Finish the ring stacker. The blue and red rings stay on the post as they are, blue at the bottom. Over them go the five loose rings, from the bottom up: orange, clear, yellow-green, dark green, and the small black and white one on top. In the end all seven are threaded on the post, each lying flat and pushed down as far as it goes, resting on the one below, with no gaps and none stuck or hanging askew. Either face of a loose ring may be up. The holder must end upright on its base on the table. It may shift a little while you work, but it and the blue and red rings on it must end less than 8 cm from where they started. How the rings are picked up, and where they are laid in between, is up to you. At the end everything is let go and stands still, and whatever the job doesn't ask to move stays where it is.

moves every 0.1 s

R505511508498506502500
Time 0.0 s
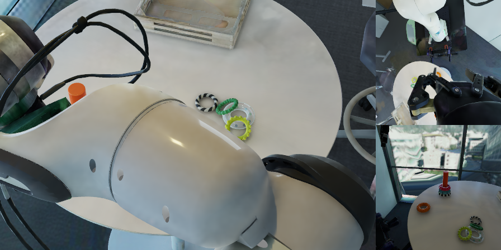C553 R456692361537591484414527456088e522621297

R509523517497511503500
R512530522496515504500
R513536525494519506500
R513538525493520506500
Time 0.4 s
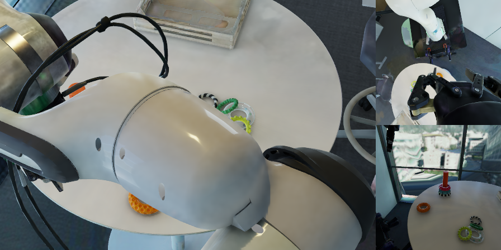C553 R459698366533592478410524464088e521620299

R511536523494520506500
R511536523494520506500
R510536523494521506500
R510534522495520506500
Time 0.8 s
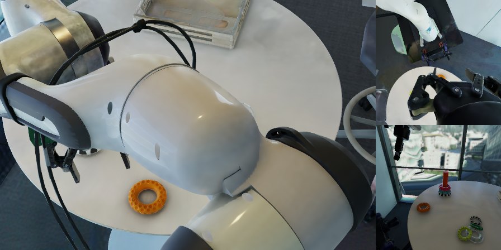C553 R464711375522591466403517483088e519620306

R510535523494520506500
R510535523494521506500
R509533522494520506500
R510534523494520506500
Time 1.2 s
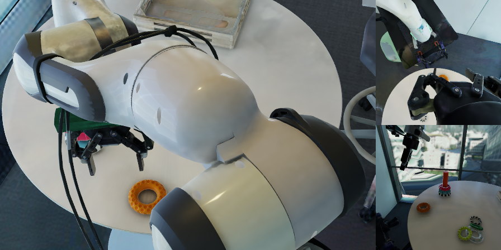C553 R468721383511590459401512500088e518620313

R510535524494521506500
R509534524495520506500
R510534524494520506500
R510535525494521506500
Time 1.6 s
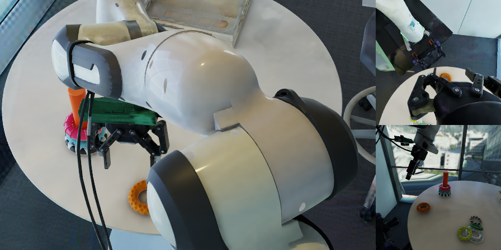C553 R472731391498589454402506517088e517621322

R509533524494520505500
R509535524494521505500
R508537524494521505500
R507535523494520505500
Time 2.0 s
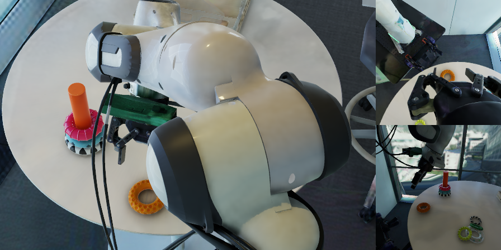C553 R476742398484586451406503535088e517623331

R507536523494520505500
R507538524494521505500
R505536523494519505500
R505538523493520506500
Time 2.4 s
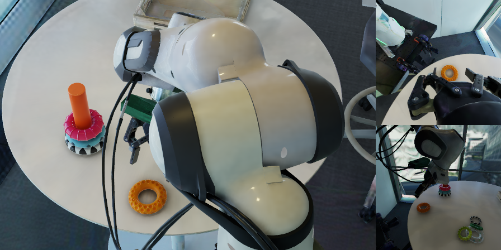C553 R479754403471582451414501552088e517627341

R504538523494519506500
R504537522494518506500
R502527517496513504500
R501523515496511504500
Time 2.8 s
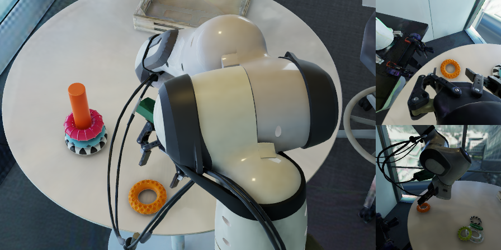C553 R481764408460578452424501565088e518631350

R500519513497510504500
R500516513498509504500
R501515511498508504500
R501513510498507503500
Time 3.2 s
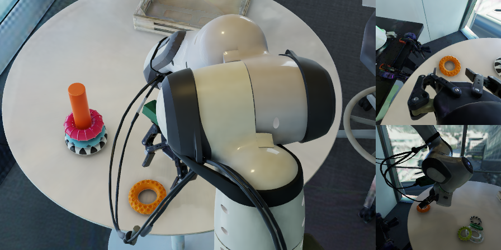C553 R481769410455577454429501570088e519634354

R500511509498506503500
R500510509499506503500
R500510509499505503500
R500510509499505503500
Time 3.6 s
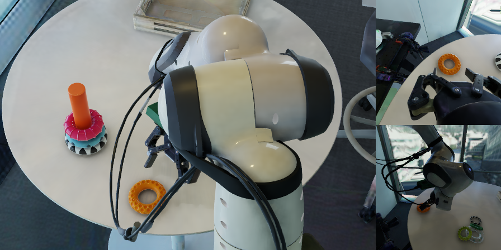C553 R481772411452575455432501574088e519635357

R501508508499505503500
R500506507499504503500
R500503506500503502500
R500501506
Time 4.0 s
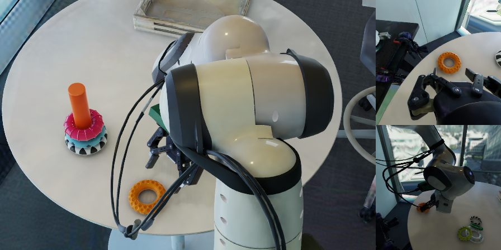C553 R482774412450575456435501576088e519637358

R499500505
R499499505
R500500504
R500500502
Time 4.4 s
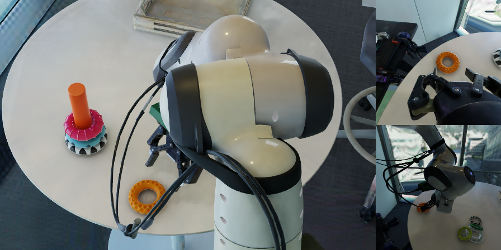C553 R481774413449574457436500577088e519637358

hold
hold
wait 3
R495506494
R489513489
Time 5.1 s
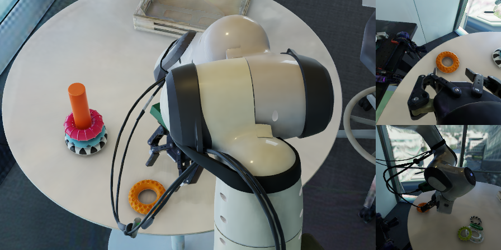C553 R481775413448574457436500577088e519637359

R485520484
R482525480
R483521481
R485515483
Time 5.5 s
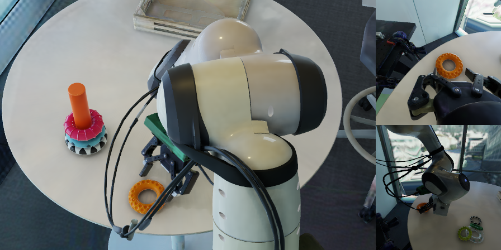C553 R477781409447573456436500577088e518639361

R490508488
R493503491
R496501494
R497500494
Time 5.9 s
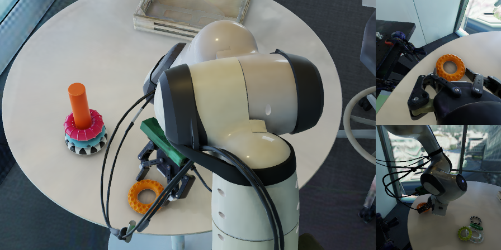C553 R475782408448573456436500577088e517640361

R497500494
R497500494
R497500494501499499470
R497500494501499499470
R498500495501500499473
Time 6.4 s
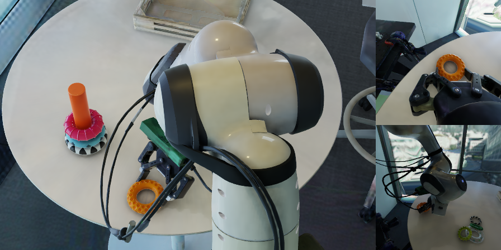C553 R475782408448573456436500577077e517639361

R498501494501500499480
R498500495500500499480
R499500495500500499480
R500500496
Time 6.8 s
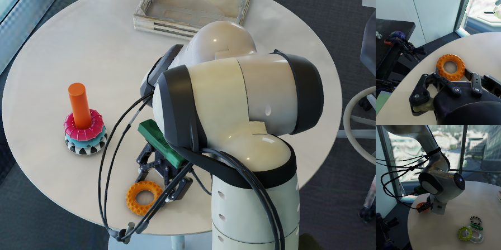C553 R474782407448574457436500576078e517639360

R501501498
R501500499
hold
R499477503
R497454505
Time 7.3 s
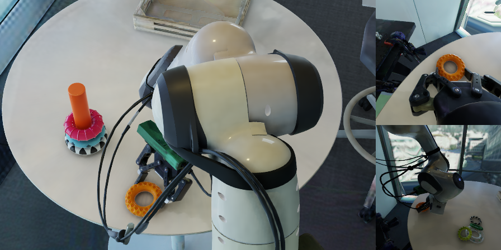C553 R474781406448574457436500577078e517638359

R489436515
R482424524499499500490
R477422532
R475426538498498499490
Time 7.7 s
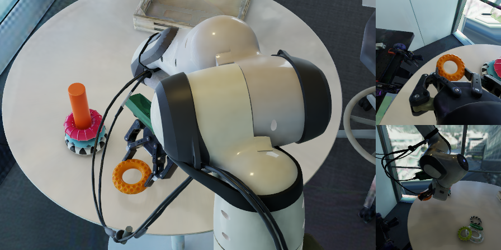C553 R468765411447573458437498577077e517633352

R474431540497498499490
R475436542497498498490
R476438543497498498490
R476439544497498498490
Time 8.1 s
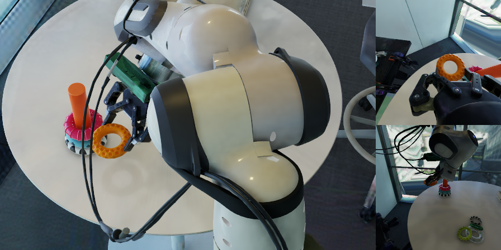C553 R457742422445572458437497577077e516631350

R476440545496498498490
R475443547496498497490
R476461548496498497490
R476478549496498497490
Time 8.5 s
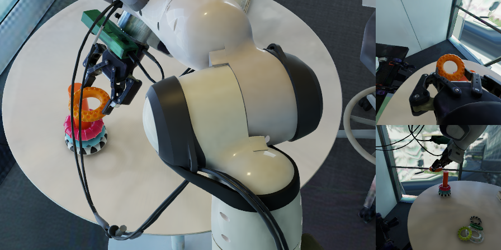C553 R448726431445572458437497578077e514633352

R478492547496498497490
R486501538496498497490
R491509533496498497490
R495513528497498496490
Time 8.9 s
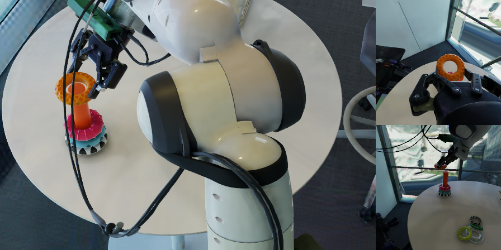C553 R440724441444571456437498578077e511640361

R497514526497498496490
R498513523498498496490
R499510520498498497490
R501508518498498497490
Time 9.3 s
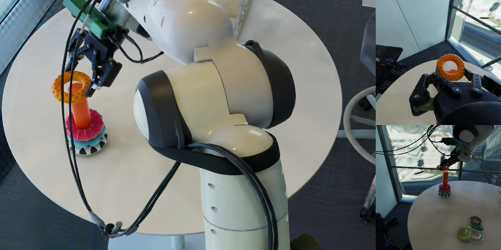C553 R437728445444570456437499577077e510645365

R502507516498498497490
R503506515498498496490
R503507515498498496490
R503507514498498496490
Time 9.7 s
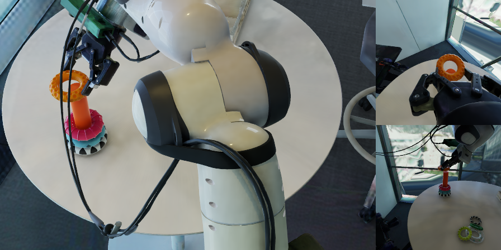C553 R435729447445570455436499577077e509648368

R505506513498499497490
R507504511499499497490
R508503509499499497490
R509501508499499497490
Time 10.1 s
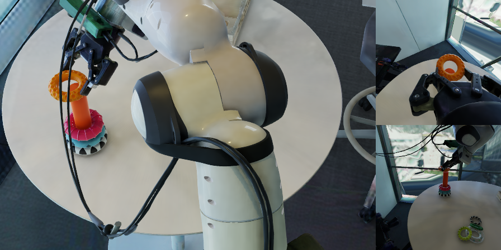C553 R434731448445570455436499577077e508649370

R509501508499499497490
R509501508499499497490
R508501507499499497490
R506499507
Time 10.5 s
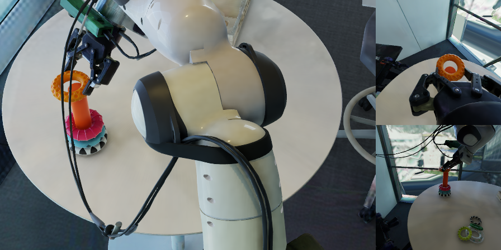C553 R435732449447571454436501577077e508651371

R504498506
R502497504
R500498501
hold
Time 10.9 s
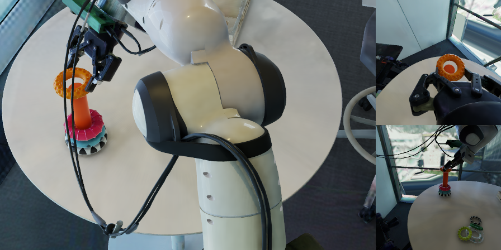C553 R436731450447571454436502577077e508652372

R499499498
R499500498
R499500498
R499500498
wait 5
R502501501502500501490
R504501503503500502490
R503504502503500502490
R503507502503500502490
R503510502503500502490
R503512502503500502490
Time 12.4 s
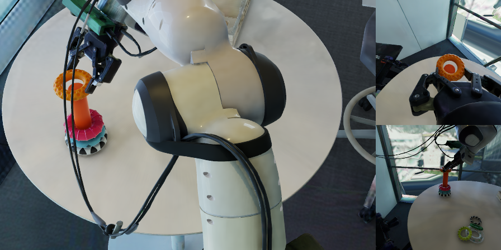C553 R436732450447571454436502576077e508652372

R502517502503500502490
R502522502503500502490
R501530502503500502490
R500536503503500502490
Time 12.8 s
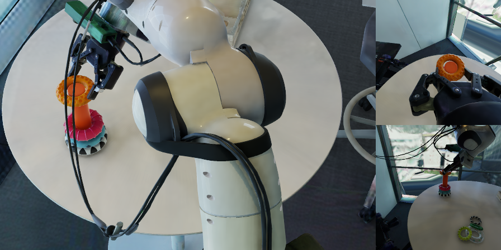C553 R437738450447572455436501577077e508653372

R499541503502500502490
R498542503
R498531503502499502490
R497528503503499502490
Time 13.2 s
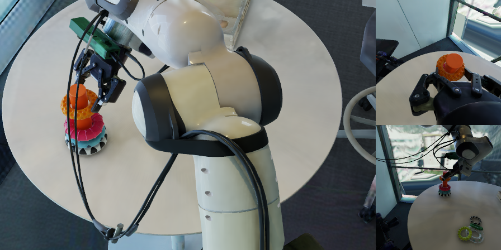C553 R437748450447572454436502577077e508656374

R497524503503500502490
R497523503503500502490
R497518503502500502490
R498517503502500502490
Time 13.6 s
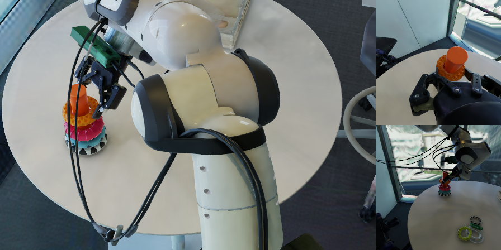C553 R437754449447572454436502577077e507658375

R498516503502500502490
R497515504503500502490
R497515503503500502490
R497514503503499502490
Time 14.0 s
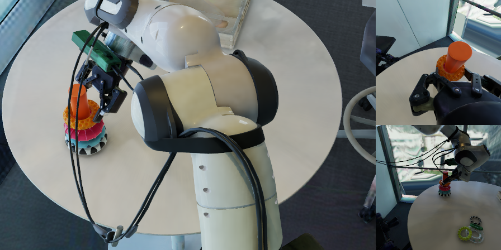C553 R437758450447572455436502577077e507659376

R497514502502499502490
R498514503502500502490
R498511504502500502490
R498509504503500503490
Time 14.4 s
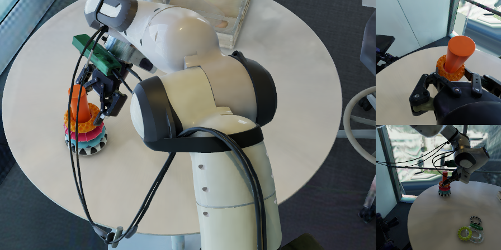C553 R437760449448572454436502577077e507660377

R498506504503500503490
R498504504502500503490
R498504503502500502490
R498503503502500502490
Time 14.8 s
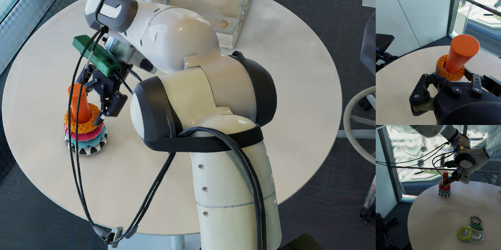C553 R437761450447572455435501576077e506660377

R498503503
R498502501
R497501501
R498500500
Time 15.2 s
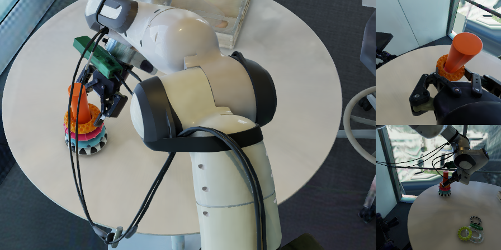C553 R436762450447572456435499576077e506661377

hold
hold
hold
hold
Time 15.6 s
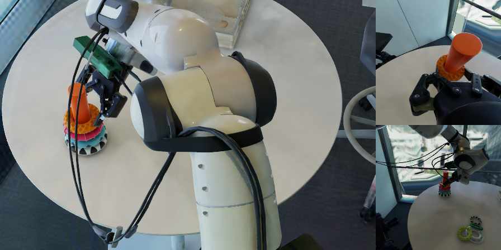C553 R436762450446572456436499576077e506661377

R500499500500500500514
R500499500500500500511
R500499500500500500511
R500499500500500500505
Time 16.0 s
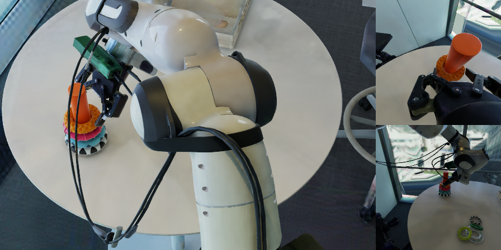C553 R436762450446572456436499577088e507661377

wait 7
R513497508
R526495515
R537492522500501499500
R547493520501502498500
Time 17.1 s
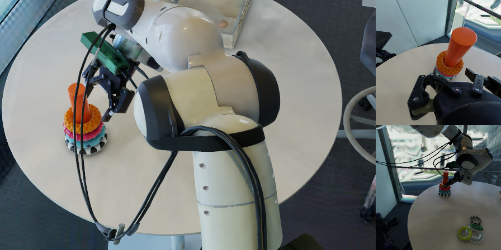C553 R442760454445572458437498578088e508660377

R552495515501502496500
R553498509501502494500
R553498504501501493500
R554498500501501492500
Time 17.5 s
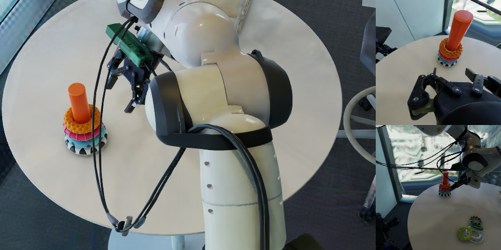C553 R455760461445575463441497581088e513659378

R554498497501501492500
R555498496501502492500
R556499497502502492500
R556500498502503492500
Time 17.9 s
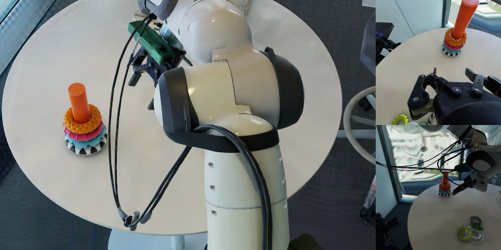C553 R470760463448579466444499583088e516656376

R556500499502503492500
R555501499502503492500
R554501499503502492500
R554501499503502491500
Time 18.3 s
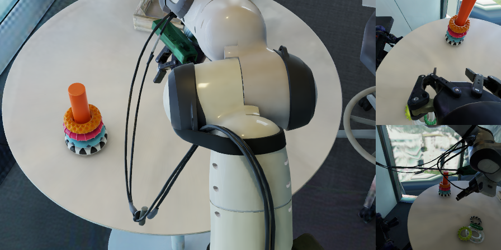C553 R483760465450582470448499585088e519654375

R554501499503503491500
R553500499502503492500
R553501499502503492500
R554503499502503492500
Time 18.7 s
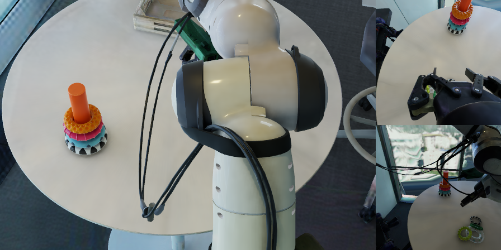C553 R500760467455586476453500588088e523652374

R553505500502502492500
R552509500503502492500
R551513500503503491500
R550515499502503491500
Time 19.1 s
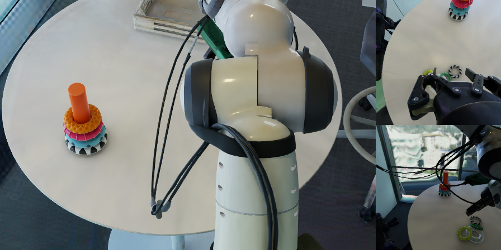C553 R515762469459589482458499591088e526652373

R548520499502503492500
R546524500502502492500
R543526500502502492500
R533523500501501493500
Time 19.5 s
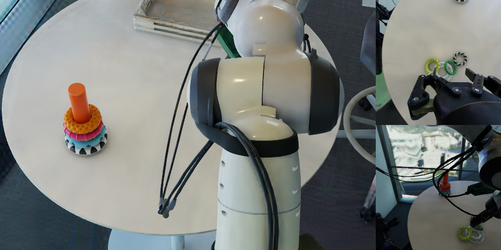C553 R527767470463592487462498593088e528652374

R527523500500500494500
R523521500500500495500
R522521501500500495500
R520519500500499495500
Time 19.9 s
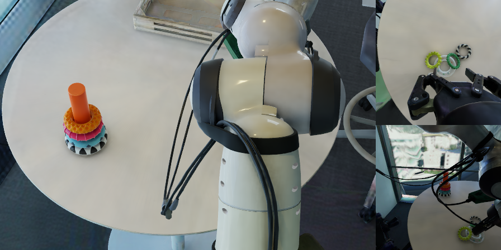C553 R532772471466593489465498594088e529654375

R518517500500499496500
R516515499499499496500
R515513499499499496500
R514513499499498496500
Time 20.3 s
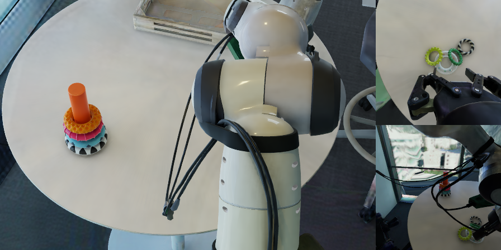C553 R535775471467594490466498594088e529655376

R514512500500498496500
R514512500500498496500
R512510499499498497500
R510509498499498497500
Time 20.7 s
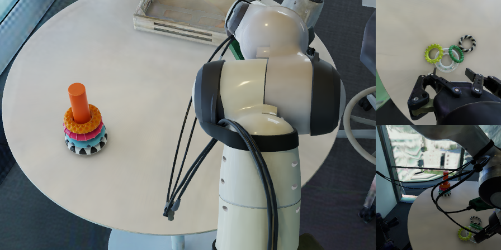C553 R537777472468594491467498594088e529656376

R508507498499498498500
R507506498499498498500
R507506498499498498500
R506506498499498498500
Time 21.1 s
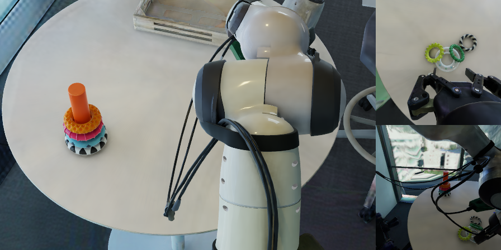C553 R538777471469595490466498594088e530656376

R505505498499498498500
R503504500
R501502501
R499500502
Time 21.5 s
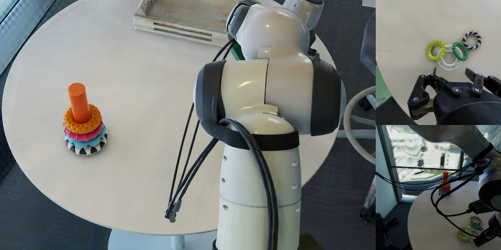C553 R539779470471595489465500594088e530656377

R499499503
R499499503
R500499502
hold
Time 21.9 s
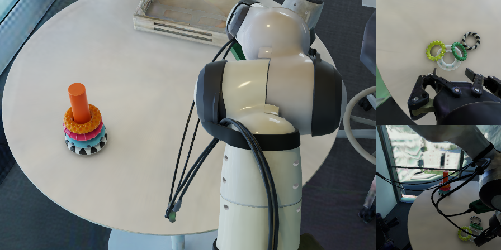C553 R539778471470595489465499594088e530657377

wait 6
R495509496499499500500
R491518493499498500500
R489519492
R489516492
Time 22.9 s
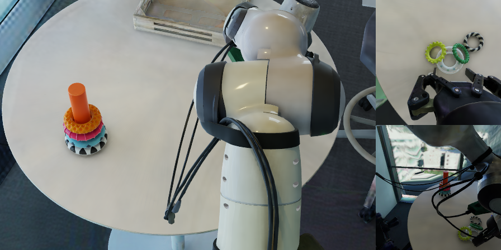C553 R537782470470595488464501593088e530658378

R492509494
R494504494
R496500495
R498500495
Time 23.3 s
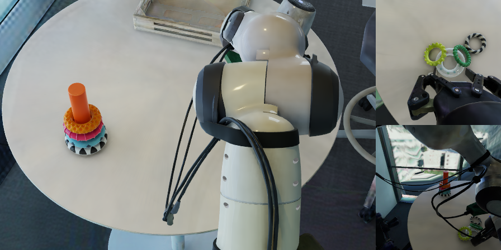C553 R535784470470594487463501593088e530659378

R498500495
R499500495
R498500495501499499475
R498499494501499499475
R499497495501500499478
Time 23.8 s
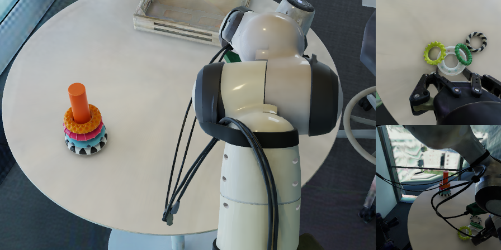C553 R535784471470595489463500593071e529659378

R499497492500500500487e497493496
R499500491
R499501492
R499500493
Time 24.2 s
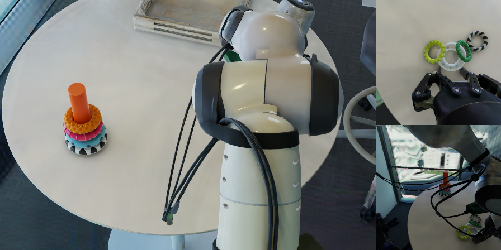C553 R535783470470595489463499593063e529658378

R499500493
R499500493
R499500494
R500500495
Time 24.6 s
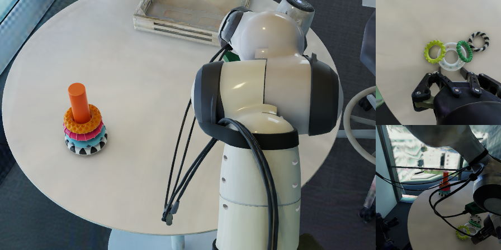C553 R535783469471595488463500593063e529657377

R500500497
R505500501
R511499505
R519498510
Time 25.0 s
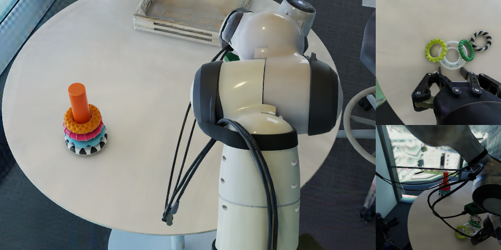C553 R537783468471595488463500593063e529657377

R526498514
R525486519
R524474523
R496463518
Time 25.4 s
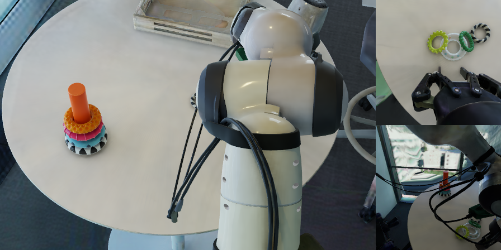C553 R543779470471595489464500593063e530656377

R469456510
R447453501
R433449494
R429447488
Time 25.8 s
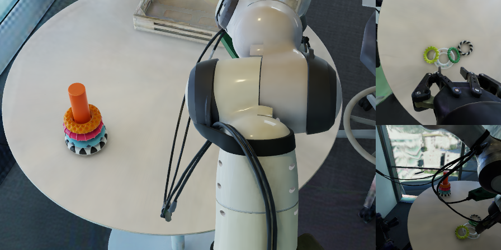C553 R530768472470595490462498592063e526651373

R431447483497501501500
R435447481497501501500
R439448481497502500500
R440448481497502499500
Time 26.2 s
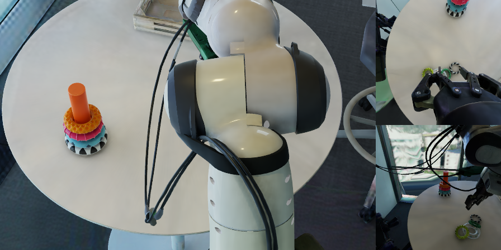C553 R511756468469594489462498592063e520644366

R440449482497502499500
R440449482497501499500
R440449483498501498500
R448455485498502498500
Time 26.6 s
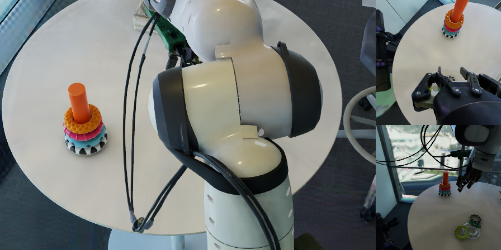C553 R488741463468594488461498592063e515637358

R455462487498502498500
R461467489498502498500
R475476493498502498500
R473481494498502497500
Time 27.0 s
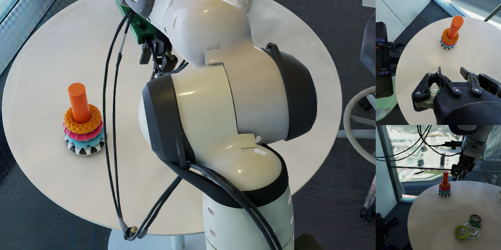C553 R475733459467594488462498592063e513634354

R469483493498501497500
R462483493498501498500
R468484495498501498500
R466487496498502498500
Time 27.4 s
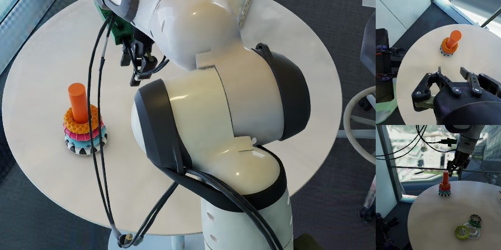C553 R464731456467593487461499592063e511634352

R464490497499502498500
R461492498499502498500
R466493501500502498500
R469495505501502498500
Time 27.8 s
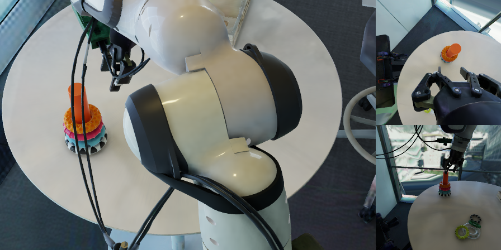C553 R453731452467593485461501592063e508634351

R473498507501502498500
R477499509501502498500
R479501510500503498500
R482501511500503498500
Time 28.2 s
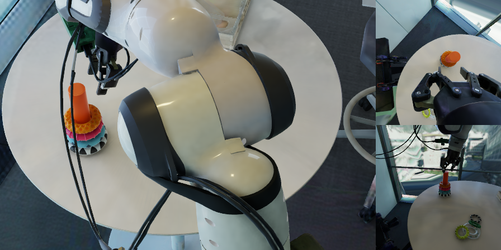C553 R447731450467593485461501592063e506634351

R484500512501502498500
R486499513501502498500
R486498514501502498500
R486498514501502498500
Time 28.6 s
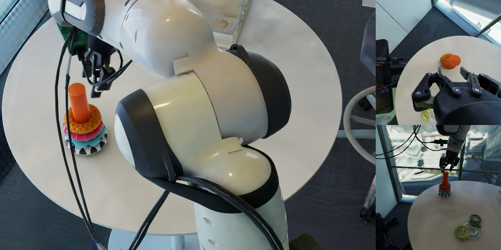C553 R444732449467593485461501592063e505634351

R486498514501502498500
R488498514501502498500
R491497515501503498500
R494497515501503498500
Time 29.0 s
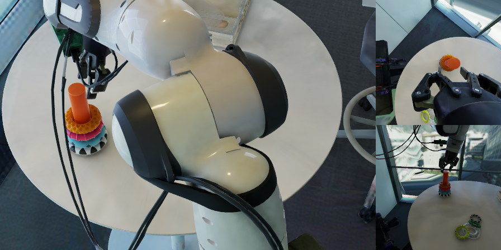C553 R442733448467593485461501592063e505635351

R495496515501502498500
R496496515
R496496515
R496496514
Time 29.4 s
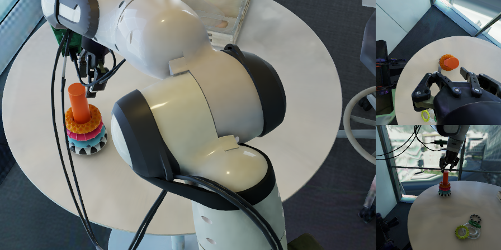C553 R441733450469594486462501593063e504635352

R497495511
R499495507
R501496503
R501497499
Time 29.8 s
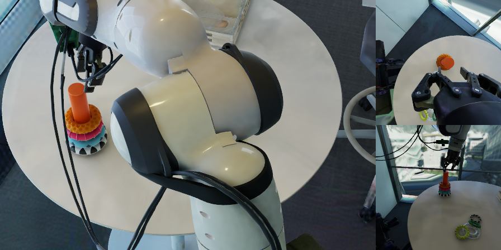C553 R440733453469594487463500593063e504637354

R501498497
R500499497
R500499497
R500500498
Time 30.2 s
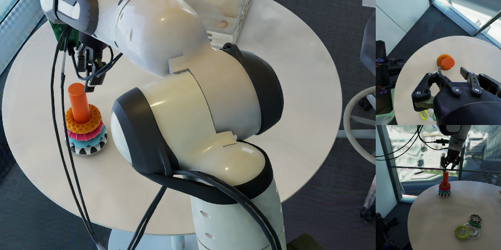C553 R440732453469594486463501593063e504637354

hold
hold
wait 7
R514505502499493501525
R528511506498486501525
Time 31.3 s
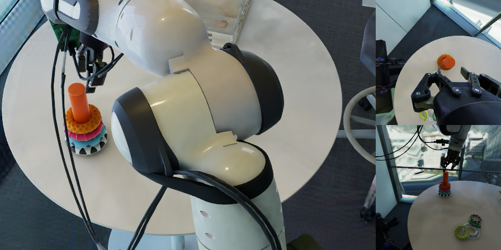C553 R441732452469594486462501592066e504637354

R530512508498485501522
R535516513498482502513
R536518516498479502505
R528516514499481502500
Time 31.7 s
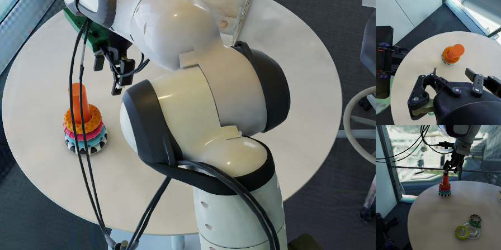C553 R453736453472593477445504584088e507639358

R530517516499480502500
R531518516498478503500
R526515515499481502500
R529517516498480503500
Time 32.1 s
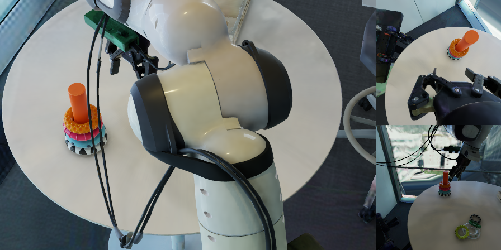C553 R464741456476592470431505572088e508644364

R532518517498478503500
R526516515499480503500
R529517517499479503500
R531518517498478503500
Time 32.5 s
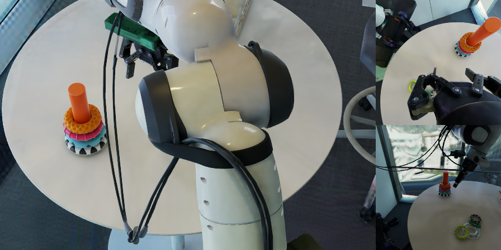C553 R473745458480592465420505559088e510648369

R526515516498481502500
R528517517498480503500
R531519518498478503500
R526517516499480503500
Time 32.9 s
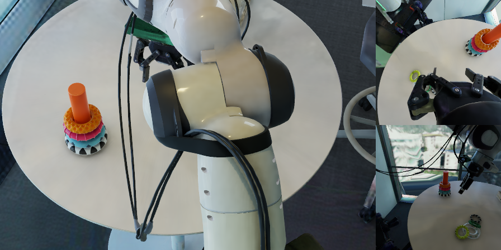C553 R485749461488590458409506540088e512656375

R529518518499479503500
R531519518498478504500
R526516516498481503500
R528519518498480504500
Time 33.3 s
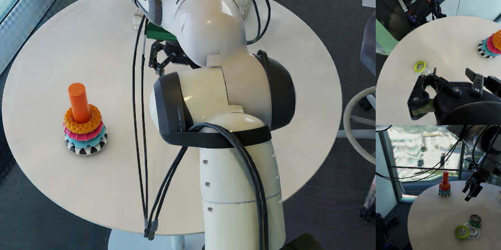C553 R495754464495589454403506522088e514663380

R531521518498477504500
R525518517499480503500
R527522517499479503500
R529524517499477504500
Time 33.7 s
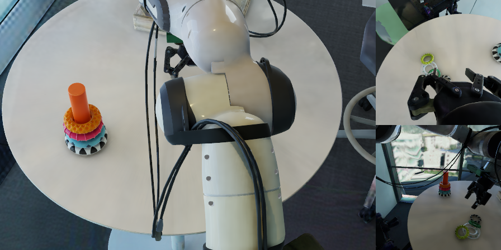C553 R505758467503588452400505503088e515671384

R523521515499480504500
R524524515498480504500
R522525515498480503500
R521525515499480503500
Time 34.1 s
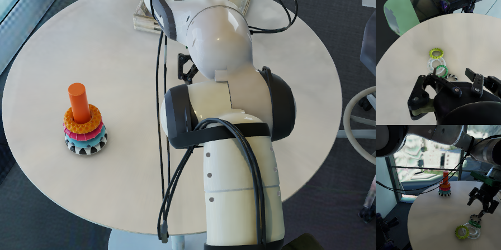C553 R513763469510587451401503487088e517677386

R513520513500485503500
R510518511500487503500
R508516511500488502500
R508515511500488502500
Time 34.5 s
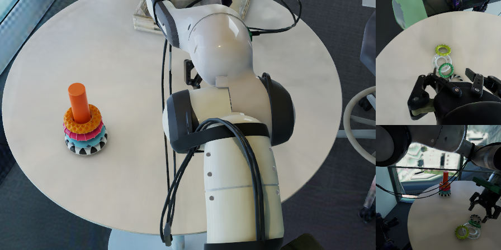C553 R518768470514586451403502475088e517683388

R507515510500489502500
R506514509500491502500
R506513508500492502500
R505512508500492502500
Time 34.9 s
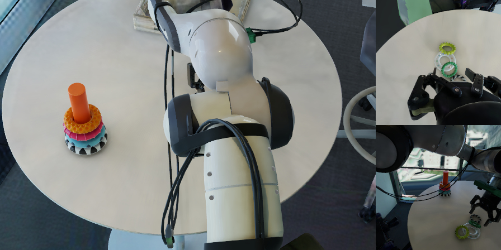C553 R521772472517586452405501468088e517687389

R505511507500492502500
R504510507500492502500
R502508506500493501500
R501507506501494501500
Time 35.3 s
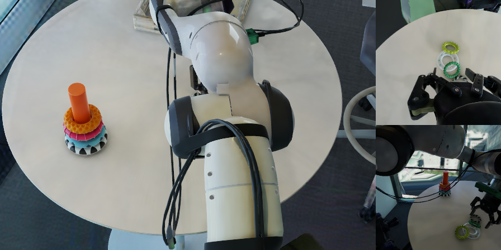C553 R523773472519586452407500464088e518688389

R499505505501496501500
R498505505501496501500
R498505505501496501500
R498505505501496501500
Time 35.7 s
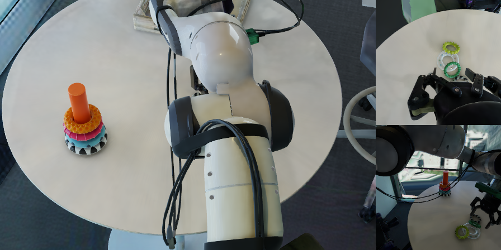C553 R523773472519586452407500463088e518689389

R498505505501497501500
R498505505
R498504505
R499502504
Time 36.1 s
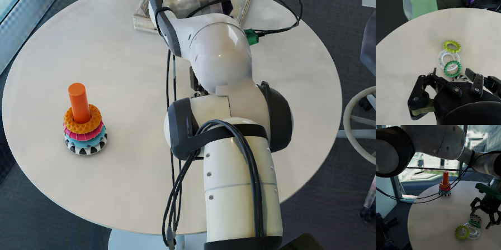C553 R523774473520586453408500461088e517690389

R499501502
hold
hold
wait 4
R502501493500493501500
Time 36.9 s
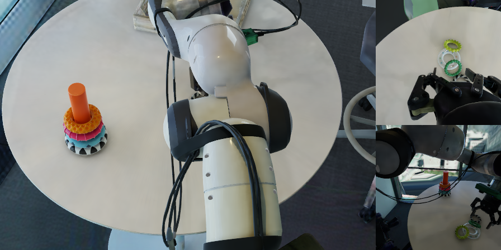C553 R523775474521586454408500460088e517689389

R504502486500487501500
R507501477499481500500
R510497467498478498500
R510497466497481497500
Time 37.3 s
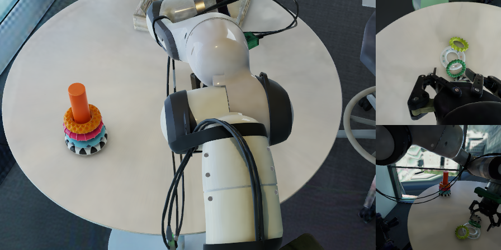C553 R524778473526588459416499446088e516681387

R508499467497486498500
R507501471498491498500
R507503476499494498500
R507501481499495498500
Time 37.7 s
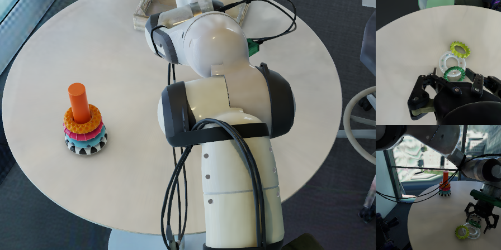C553 R526781468529587460420499439088e516674385

R505500484499496498500
R504500486499497498500
R503501488499497498500
R503500490499497498500
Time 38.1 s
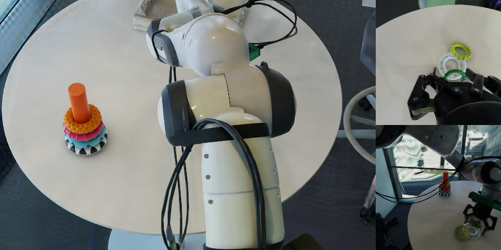C553 R526783467530587460421499439088e516673385

R503500491500497498500
R502498492500497498500
R502497492500497498500
R502495492500498498500
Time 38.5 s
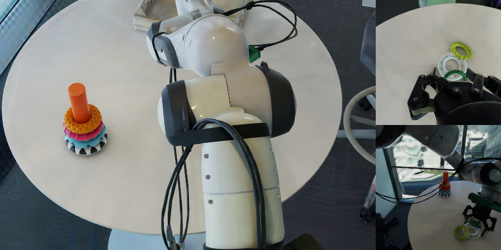C553 R526784466530587460421499438088e516673385

R502494492
R502494492
R502494492
R501495492
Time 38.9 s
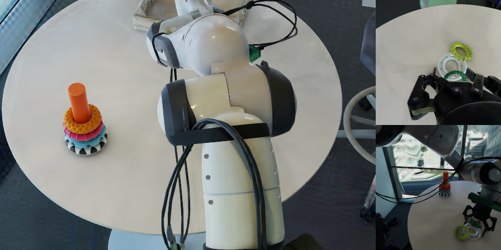C553 R527783466531587461422500437088e516672384

R500496493
R499499494
R499501496
R499502498
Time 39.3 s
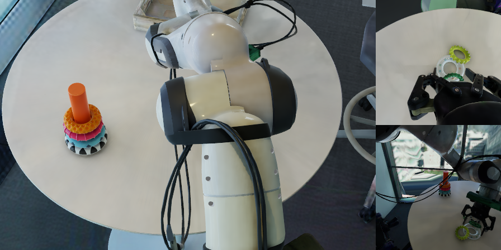C553 R527782465532586461423500436088e516669383

R499502500
R499502501
R498501502
R498501502
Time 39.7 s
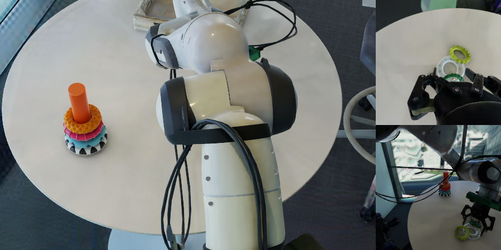C553 R527782464532586461423500437088e516669383

R499501502
R499501502
R500501502
R500501502
R500501502
R501501503
R501502504
R501502504
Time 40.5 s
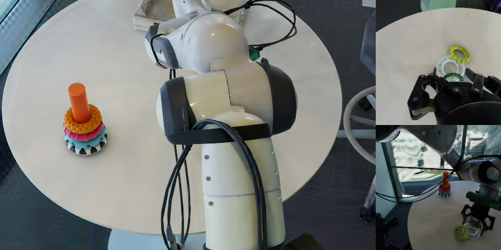C553 R527782464532586461422500437088e516669383

R501503503
R501503502499500500475
R501503502499500500475
R501503502499500500478
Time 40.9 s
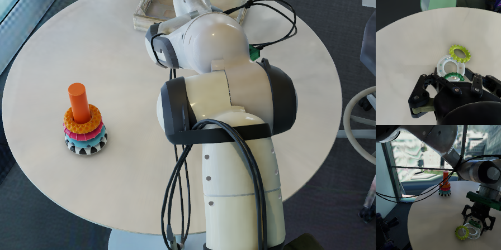C553 R527782465532586461422500437083e516669383

R501503501499500500480
R501503501499500500480
R501503501499499500480
R501503500
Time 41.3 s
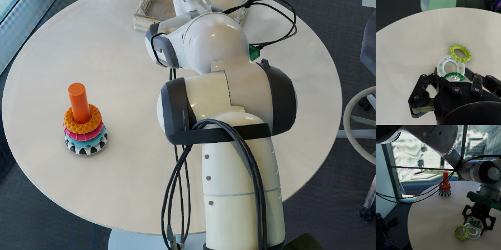C553 R527782465532586461422500437083e516670384

R501503500
R501503500
R501503500
R513502500
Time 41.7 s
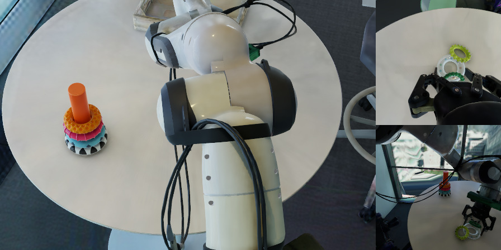C553 R527782465532586460422500437083e516671384

R525500500
R534498506
R539495511
R538489516
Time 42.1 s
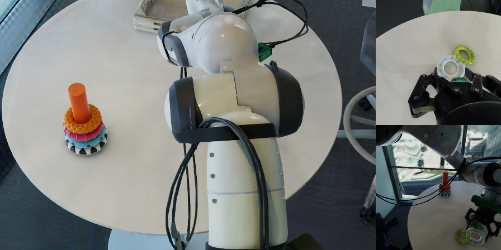C553 R536782467532586460422499437083e519672384

R535482518
R520460513500502499490
R505439509500504499490
R478431500500511499490
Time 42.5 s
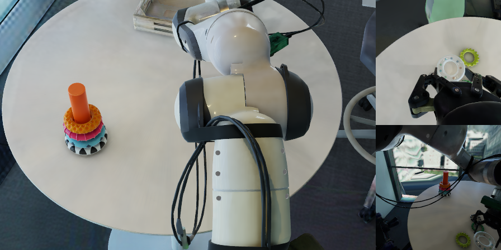C553 R543775471531586459421500439083e522673385

R455430492500516500490
R437434484500521501490
R447452485500516501490
R446454484500518501490
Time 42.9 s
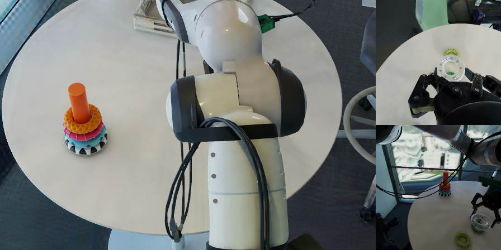C553 R530760469525586455413500451083e519670384

R444453481499520501490
R438448479499524501490
R432442479500525501490
R448453484500518501490
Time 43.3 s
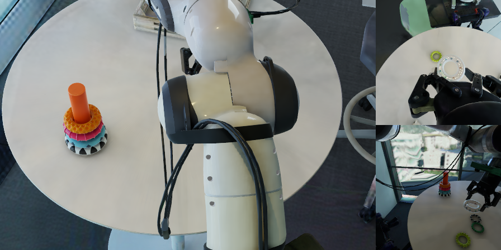C553 R515750465515586451405500469083e516668383

R448452483500518501490
R444451481500520501490
R436447478499524501490
R436450479499523501490
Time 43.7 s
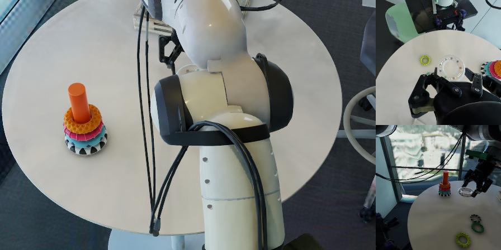C553 R500740461506586449401499487083e513665381

R440455480499521501490
R444461482499519501490
R459470484499514501490
R459474484499514501490
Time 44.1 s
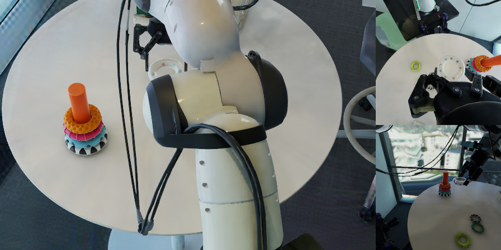C553 R486733459498586449400499503083e511663379

R455476484499515501490
R448476482499517501490
R457478484499514500490
R455482485500514500490
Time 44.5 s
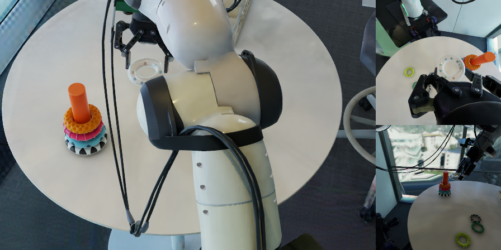C553 R475730457492585448401499515083e508662378

R453486486500516501490
R447489485500518501490
R458489485500514501490
R457490484499514501490
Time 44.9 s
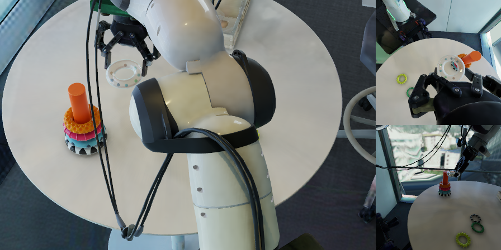C553 R462731456486585450404499527083e506661377

R455491484499515501490
R452492484499517501490
R459491485500514501490
R463490484500513501490
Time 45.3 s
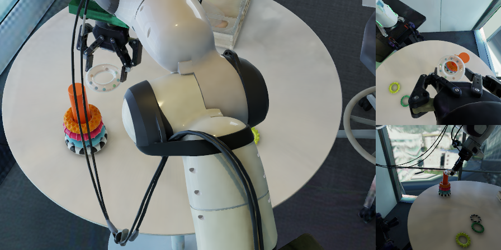C553 R451733454480585452407499538083e503660376

R467489485499512501490
R471488485499512501490
R474488486499510501490
R478488487499509501490
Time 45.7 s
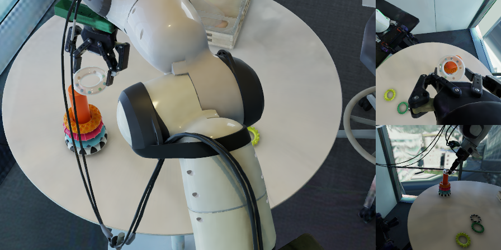C553 R444734454477585453410499544083e502659375

R480487487499508501490
R482487487500508501490
R483487488500508501490
R483488487499507501490
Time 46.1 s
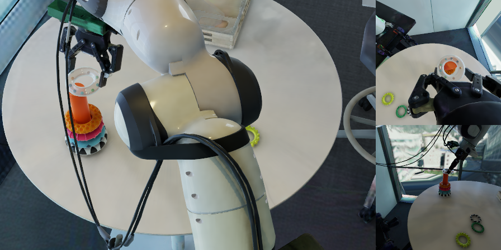C553 R440734453475586455412499548083e501659374

R483488487499507501490
R486488487499506501490
R489488488499506501490
R491488488499505501490
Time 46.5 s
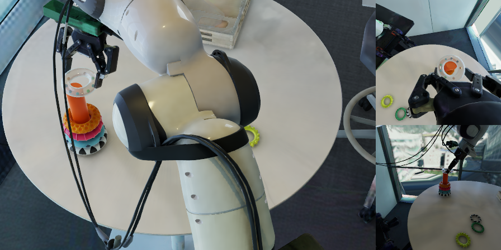C553 R438734453474585455413499549083e500659374

R492488489499505501490
R493488489500504501490
R493488489500504502490
R495489488499503501490
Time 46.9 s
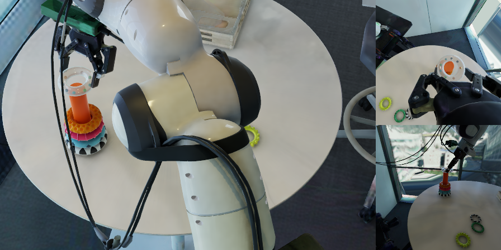C553 R437733453472585456414498551083e500658373

R499492489
R503497491
R504503495
R503506498
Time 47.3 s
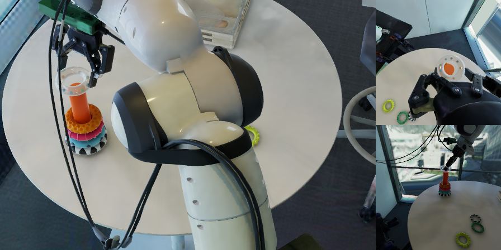C553 R436730450471585456415498553083e501654371

R501505500
R499503501
R498501502
R498500503
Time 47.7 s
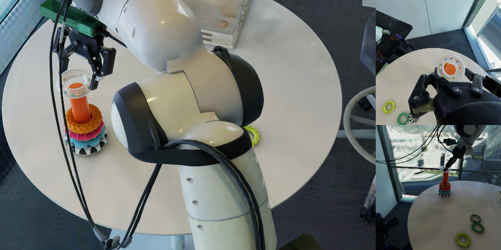C553 R437731449471585455415499553083e501654370

R498500503
R499500503
R499500503
R499500503
R499500503
R500500503
R500501502
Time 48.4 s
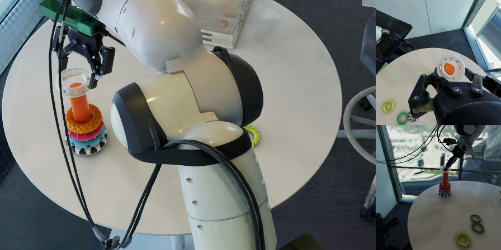C553 R436731450471585456415499553083e500654370

R500502501
hold
hold
hold
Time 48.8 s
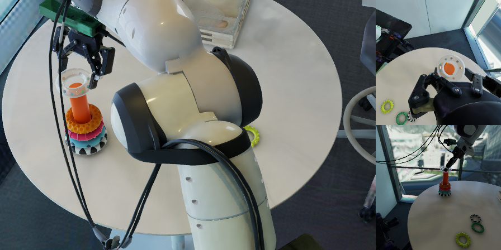C553 R436732450471585456415498553083e500655371

hold
R501498499
R501498498
R501499498
R501499498
hold
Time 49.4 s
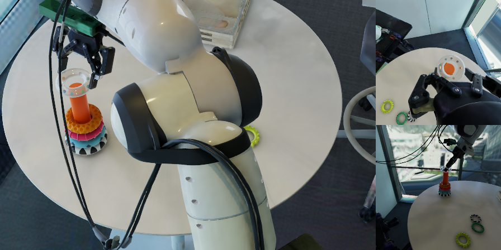C553 R436731450471585456415498552083e500655371

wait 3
R501504500501501502490
R501508500502501503490
R501511500502501503490
R501514500502501503490
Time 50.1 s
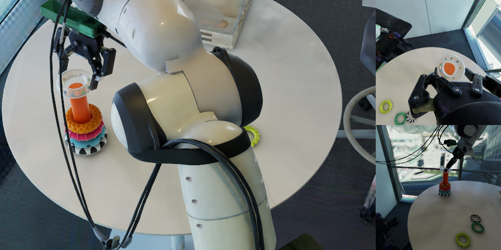C553 R436732450471585456415498552083e500655371

R500518499
R499522498
R499530498
R498536498
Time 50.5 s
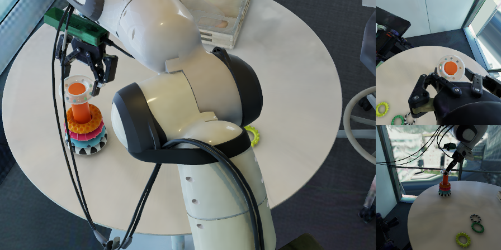C553 R437738450470585456415497552083e500655371

R498539498
R497537499
R496532499
R496521499
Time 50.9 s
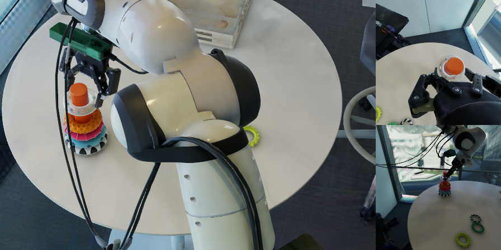C553 R437748450470584456415497552083e500657373

R496517499
R496514499
R496514499
R496515499
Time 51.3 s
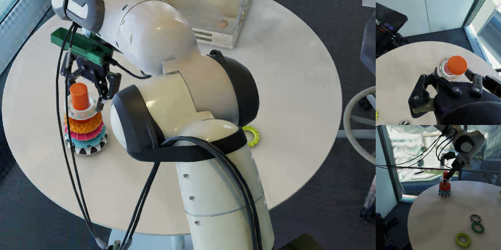C553 R437751450469584456415497552083e500658373

R496515498
R496515498
R496515498
R496512499
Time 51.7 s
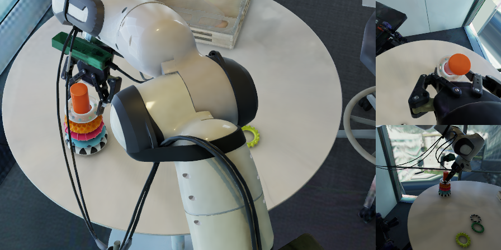C553 R437754450469584456415497552083e499659374

R496509499
R496506499
R496505499
R496505499
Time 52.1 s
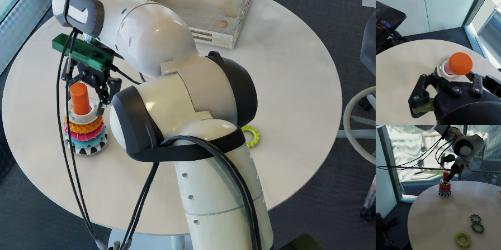C553 R437756450469584456415496553083e499659374

R497504498
R498502498
R499500498
R500497498
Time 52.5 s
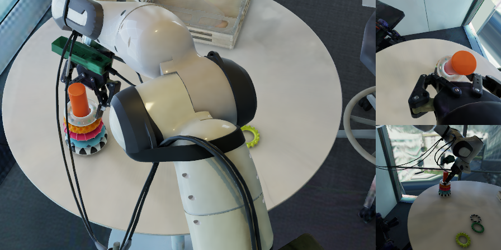C553 R436757450469585457415495553083e499659374

R500497498
R500497498
R500497498
R501498499
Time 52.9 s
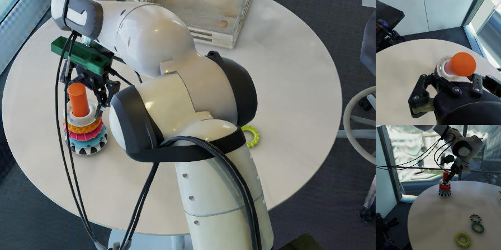C553 R436757450468585457415495553083e499659373

hold
hold
hold
hold
R501500500499500500514
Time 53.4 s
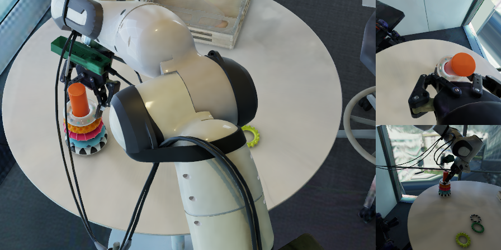C553 R436756450468585457415495553083e499658373

R501500500499500500505
R501500500499500500505
hold
hold
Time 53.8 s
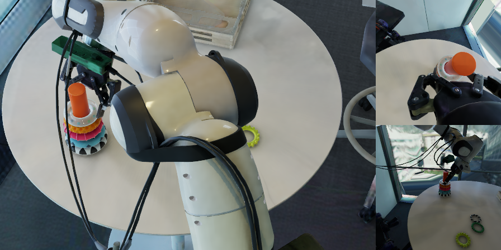C553 R436756450468585457415495553088e499658373

hold
hold
hold
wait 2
R511499510501500499500
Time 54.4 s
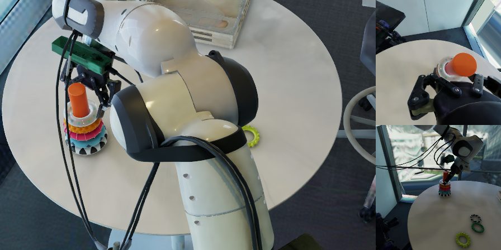C553 R436756449468584457415495553088e499658373

R523498519
R535497527502500498500
R530499524502499498500
R535506517504499496500
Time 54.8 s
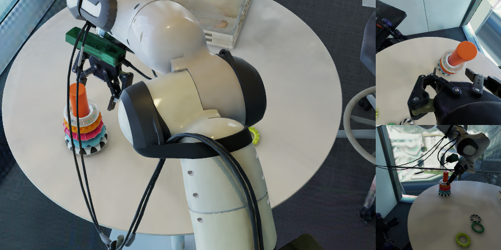C553 R444754454466584458416494554088e503658375

R539513508506499494500
R545517503507498492500
R539515499507498492500
R542512496508499492500
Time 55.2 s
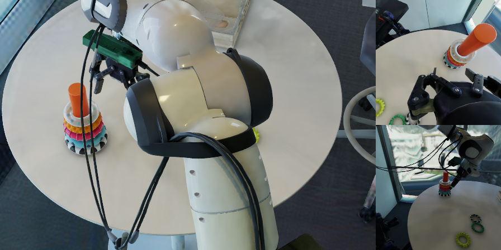C553 R453758456469586460416495554088e505657374

R546510495509499492500
R553510493509499492500
R545507493508499493500
R546507492508499493500
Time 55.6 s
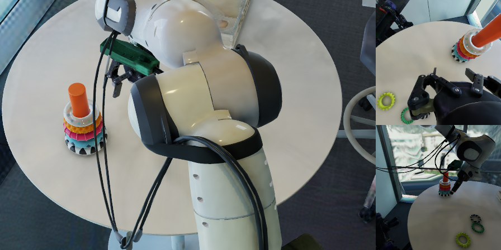C553 R465761456472590465417495555088e507652371

R548508492508499492500
R552510492509498491500
R543507493508498493500
R544507492508498493500
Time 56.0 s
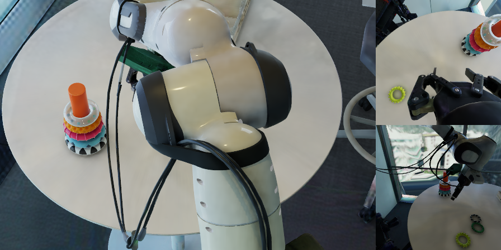C553 R476764455476592470417496555088e509648368

R547507493508498493500
R552508493509498492500
R543505493508498493500
R544505493508498493500
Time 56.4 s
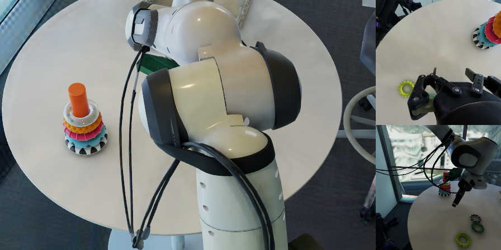C553 R488767454480595475417497556088e512644366

R545505493508498493500
R550506493509498492500
R542504494508498493500
R543504493508498493500
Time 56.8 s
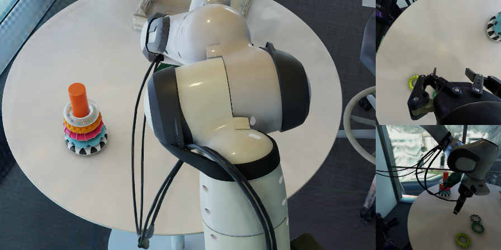C553 R500770454484597481417497556088e514642364

R545504494508498493500
R550506494508498492500
R541503494507497493500
R542505494507497493500
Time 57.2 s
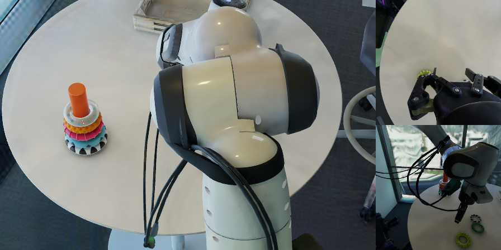C553 R511773453488598485418498557088e516641362

R543507495508497493500
R545508495509497493500
R539506495507497494500
R534506495506497494500
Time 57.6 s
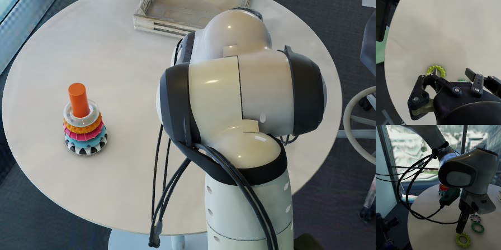C553 R523777452492599491418498557088e518640362

R529504496506497494500
R526504497506497494500
R523503498505497495500
R521502498505497495500
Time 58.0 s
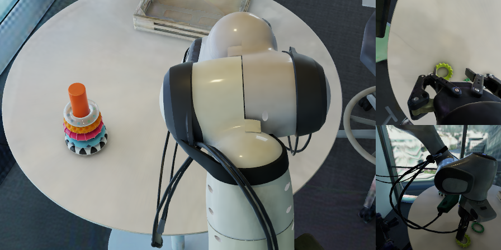C553 R529780451494600495418498558088e519640362

R519501500504497495500
R517501500504496496500
R516500500504496496500
R516501501504496496500
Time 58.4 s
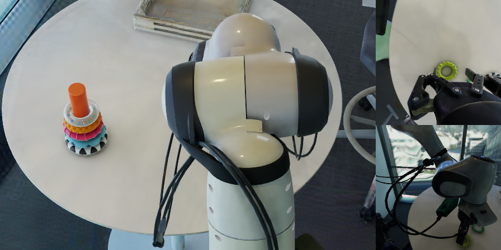C553 R532781450495600496418498558088e520640362

R516501501504497496500
R513500501503497496500
R511499502503497496500
R508499502502496496500
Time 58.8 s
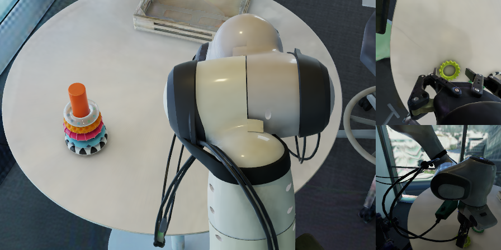C553 R534782450496600498419498558088e520640362

R507498503502496496500
R507498502502496497500
R507498503502496497500
R506498502502497497500
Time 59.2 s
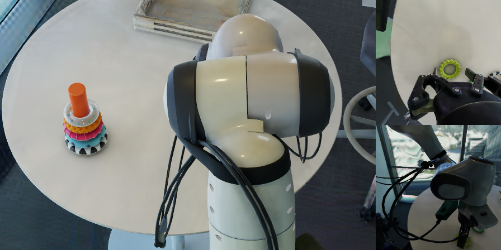C553 R535782450497600498418499557088e520640362

R504499501501498498500
hold
hold
hold
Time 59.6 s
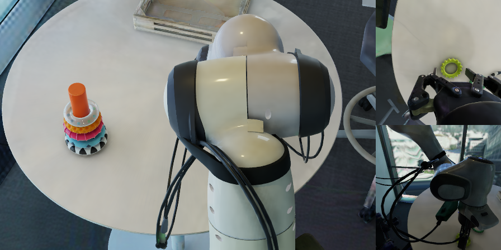C553 R536782451499600499417500555088e520640362

hold
hold
hold
hold
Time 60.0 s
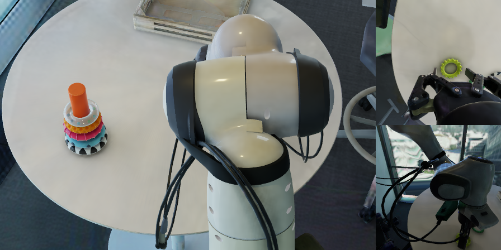C553 R536781451499600499416500555088e520640362

hold
R499504500
R498508500
R498508500
R498508501
R499507502
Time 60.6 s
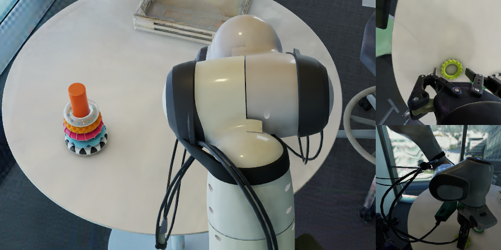C553 R536782450499600499416500555088e520640362

R499506503
R499505504501501500460
R499505504501501500460
R498505503500501500463
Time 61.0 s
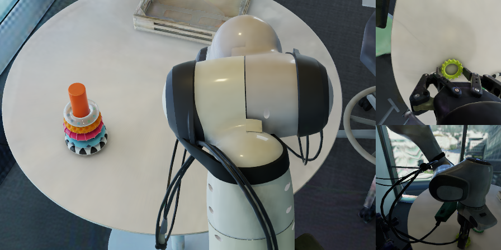C553 R536783450500600500416500555071e520640362

R498504502500501501473
R498503502500501501481
R498503502500501501482
R498503502500501501482
R498503502
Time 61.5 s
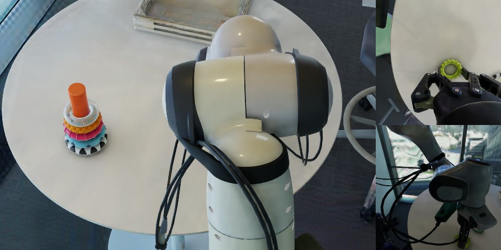C553 R536783450500600500417500555066e520640363

R498503502
R498503502
R499503501
R494479500
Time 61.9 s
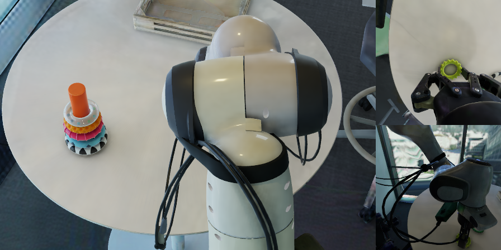C553 R535783451499600500417499556066e519640362

R490456499
R472441499
R456431496
R444429492
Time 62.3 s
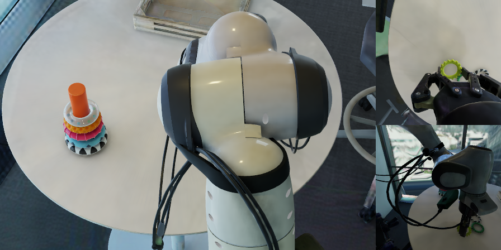C553 R526773454497600501417497556066e518637358

R439433489
R439438487
R442441487498499498490
R444443488498500498490
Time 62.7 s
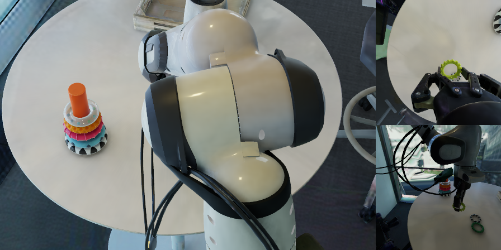C553 R506759453496600501417496555066e514632350

R445443490498500498490
R446443491498500497490
R446443492498500497490
R446444493499500497490
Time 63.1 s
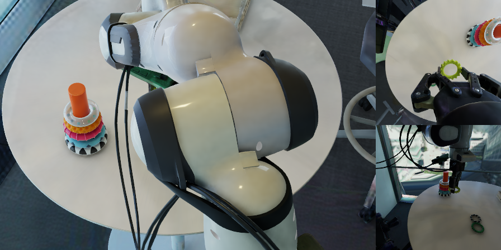C553 R485746452494600500417496555066e511630345

R447445493499500497490
R454454494499500496490
R461463495499500496490
R467471496499501495490
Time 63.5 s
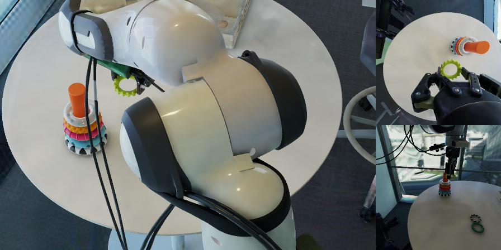C553 R464733450493600499417494555066e508630344

R480479498499501495490
R479487500499501495490
R475492501500501495490
R470494501500500495490
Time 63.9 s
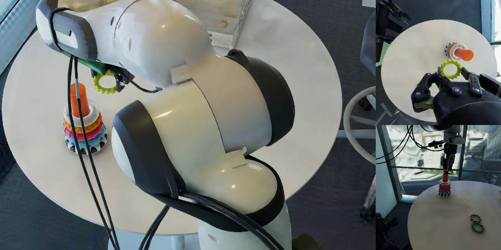C553 R455731450492600498417494555066e505631345

R475494501500500495490
R479495501500500495490
R485496502500501495490
R489496503500501495490
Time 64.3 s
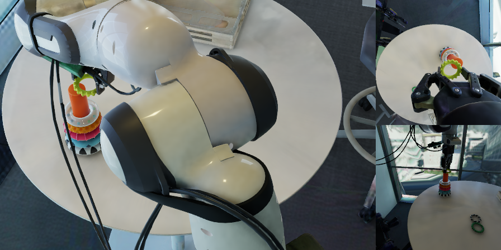C553 R443732449492600498417494555066e501633347

R492496502500501495490
R495495502500500495490
R497494502500500495490
R499493501500500495490
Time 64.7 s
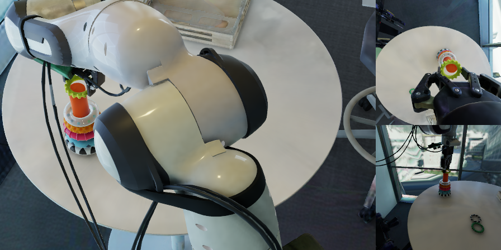C553 R438734450492600498417495555066e499635349

R500492501501501495490
R501492501501501495490
R501492500501500495490
R503492501501500495490
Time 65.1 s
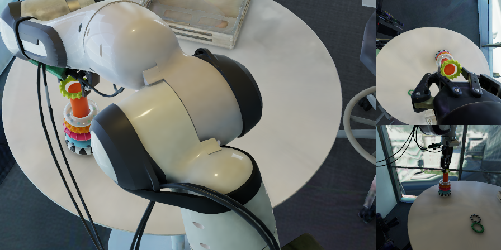C553 R435735450492600498417495555066e498636350

R506491501501500495490
R509491501501501495490
R510491500500501495490
R510491500500500495490
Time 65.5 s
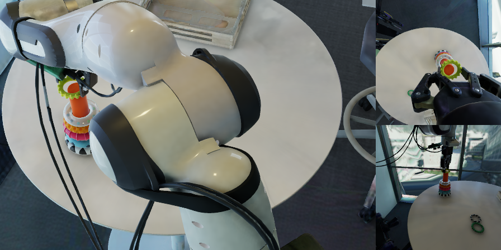C553 R434735450492600498417495555066e497637350

R510491500500500495490
R509491501501500496490
R507493500501500497490
R505496499
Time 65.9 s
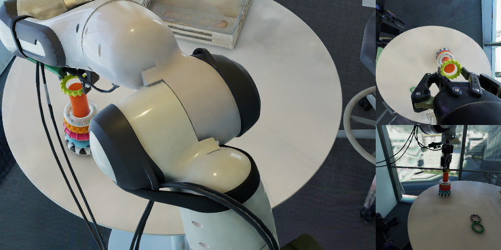C553 R436733450496600498417498555066e497637350

R503497498
R502498498
R502498498
R501498498
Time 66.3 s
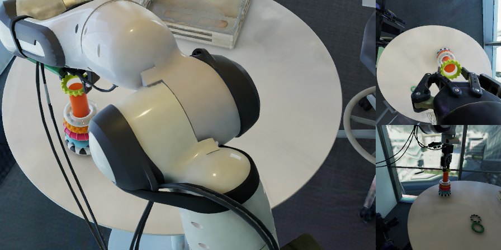C553 R436733450497600498417498555066e497637350

R501499498
R501500498
R501500498
R501501498
R501501498
R501501498
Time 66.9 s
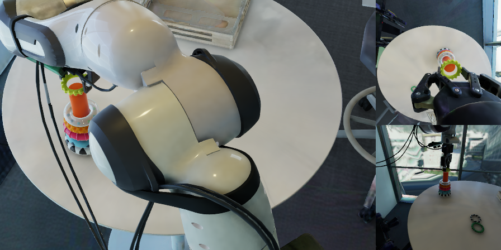C553 R436732450497600498417498555066e497637350

hold
hold
hold
hold
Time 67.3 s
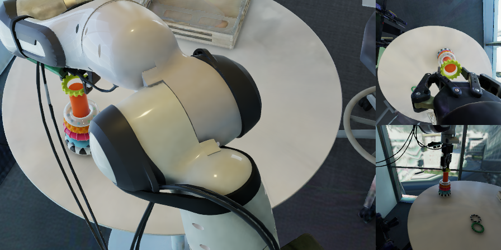C553 R437732450497600498417498555066e497636350

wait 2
R498504501
R498506501500500502490
R497510501
R497512502
R496515502
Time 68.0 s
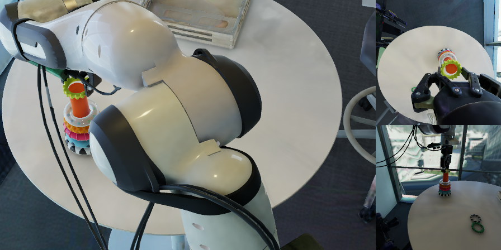C553 R437734449497600498417499555066e497636350

R496518503
R495525503
R494530503
R494533503
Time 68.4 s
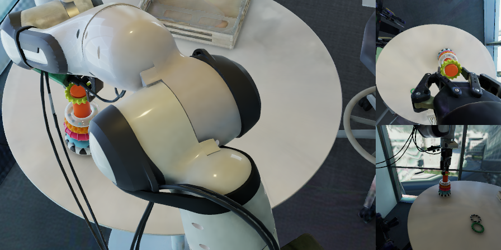C553 R438738449497600498417498556066e497636350

R493527504
R492522504
R492518504
R492517504
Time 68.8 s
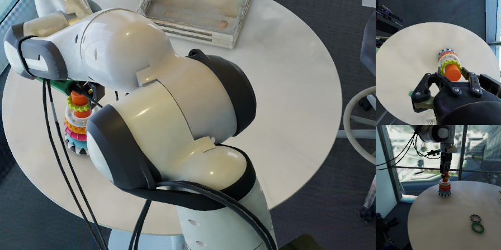C553 R438745449497600498417499555066e496638351

R492516504
R492516504
R492516504
R492516504
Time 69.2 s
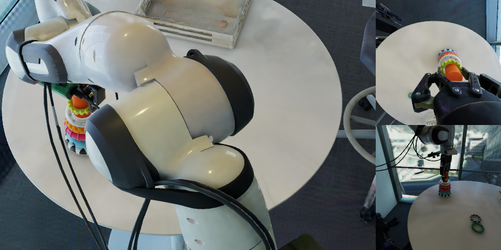C553 R438747449497600498417499555066e495639352

R492515504
R492512504
R492509504
R492507504
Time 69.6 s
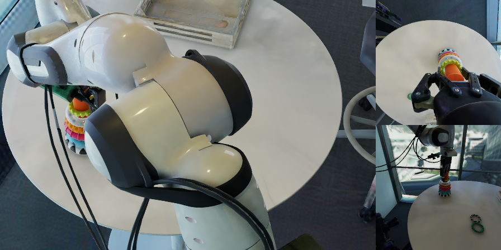C553 R438750449498600498417499555066e495639353

R492506503
R493506503
R494504503
R496502503
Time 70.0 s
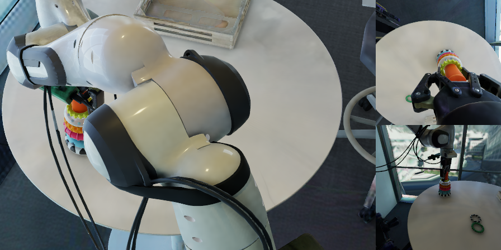C553 R436751449496600498417497556066e494640353

R498500503
R499498503
R500498502
hold
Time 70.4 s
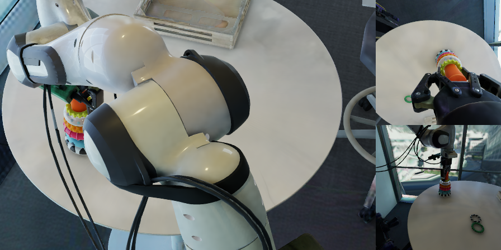C553 R436751450495600498417497555066e494640354

hold
hold
hold
hold
R501500499499500499522
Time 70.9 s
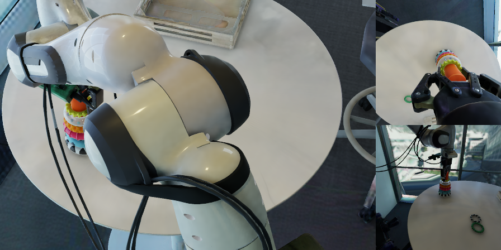C553 R436751450495600498417496555066e494640354

R501500499499500499522
R501500499499500500521
R501500499500500500513
R502477500500500500505
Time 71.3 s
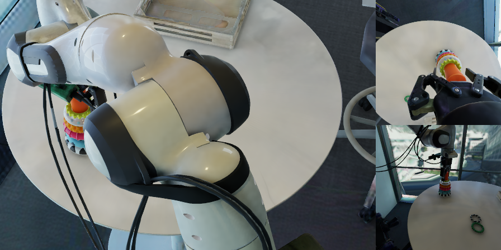C553 R436751450495600498417497555088e494641354

R502454500
R510435502
R520424503
R535443505501505499500
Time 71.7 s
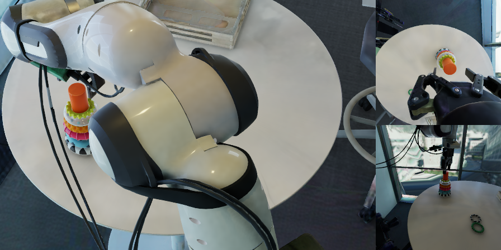C553 R437735452494600497417497556087e497638352

R546467508501509499500
R551489509500512498500
R550509508500513498500
R548519505500513498500
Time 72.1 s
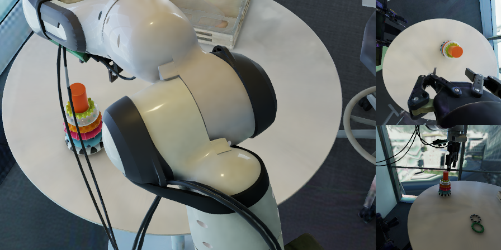C553 R451730456495600497422498563087e502635351

R545523504500513498500
R531517502502510499500
R530518504502510500500
R531519506503511500500
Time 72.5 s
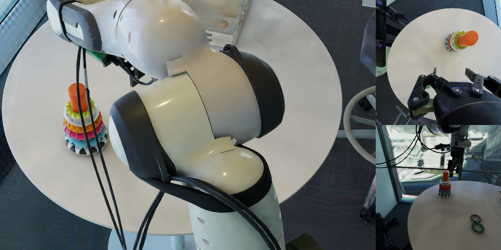C553 R462735458496600496428500569087e504635352

R537522508503512500500
R530518506503510500500
R532520507502510500500
R533521508502510500500
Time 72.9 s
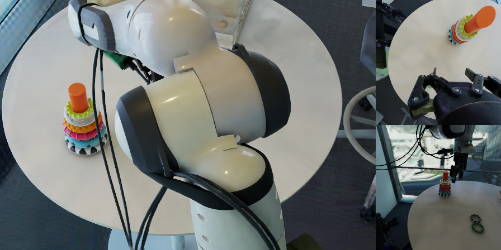C553 R472741461497600497433500574087e506636353

R537523510502511500500
R529519508503510500500
R530520508503510499500
R532521509503510499500
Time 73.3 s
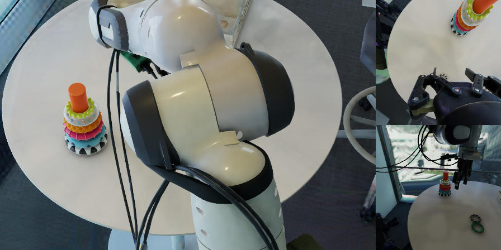C553 R481746464497600497439500579087e507637356

R536523510503511499500
R529518508503510499500
R532519508502510499500
R533520509502511499500
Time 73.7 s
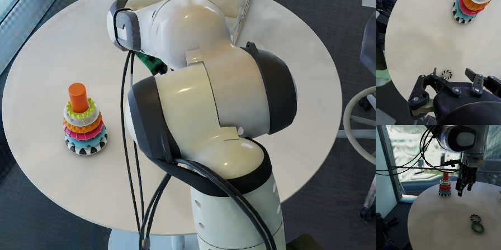C553 R491752466497600497445501584087e508639359

R537523511503512499500
R529518509503509500500
R530521509503510499500
R531523510503510499500
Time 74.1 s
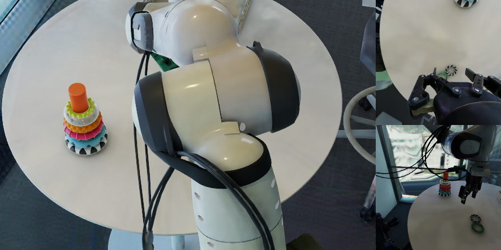C553 R501758469497600498452501588087e510641362

R535526511503511499500
R528521509502509499500
R528524510502510499500
R528526512503510498500
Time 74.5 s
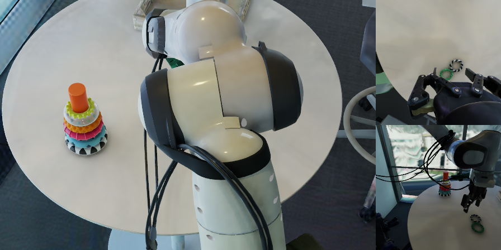C553 R509765470497600497459501591087e512644365

R529528514503511498500
R524524513503509498500
R521523512503509498500
R518520511503508498500
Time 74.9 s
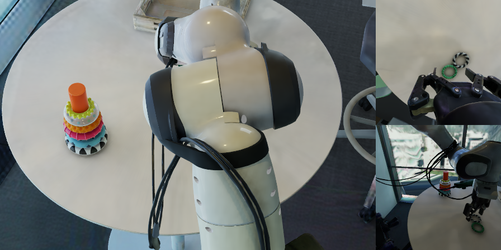C553 R516773472498600498466501594087e513648369

R516517511503507498500
R514515510502507498500
R513512509502506499500
R511510509503506499500
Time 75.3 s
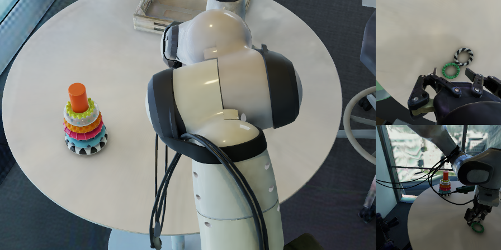C553 R519777473498600498470502595087e513651372

R510508509503505498500
R510507508503505498500
R509507507503505498500
R509507507503505498500
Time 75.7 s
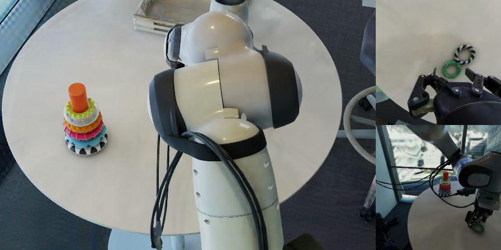C553 R521780474498600498472501596087e513653373

R508505507503504498500
R507503506502503498500
R505501506502503498500
R505499505502503499500
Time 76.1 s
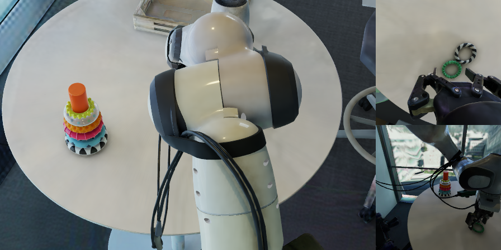C553 R522781475498600498473501596087e513654374

R505499504502503499500
R505499504502503499500
R504499503502502499500
R502500502
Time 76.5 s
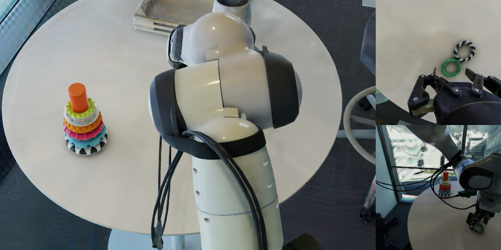C553 R523781476498600499475500597087e514654374

hold
hold
hold
hold
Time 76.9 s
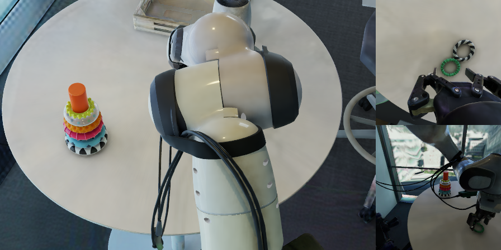C553 R523781476499600500475500597087e514654374

hold
R499500498
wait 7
R499503500
R498508500
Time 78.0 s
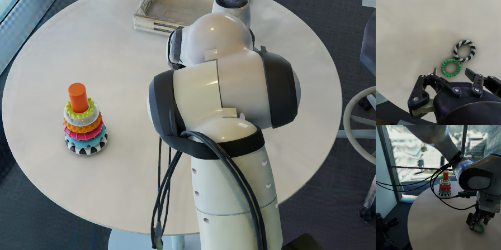C553 R523782476499600500475500597087e513654374

R498508501
R498507501
R499505502
R499503502
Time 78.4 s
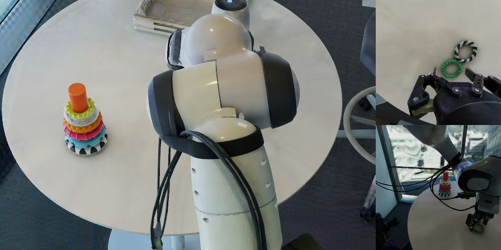C553 R523783475499600500475500597087e513655375

R499503502500500500460
R499502502500500500460
R499502502500500500461
R499502502500500500470
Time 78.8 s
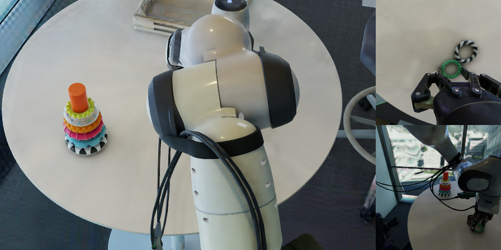C553 R523783475499600500475500597064e513655375

R499501502500500500479
R499501502500500500483
R499501502500500500483
R499501502500500500483
R499501502
R499501502
hold
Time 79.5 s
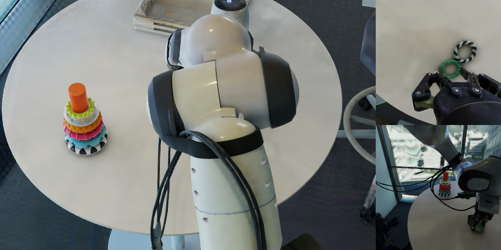C553 R523783476499600500475499597062e513655375

hold
R496479498
R493457497
R477443491
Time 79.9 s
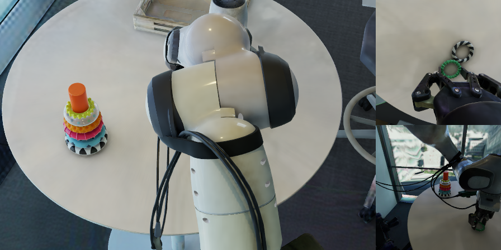C553 R521780478499600501476498597062e512654374

R464433483
R454433475
R450438469
R450444464497499498490
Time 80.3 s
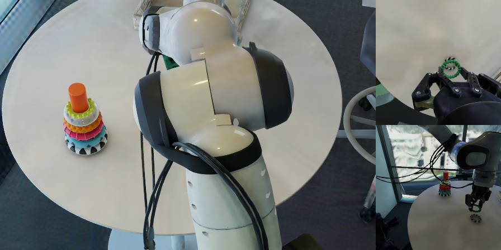C553 R504763476497600502475497597062e509646367

R453448463497500498490
R456449463497500498490
R457449464
R457449465
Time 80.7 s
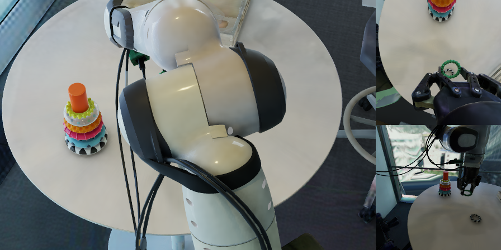C553 R488752471496600501476498597062e505641360

R457449466
R456449467
R455449469
R459456472499500498490
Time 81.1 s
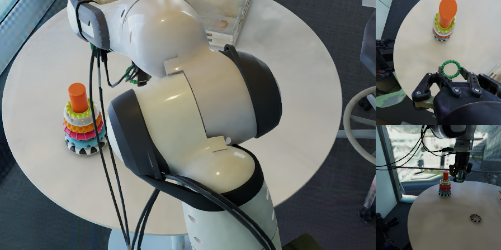C553 R468737463495600500476499597062e503636352

R463464476
R467472478
R483481484
R482487484499499497490
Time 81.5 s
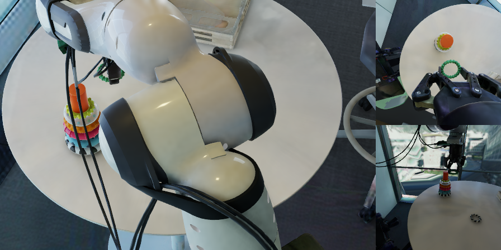C553 R455731458495600500476498597062e500635349

R479491484499499497490
R474493483
R479494486499500497490
R482497488499500497490
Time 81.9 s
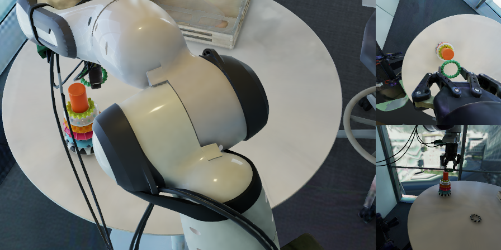C553 R445730454494600500475499597062e499635348

R487500492499500497490
R490501493499500497490
R492501494499500497490
R493500495500500497490
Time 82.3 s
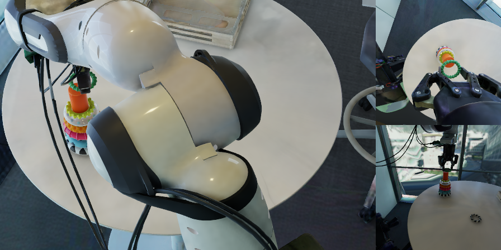C553 R440732452494600499476499597062e497636349

R495499496500499497490
R496498497500499497490
R497498498500500497490
R498498498500500497490
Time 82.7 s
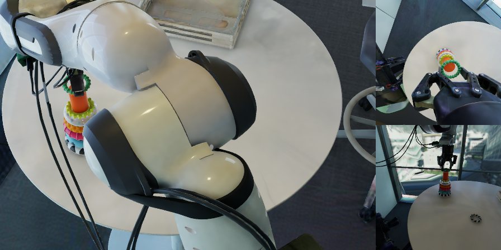C553 R437733451494600499476500597062e495637349

R498498497
R501498498
R503497498
R505496499
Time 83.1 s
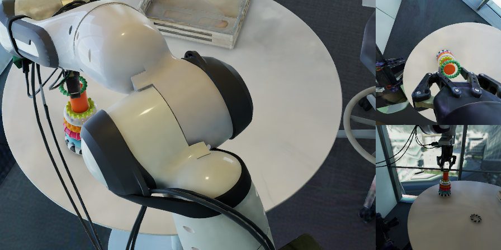C553 R435734450494600499476500597062e495637349

R506495500
R506495500
R506495499
R506495499
R505496498
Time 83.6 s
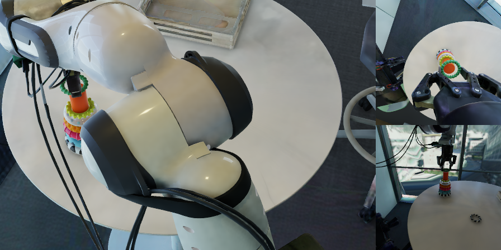C553 R436733451496600499476500597062e495637349

R504497498
R503498498
R502498498
R501498498
R501498498
R501498499
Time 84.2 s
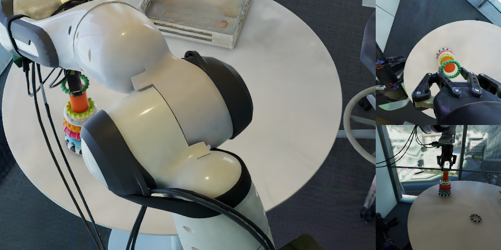C553 R436733450497600499475500597062e495637349

hold
hold
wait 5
R501504499499500501490
R500507499498500502490
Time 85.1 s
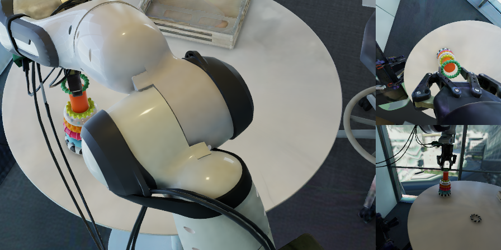C553 R436732450497600499475500597062e495637349

R500510499
R499512500
R497515500
R495518501
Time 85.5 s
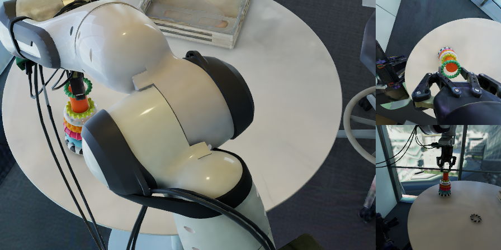C553 R438735449498600497476502597062e495637349

R493524503500499503490
R492527505500499503490
R492532504500499503490
R492532503500499503490
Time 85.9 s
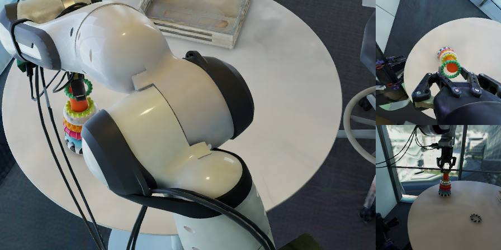C553 R438736450497600498476501597062e495637349

R493535502499499503490
R493538500498499502490
R493540499498499502490
R493541499498499502490
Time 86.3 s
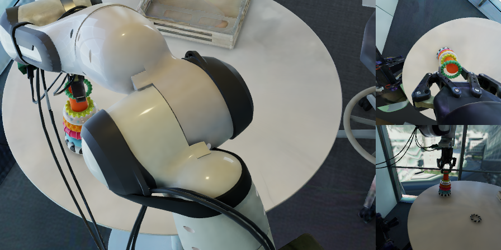C553 R438738450497600499476500597062e494637349

R494542499497499502490
R494539500498499502490
R492527503499499503490
R490515505500499504490
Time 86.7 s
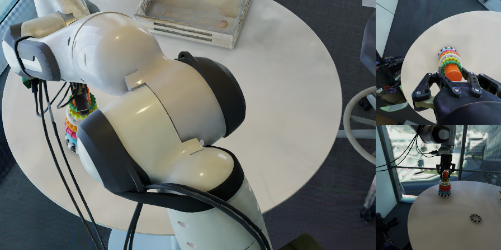C553 R438747449499600497476503597062e493640351

R490507505500499505490
R490504505500499505490
R491504505500499505490
R491504505500499505490
R491504505500499505490
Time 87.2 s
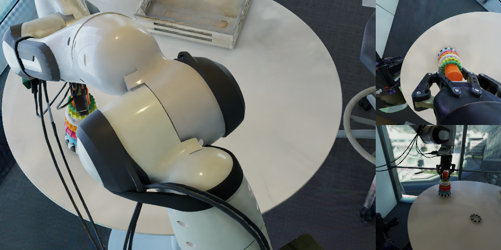C553 R438748449498600497476503597062e493640352

R493504504500499504490
R495504503
R497503502
R498502501
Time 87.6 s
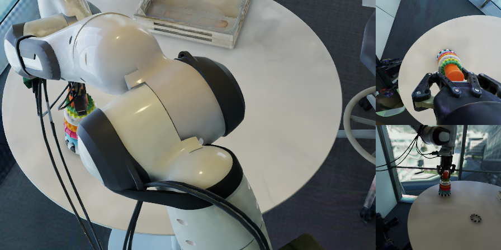C553 R436748450495600497475502597062e493640352

hold
hold
R499498501
R499498501
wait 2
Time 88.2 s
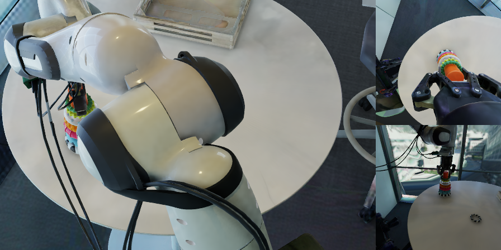C553 R436749450494600497475501597062e492641353

hold
hold
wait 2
R501501499500500499525
R501501499500500499525
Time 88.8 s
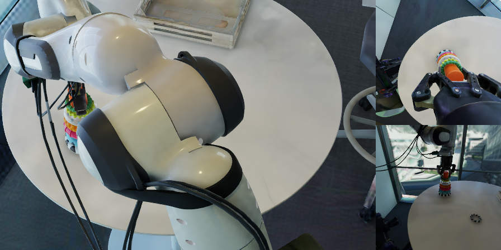C553 R436748450494600497475501597062e492641353

R501500499500500499525
R501500500500500499517
R513490505500500499509
R526481510
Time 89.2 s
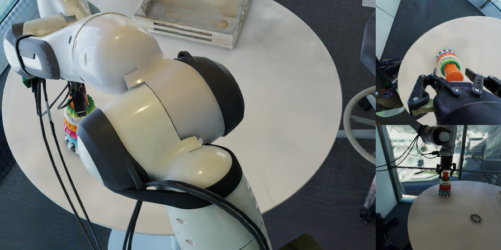C553 R436748450494600497475501597087e493641353

R538487515
R547496517
R550506516501500498500
R538508508
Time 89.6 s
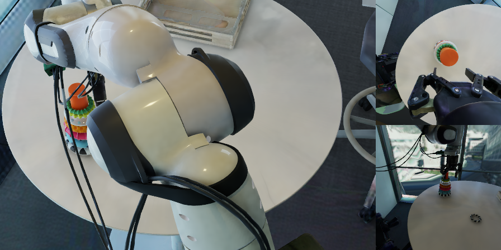C553 R448747457495600497476501597087e496640355

R536513507
R536516509
R541519513
R534516512
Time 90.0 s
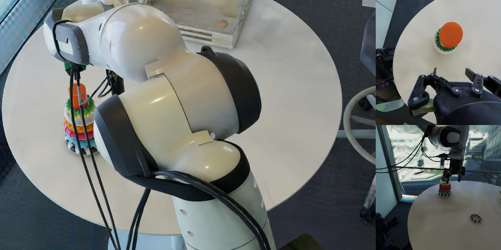C553 R458751460496600496476503597087e498641357

R536517513
R536517513
R539519515503499500500
R531515511
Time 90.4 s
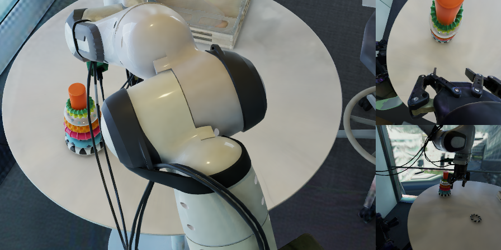C553 R467755464497600497476502597087e499642359

R533516512
R534517512
R539518515
R532515512
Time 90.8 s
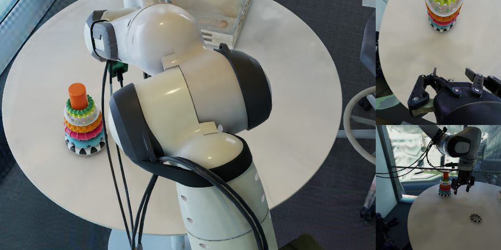C553 R478760468497600497476502597087e502645363

R533516513502500500500
R534516515
R537518518
R529514516
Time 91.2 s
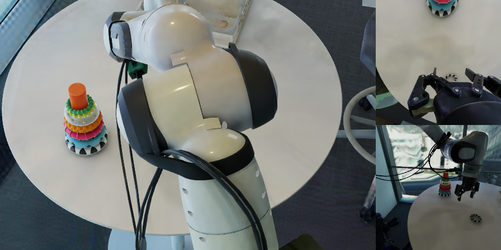C553 R488765471498600497476502597087e504647366

R530518517503499500500
R531521518503499499500
R533523519
R528520517
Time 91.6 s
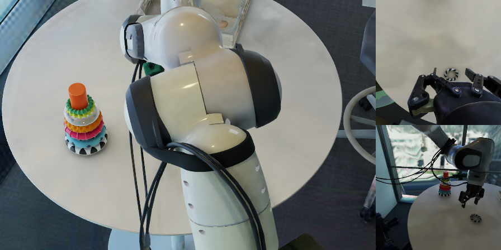C553 R496770474499600498476502597087e506650369

R524519516
R520517514
R517515513
R515514512
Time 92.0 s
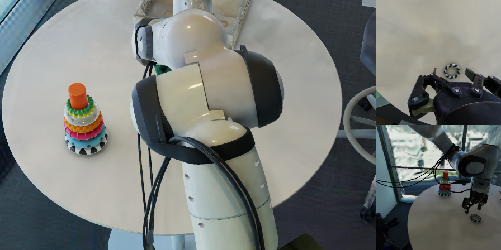C553 R503776477499600498476502597087e507654373

R513512511
R511509510
R509508509
R509507508
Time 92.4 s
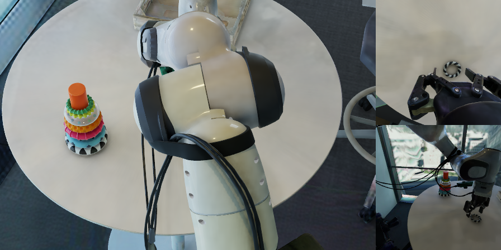C553 R505779479499600498476502597087e508656375

R509507508
R509507508
R507505507
R505503506
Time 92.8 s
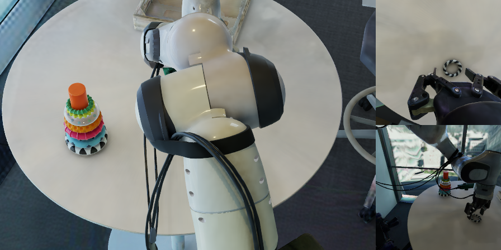C553 R507781480499600498476502597087e509658376

R504501505
R503500505
R503500505
R503500504
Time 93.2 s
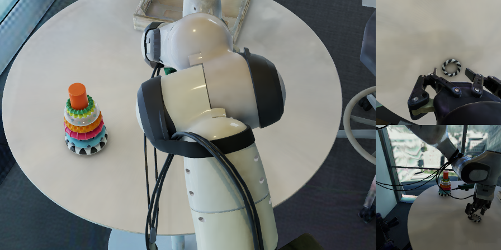C553 R507781481499600499475500597087e509658376

R502501502
hold
hold
hold
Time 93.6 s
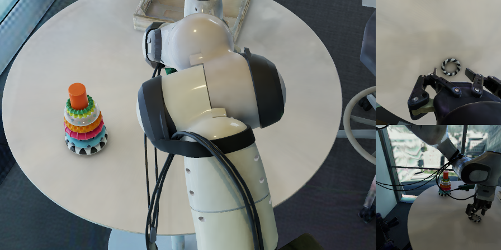C553 R508781481498600500475500597087e509658376

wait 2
R499504500
R497509501
R497509501
R497507501
R497503502
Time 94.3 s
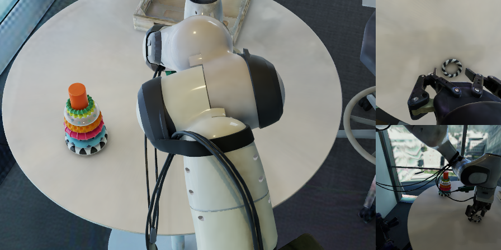C553 R508783481499600500475500597087e509659377

R496501502
R497499502501500499460
R498499501500500499460
R499500500500500499460
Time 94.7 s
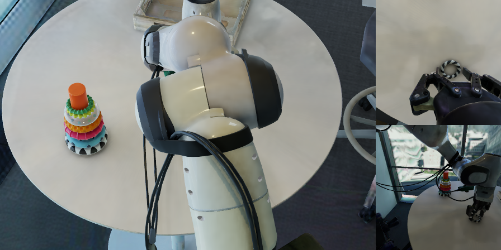C553 R507783482499600500475499597071e508660377

R501500499500501499467
R502501499500501499476
R503501499500501499482
R503501499500501499482
R502501499500501499482
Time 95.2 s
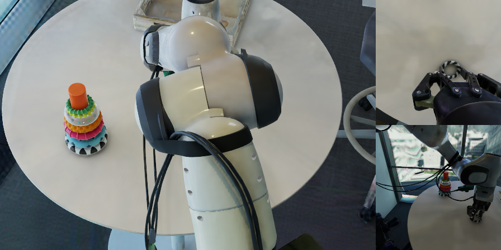C553 R507783482499600500475499597060e508660377

R502501499
R501501499
hold
hold
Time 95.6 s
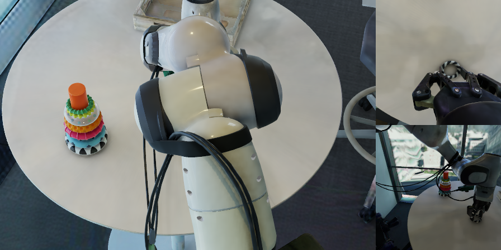C553 R507783482499600500476499597060e508659376

R498478497
R494456496
R479440489
R465430480
R453430471498499501490
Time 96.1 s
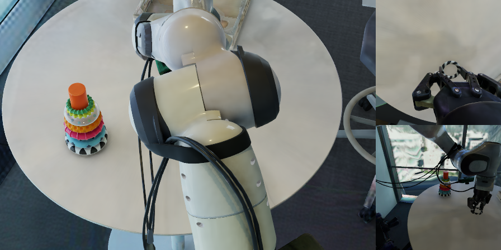C553 R501770483499600503476497597060e506654372

R448436464497499501490
R449441460497499501490
R451444460497499500490
R453445460
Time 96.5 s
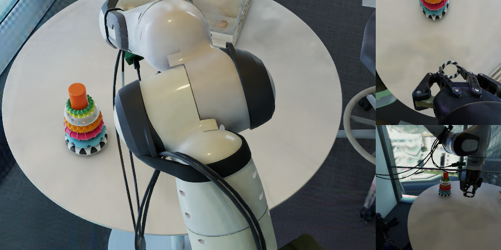C553 R483754476498600502476498597060e503645364

R454445461
R454445461
R454445462498500500490
R452447462
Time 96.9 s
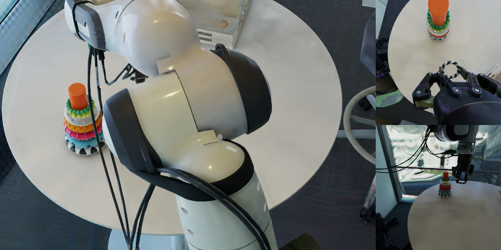C553 R469742469498600501476498597060e500640357

R450450462
R452463465498499500490
R455475469
R461484473
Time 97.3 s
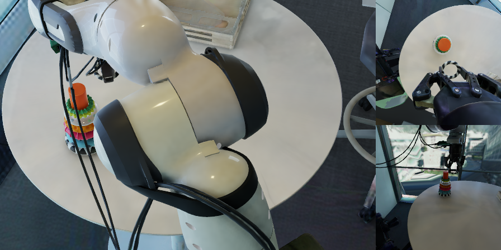C553 R451731459496600501476498597060e499636350

R474490480
R479494484
R483496486
R484498487
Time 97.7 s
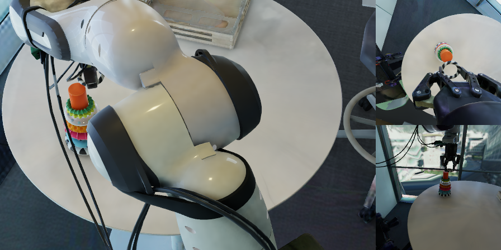C553 R444731455496600501476499597060e497636349

R485499488
R487500490
R489500491
R490499493
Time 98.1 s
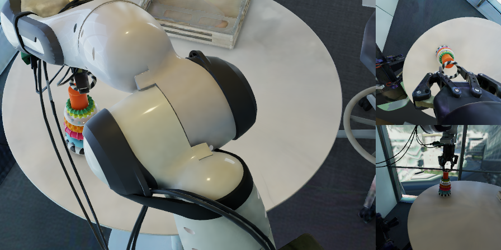C553 R440732452496600500476499597060e495636349

R491498494
R491498494
R491498495
R493497496
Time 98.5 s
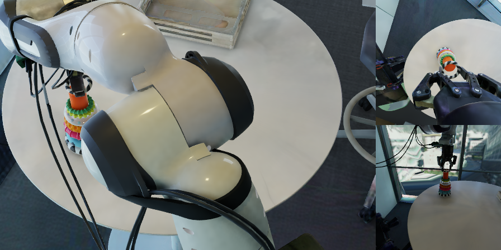C553 R438733451496600499476500597059e495637349

R495497498
R497496499
R498495500
R498495500
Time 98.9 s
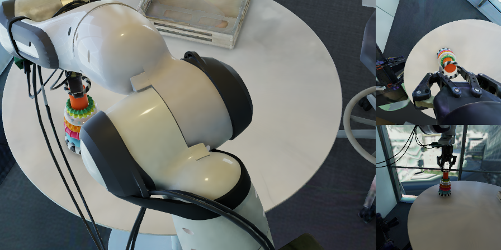C553 R437733450497600499476500597059e494637349

R498495500
R498495500
R499496500
R500497500
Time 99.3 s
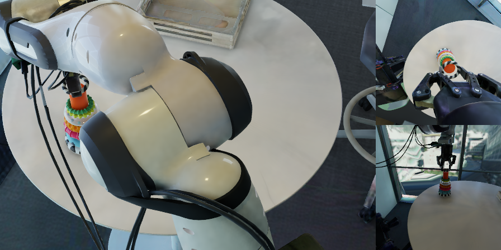C553 R436733450497600500475499597059e494637349

R502498499
R502498499
R502499498
R501499498
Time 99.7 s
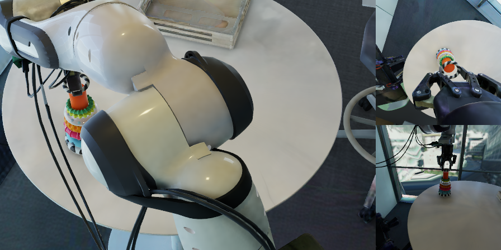C553 R436732451497600500475499597059e495637349

R501499497
R500499497
R500499498
hold
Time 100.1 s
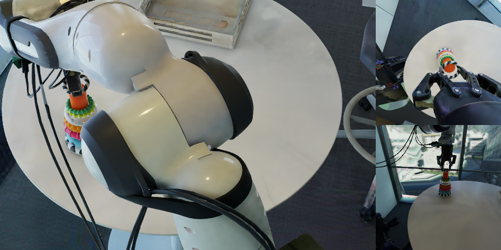C553 R436733450497600500475500597059e495637349

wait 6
R499504500500500501490
R498507499
R498511499
R498514499
R498518500
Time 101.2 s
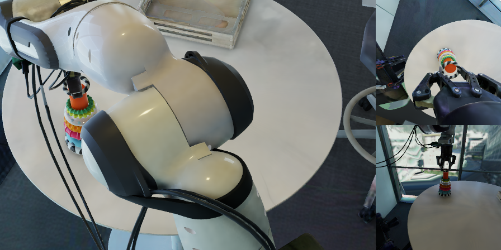C553 R437733449498600499475501597059e495637349

R497521502
R496524504
R496526504
R496527503
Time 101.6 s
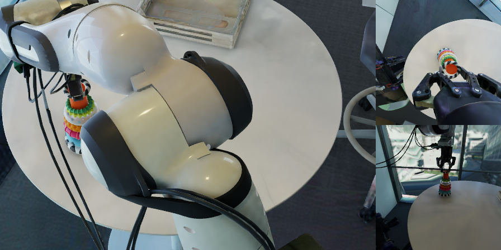C553 R436735450497600500475500597060e495637349

R497527502
R498530501
R498532500
R498535499
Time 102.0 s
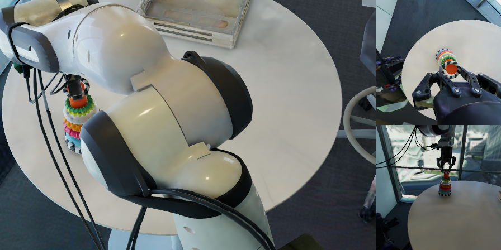C553 R436735451497600501475498597060e494637349

R499538498
R499541497
R500541497
R500541496
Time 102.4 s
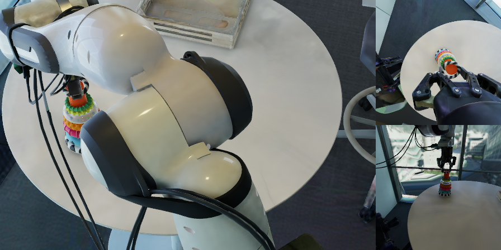C553 R435736451496600502475497597060e494637349

R501541495
R501541494
R501541494
R501541494497500500490
R501541494497500500490
R502541494497500500490
R502541493497500499490
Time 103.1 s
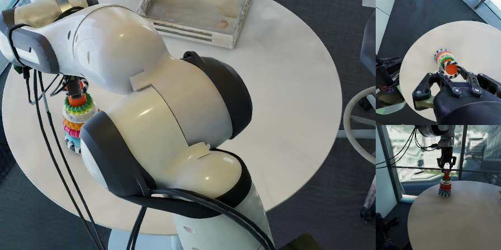C553 R435736452495600503475496597060e494637349

R502541493496500499490
R502540493496500499490
R502540493496500499490
R502540493496500499490
R502540493496500499490
R500500500500500500490
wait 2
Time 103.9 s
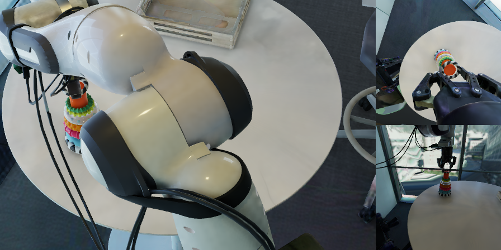C553 R435736452495600503475496597060e494637349

hold
hold
hold
R501497497498500500490
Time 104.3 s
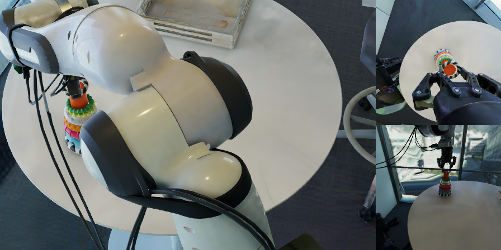C553 R435736452495600503475496597060e494637349

R503494494496500499490
R502494495497500499490
R501494498
R500496500
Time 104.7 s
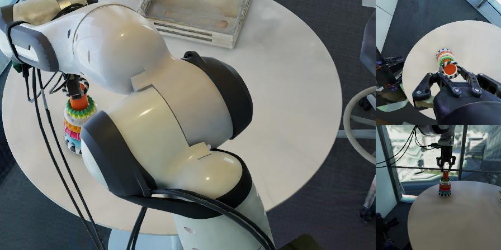C553 R436735450497600500475499597060e495637349

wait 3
R501500502
R501500502
R501504502
R501507502
R501507501
R500510501
R500513501
R500514501
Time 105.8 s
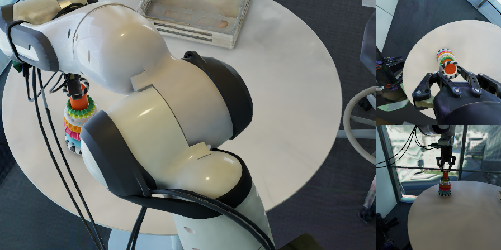C553 R436735450497600500475499597060e495637349

R500512502
R500510502
R499508503
R499507503
R499507503
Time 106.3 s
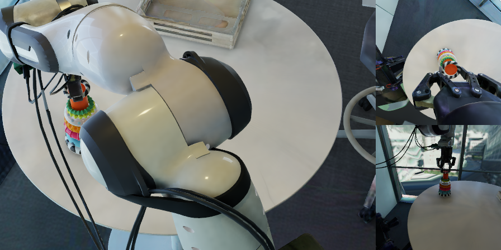C553 R436736450497600499475500597060e494637349

R499507503
R499506502
R499503502
hold
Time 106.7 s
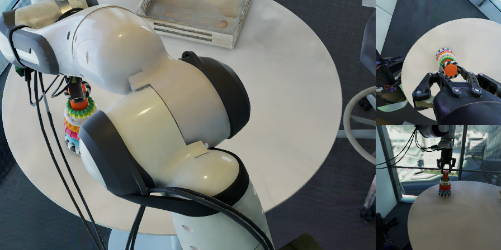C553 R436738450497600500475499597060e494638350

hold
hold
hold
hold
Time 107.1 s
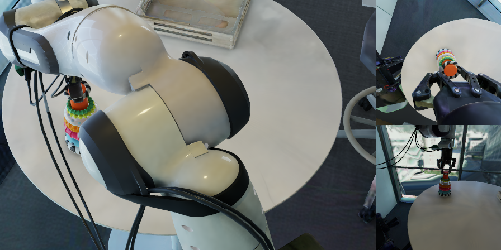C553 R436738451497600500475499597059e494638350

hold
hold
R500506499
R499511499
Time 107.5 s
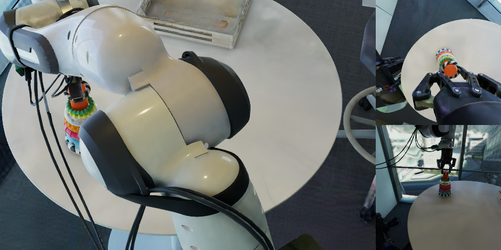C553 R436738451496600500475499597059e494638350

R499515499
R499514499
R499514499
R498513499
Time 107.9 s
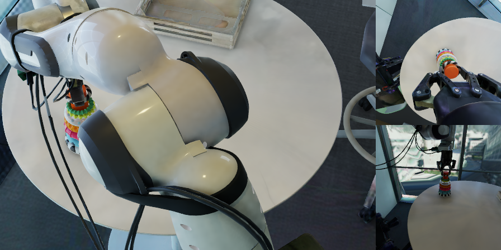C553 R436741450496600500475499597059e493638350

R498513499
R498513499
R497513499
R497512498
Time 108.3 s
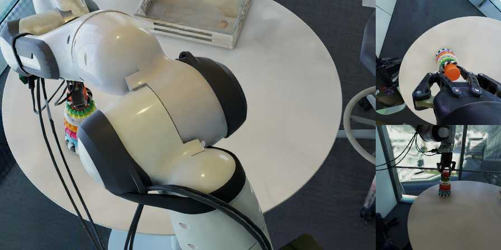C553 R436744451496600500475499597059e493639351

R497509498
R497507498
R497505498
R497504498
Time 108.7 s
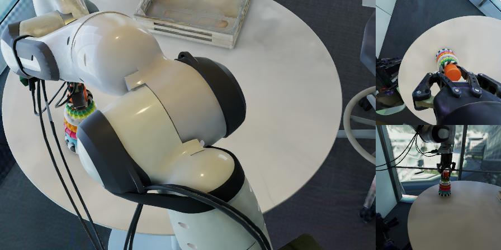C553 R436745450496600500475499597059e493639351

R497504499
R498502499
hold
hold
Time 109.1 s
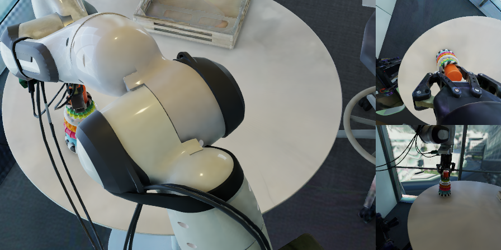C553 R435746450496600500475499597059e492640351

hold
hold
R500500500500501500528
R500500500500501500528
R500500500500501500528
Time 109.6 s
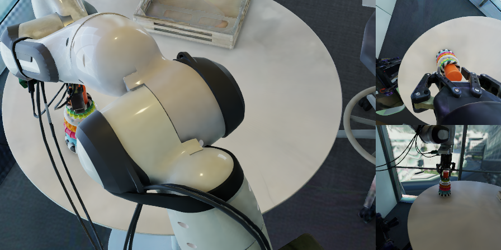C553 R435746450496600500475499597072e492639351

R500499500500501500520
R501479500500501500511
R501459501
R494442498
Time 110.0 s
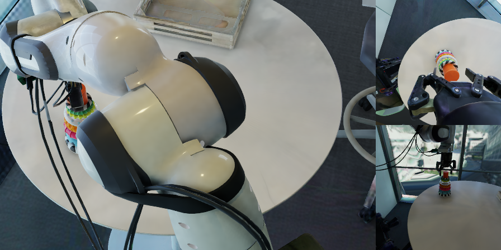C553 R434742451495600501475498597087e493639350

R488432494
R484444491
R483462490
R485479492499500497500
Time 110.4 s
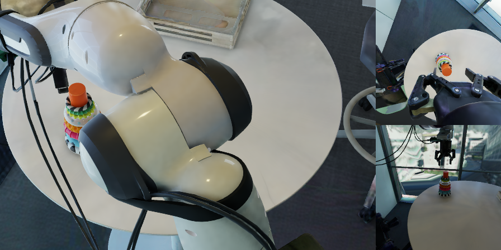C553 R429726449493600501475497597087e494636347

R489490494498501497500
R493493496499501497500
R495494499499501497500
R495495500499501496500
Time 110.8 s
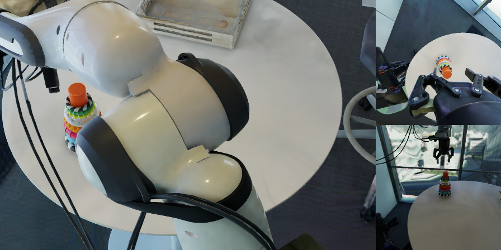C553 R426724447493600501475497597087e494636347

R495495500499501496500
R494495500499501496500
R496495500499501496500
R498497501499501496500
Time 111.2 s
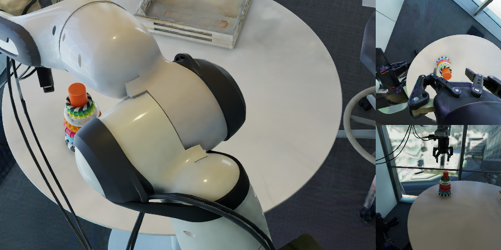C553 R423722446493600500475498597087e493637347

R501498502499501496500
R502499503500501497500
R503499503500501497500
R503499502500501497500
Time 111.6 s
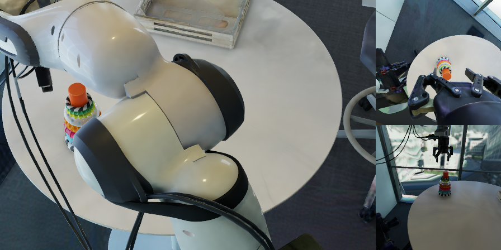C553 R422722446493600500475498597087e492637347

R503499502500501497500
R502500502
R501500502
hold
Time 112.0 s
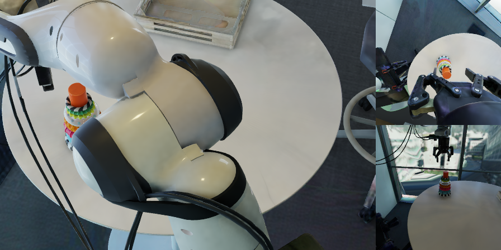C553 R423722447496600500476499597087e492638348

hold
hold
hold
hold
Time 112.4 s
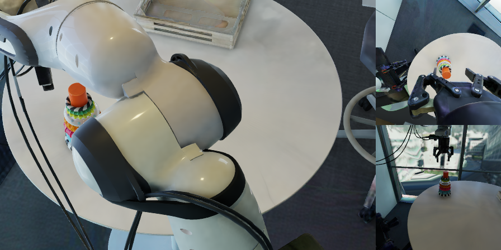C553 R423722447496600500476499597087e492638348

hold
hold
hold
hold
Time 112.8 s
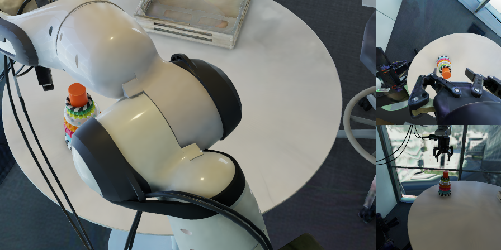C553 R423722447496600500476499597087e492638348

hold
hold
hold
hold
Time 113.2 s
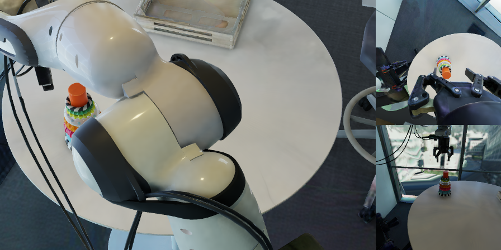C553 R423722447496600500476499597087e492638348

done
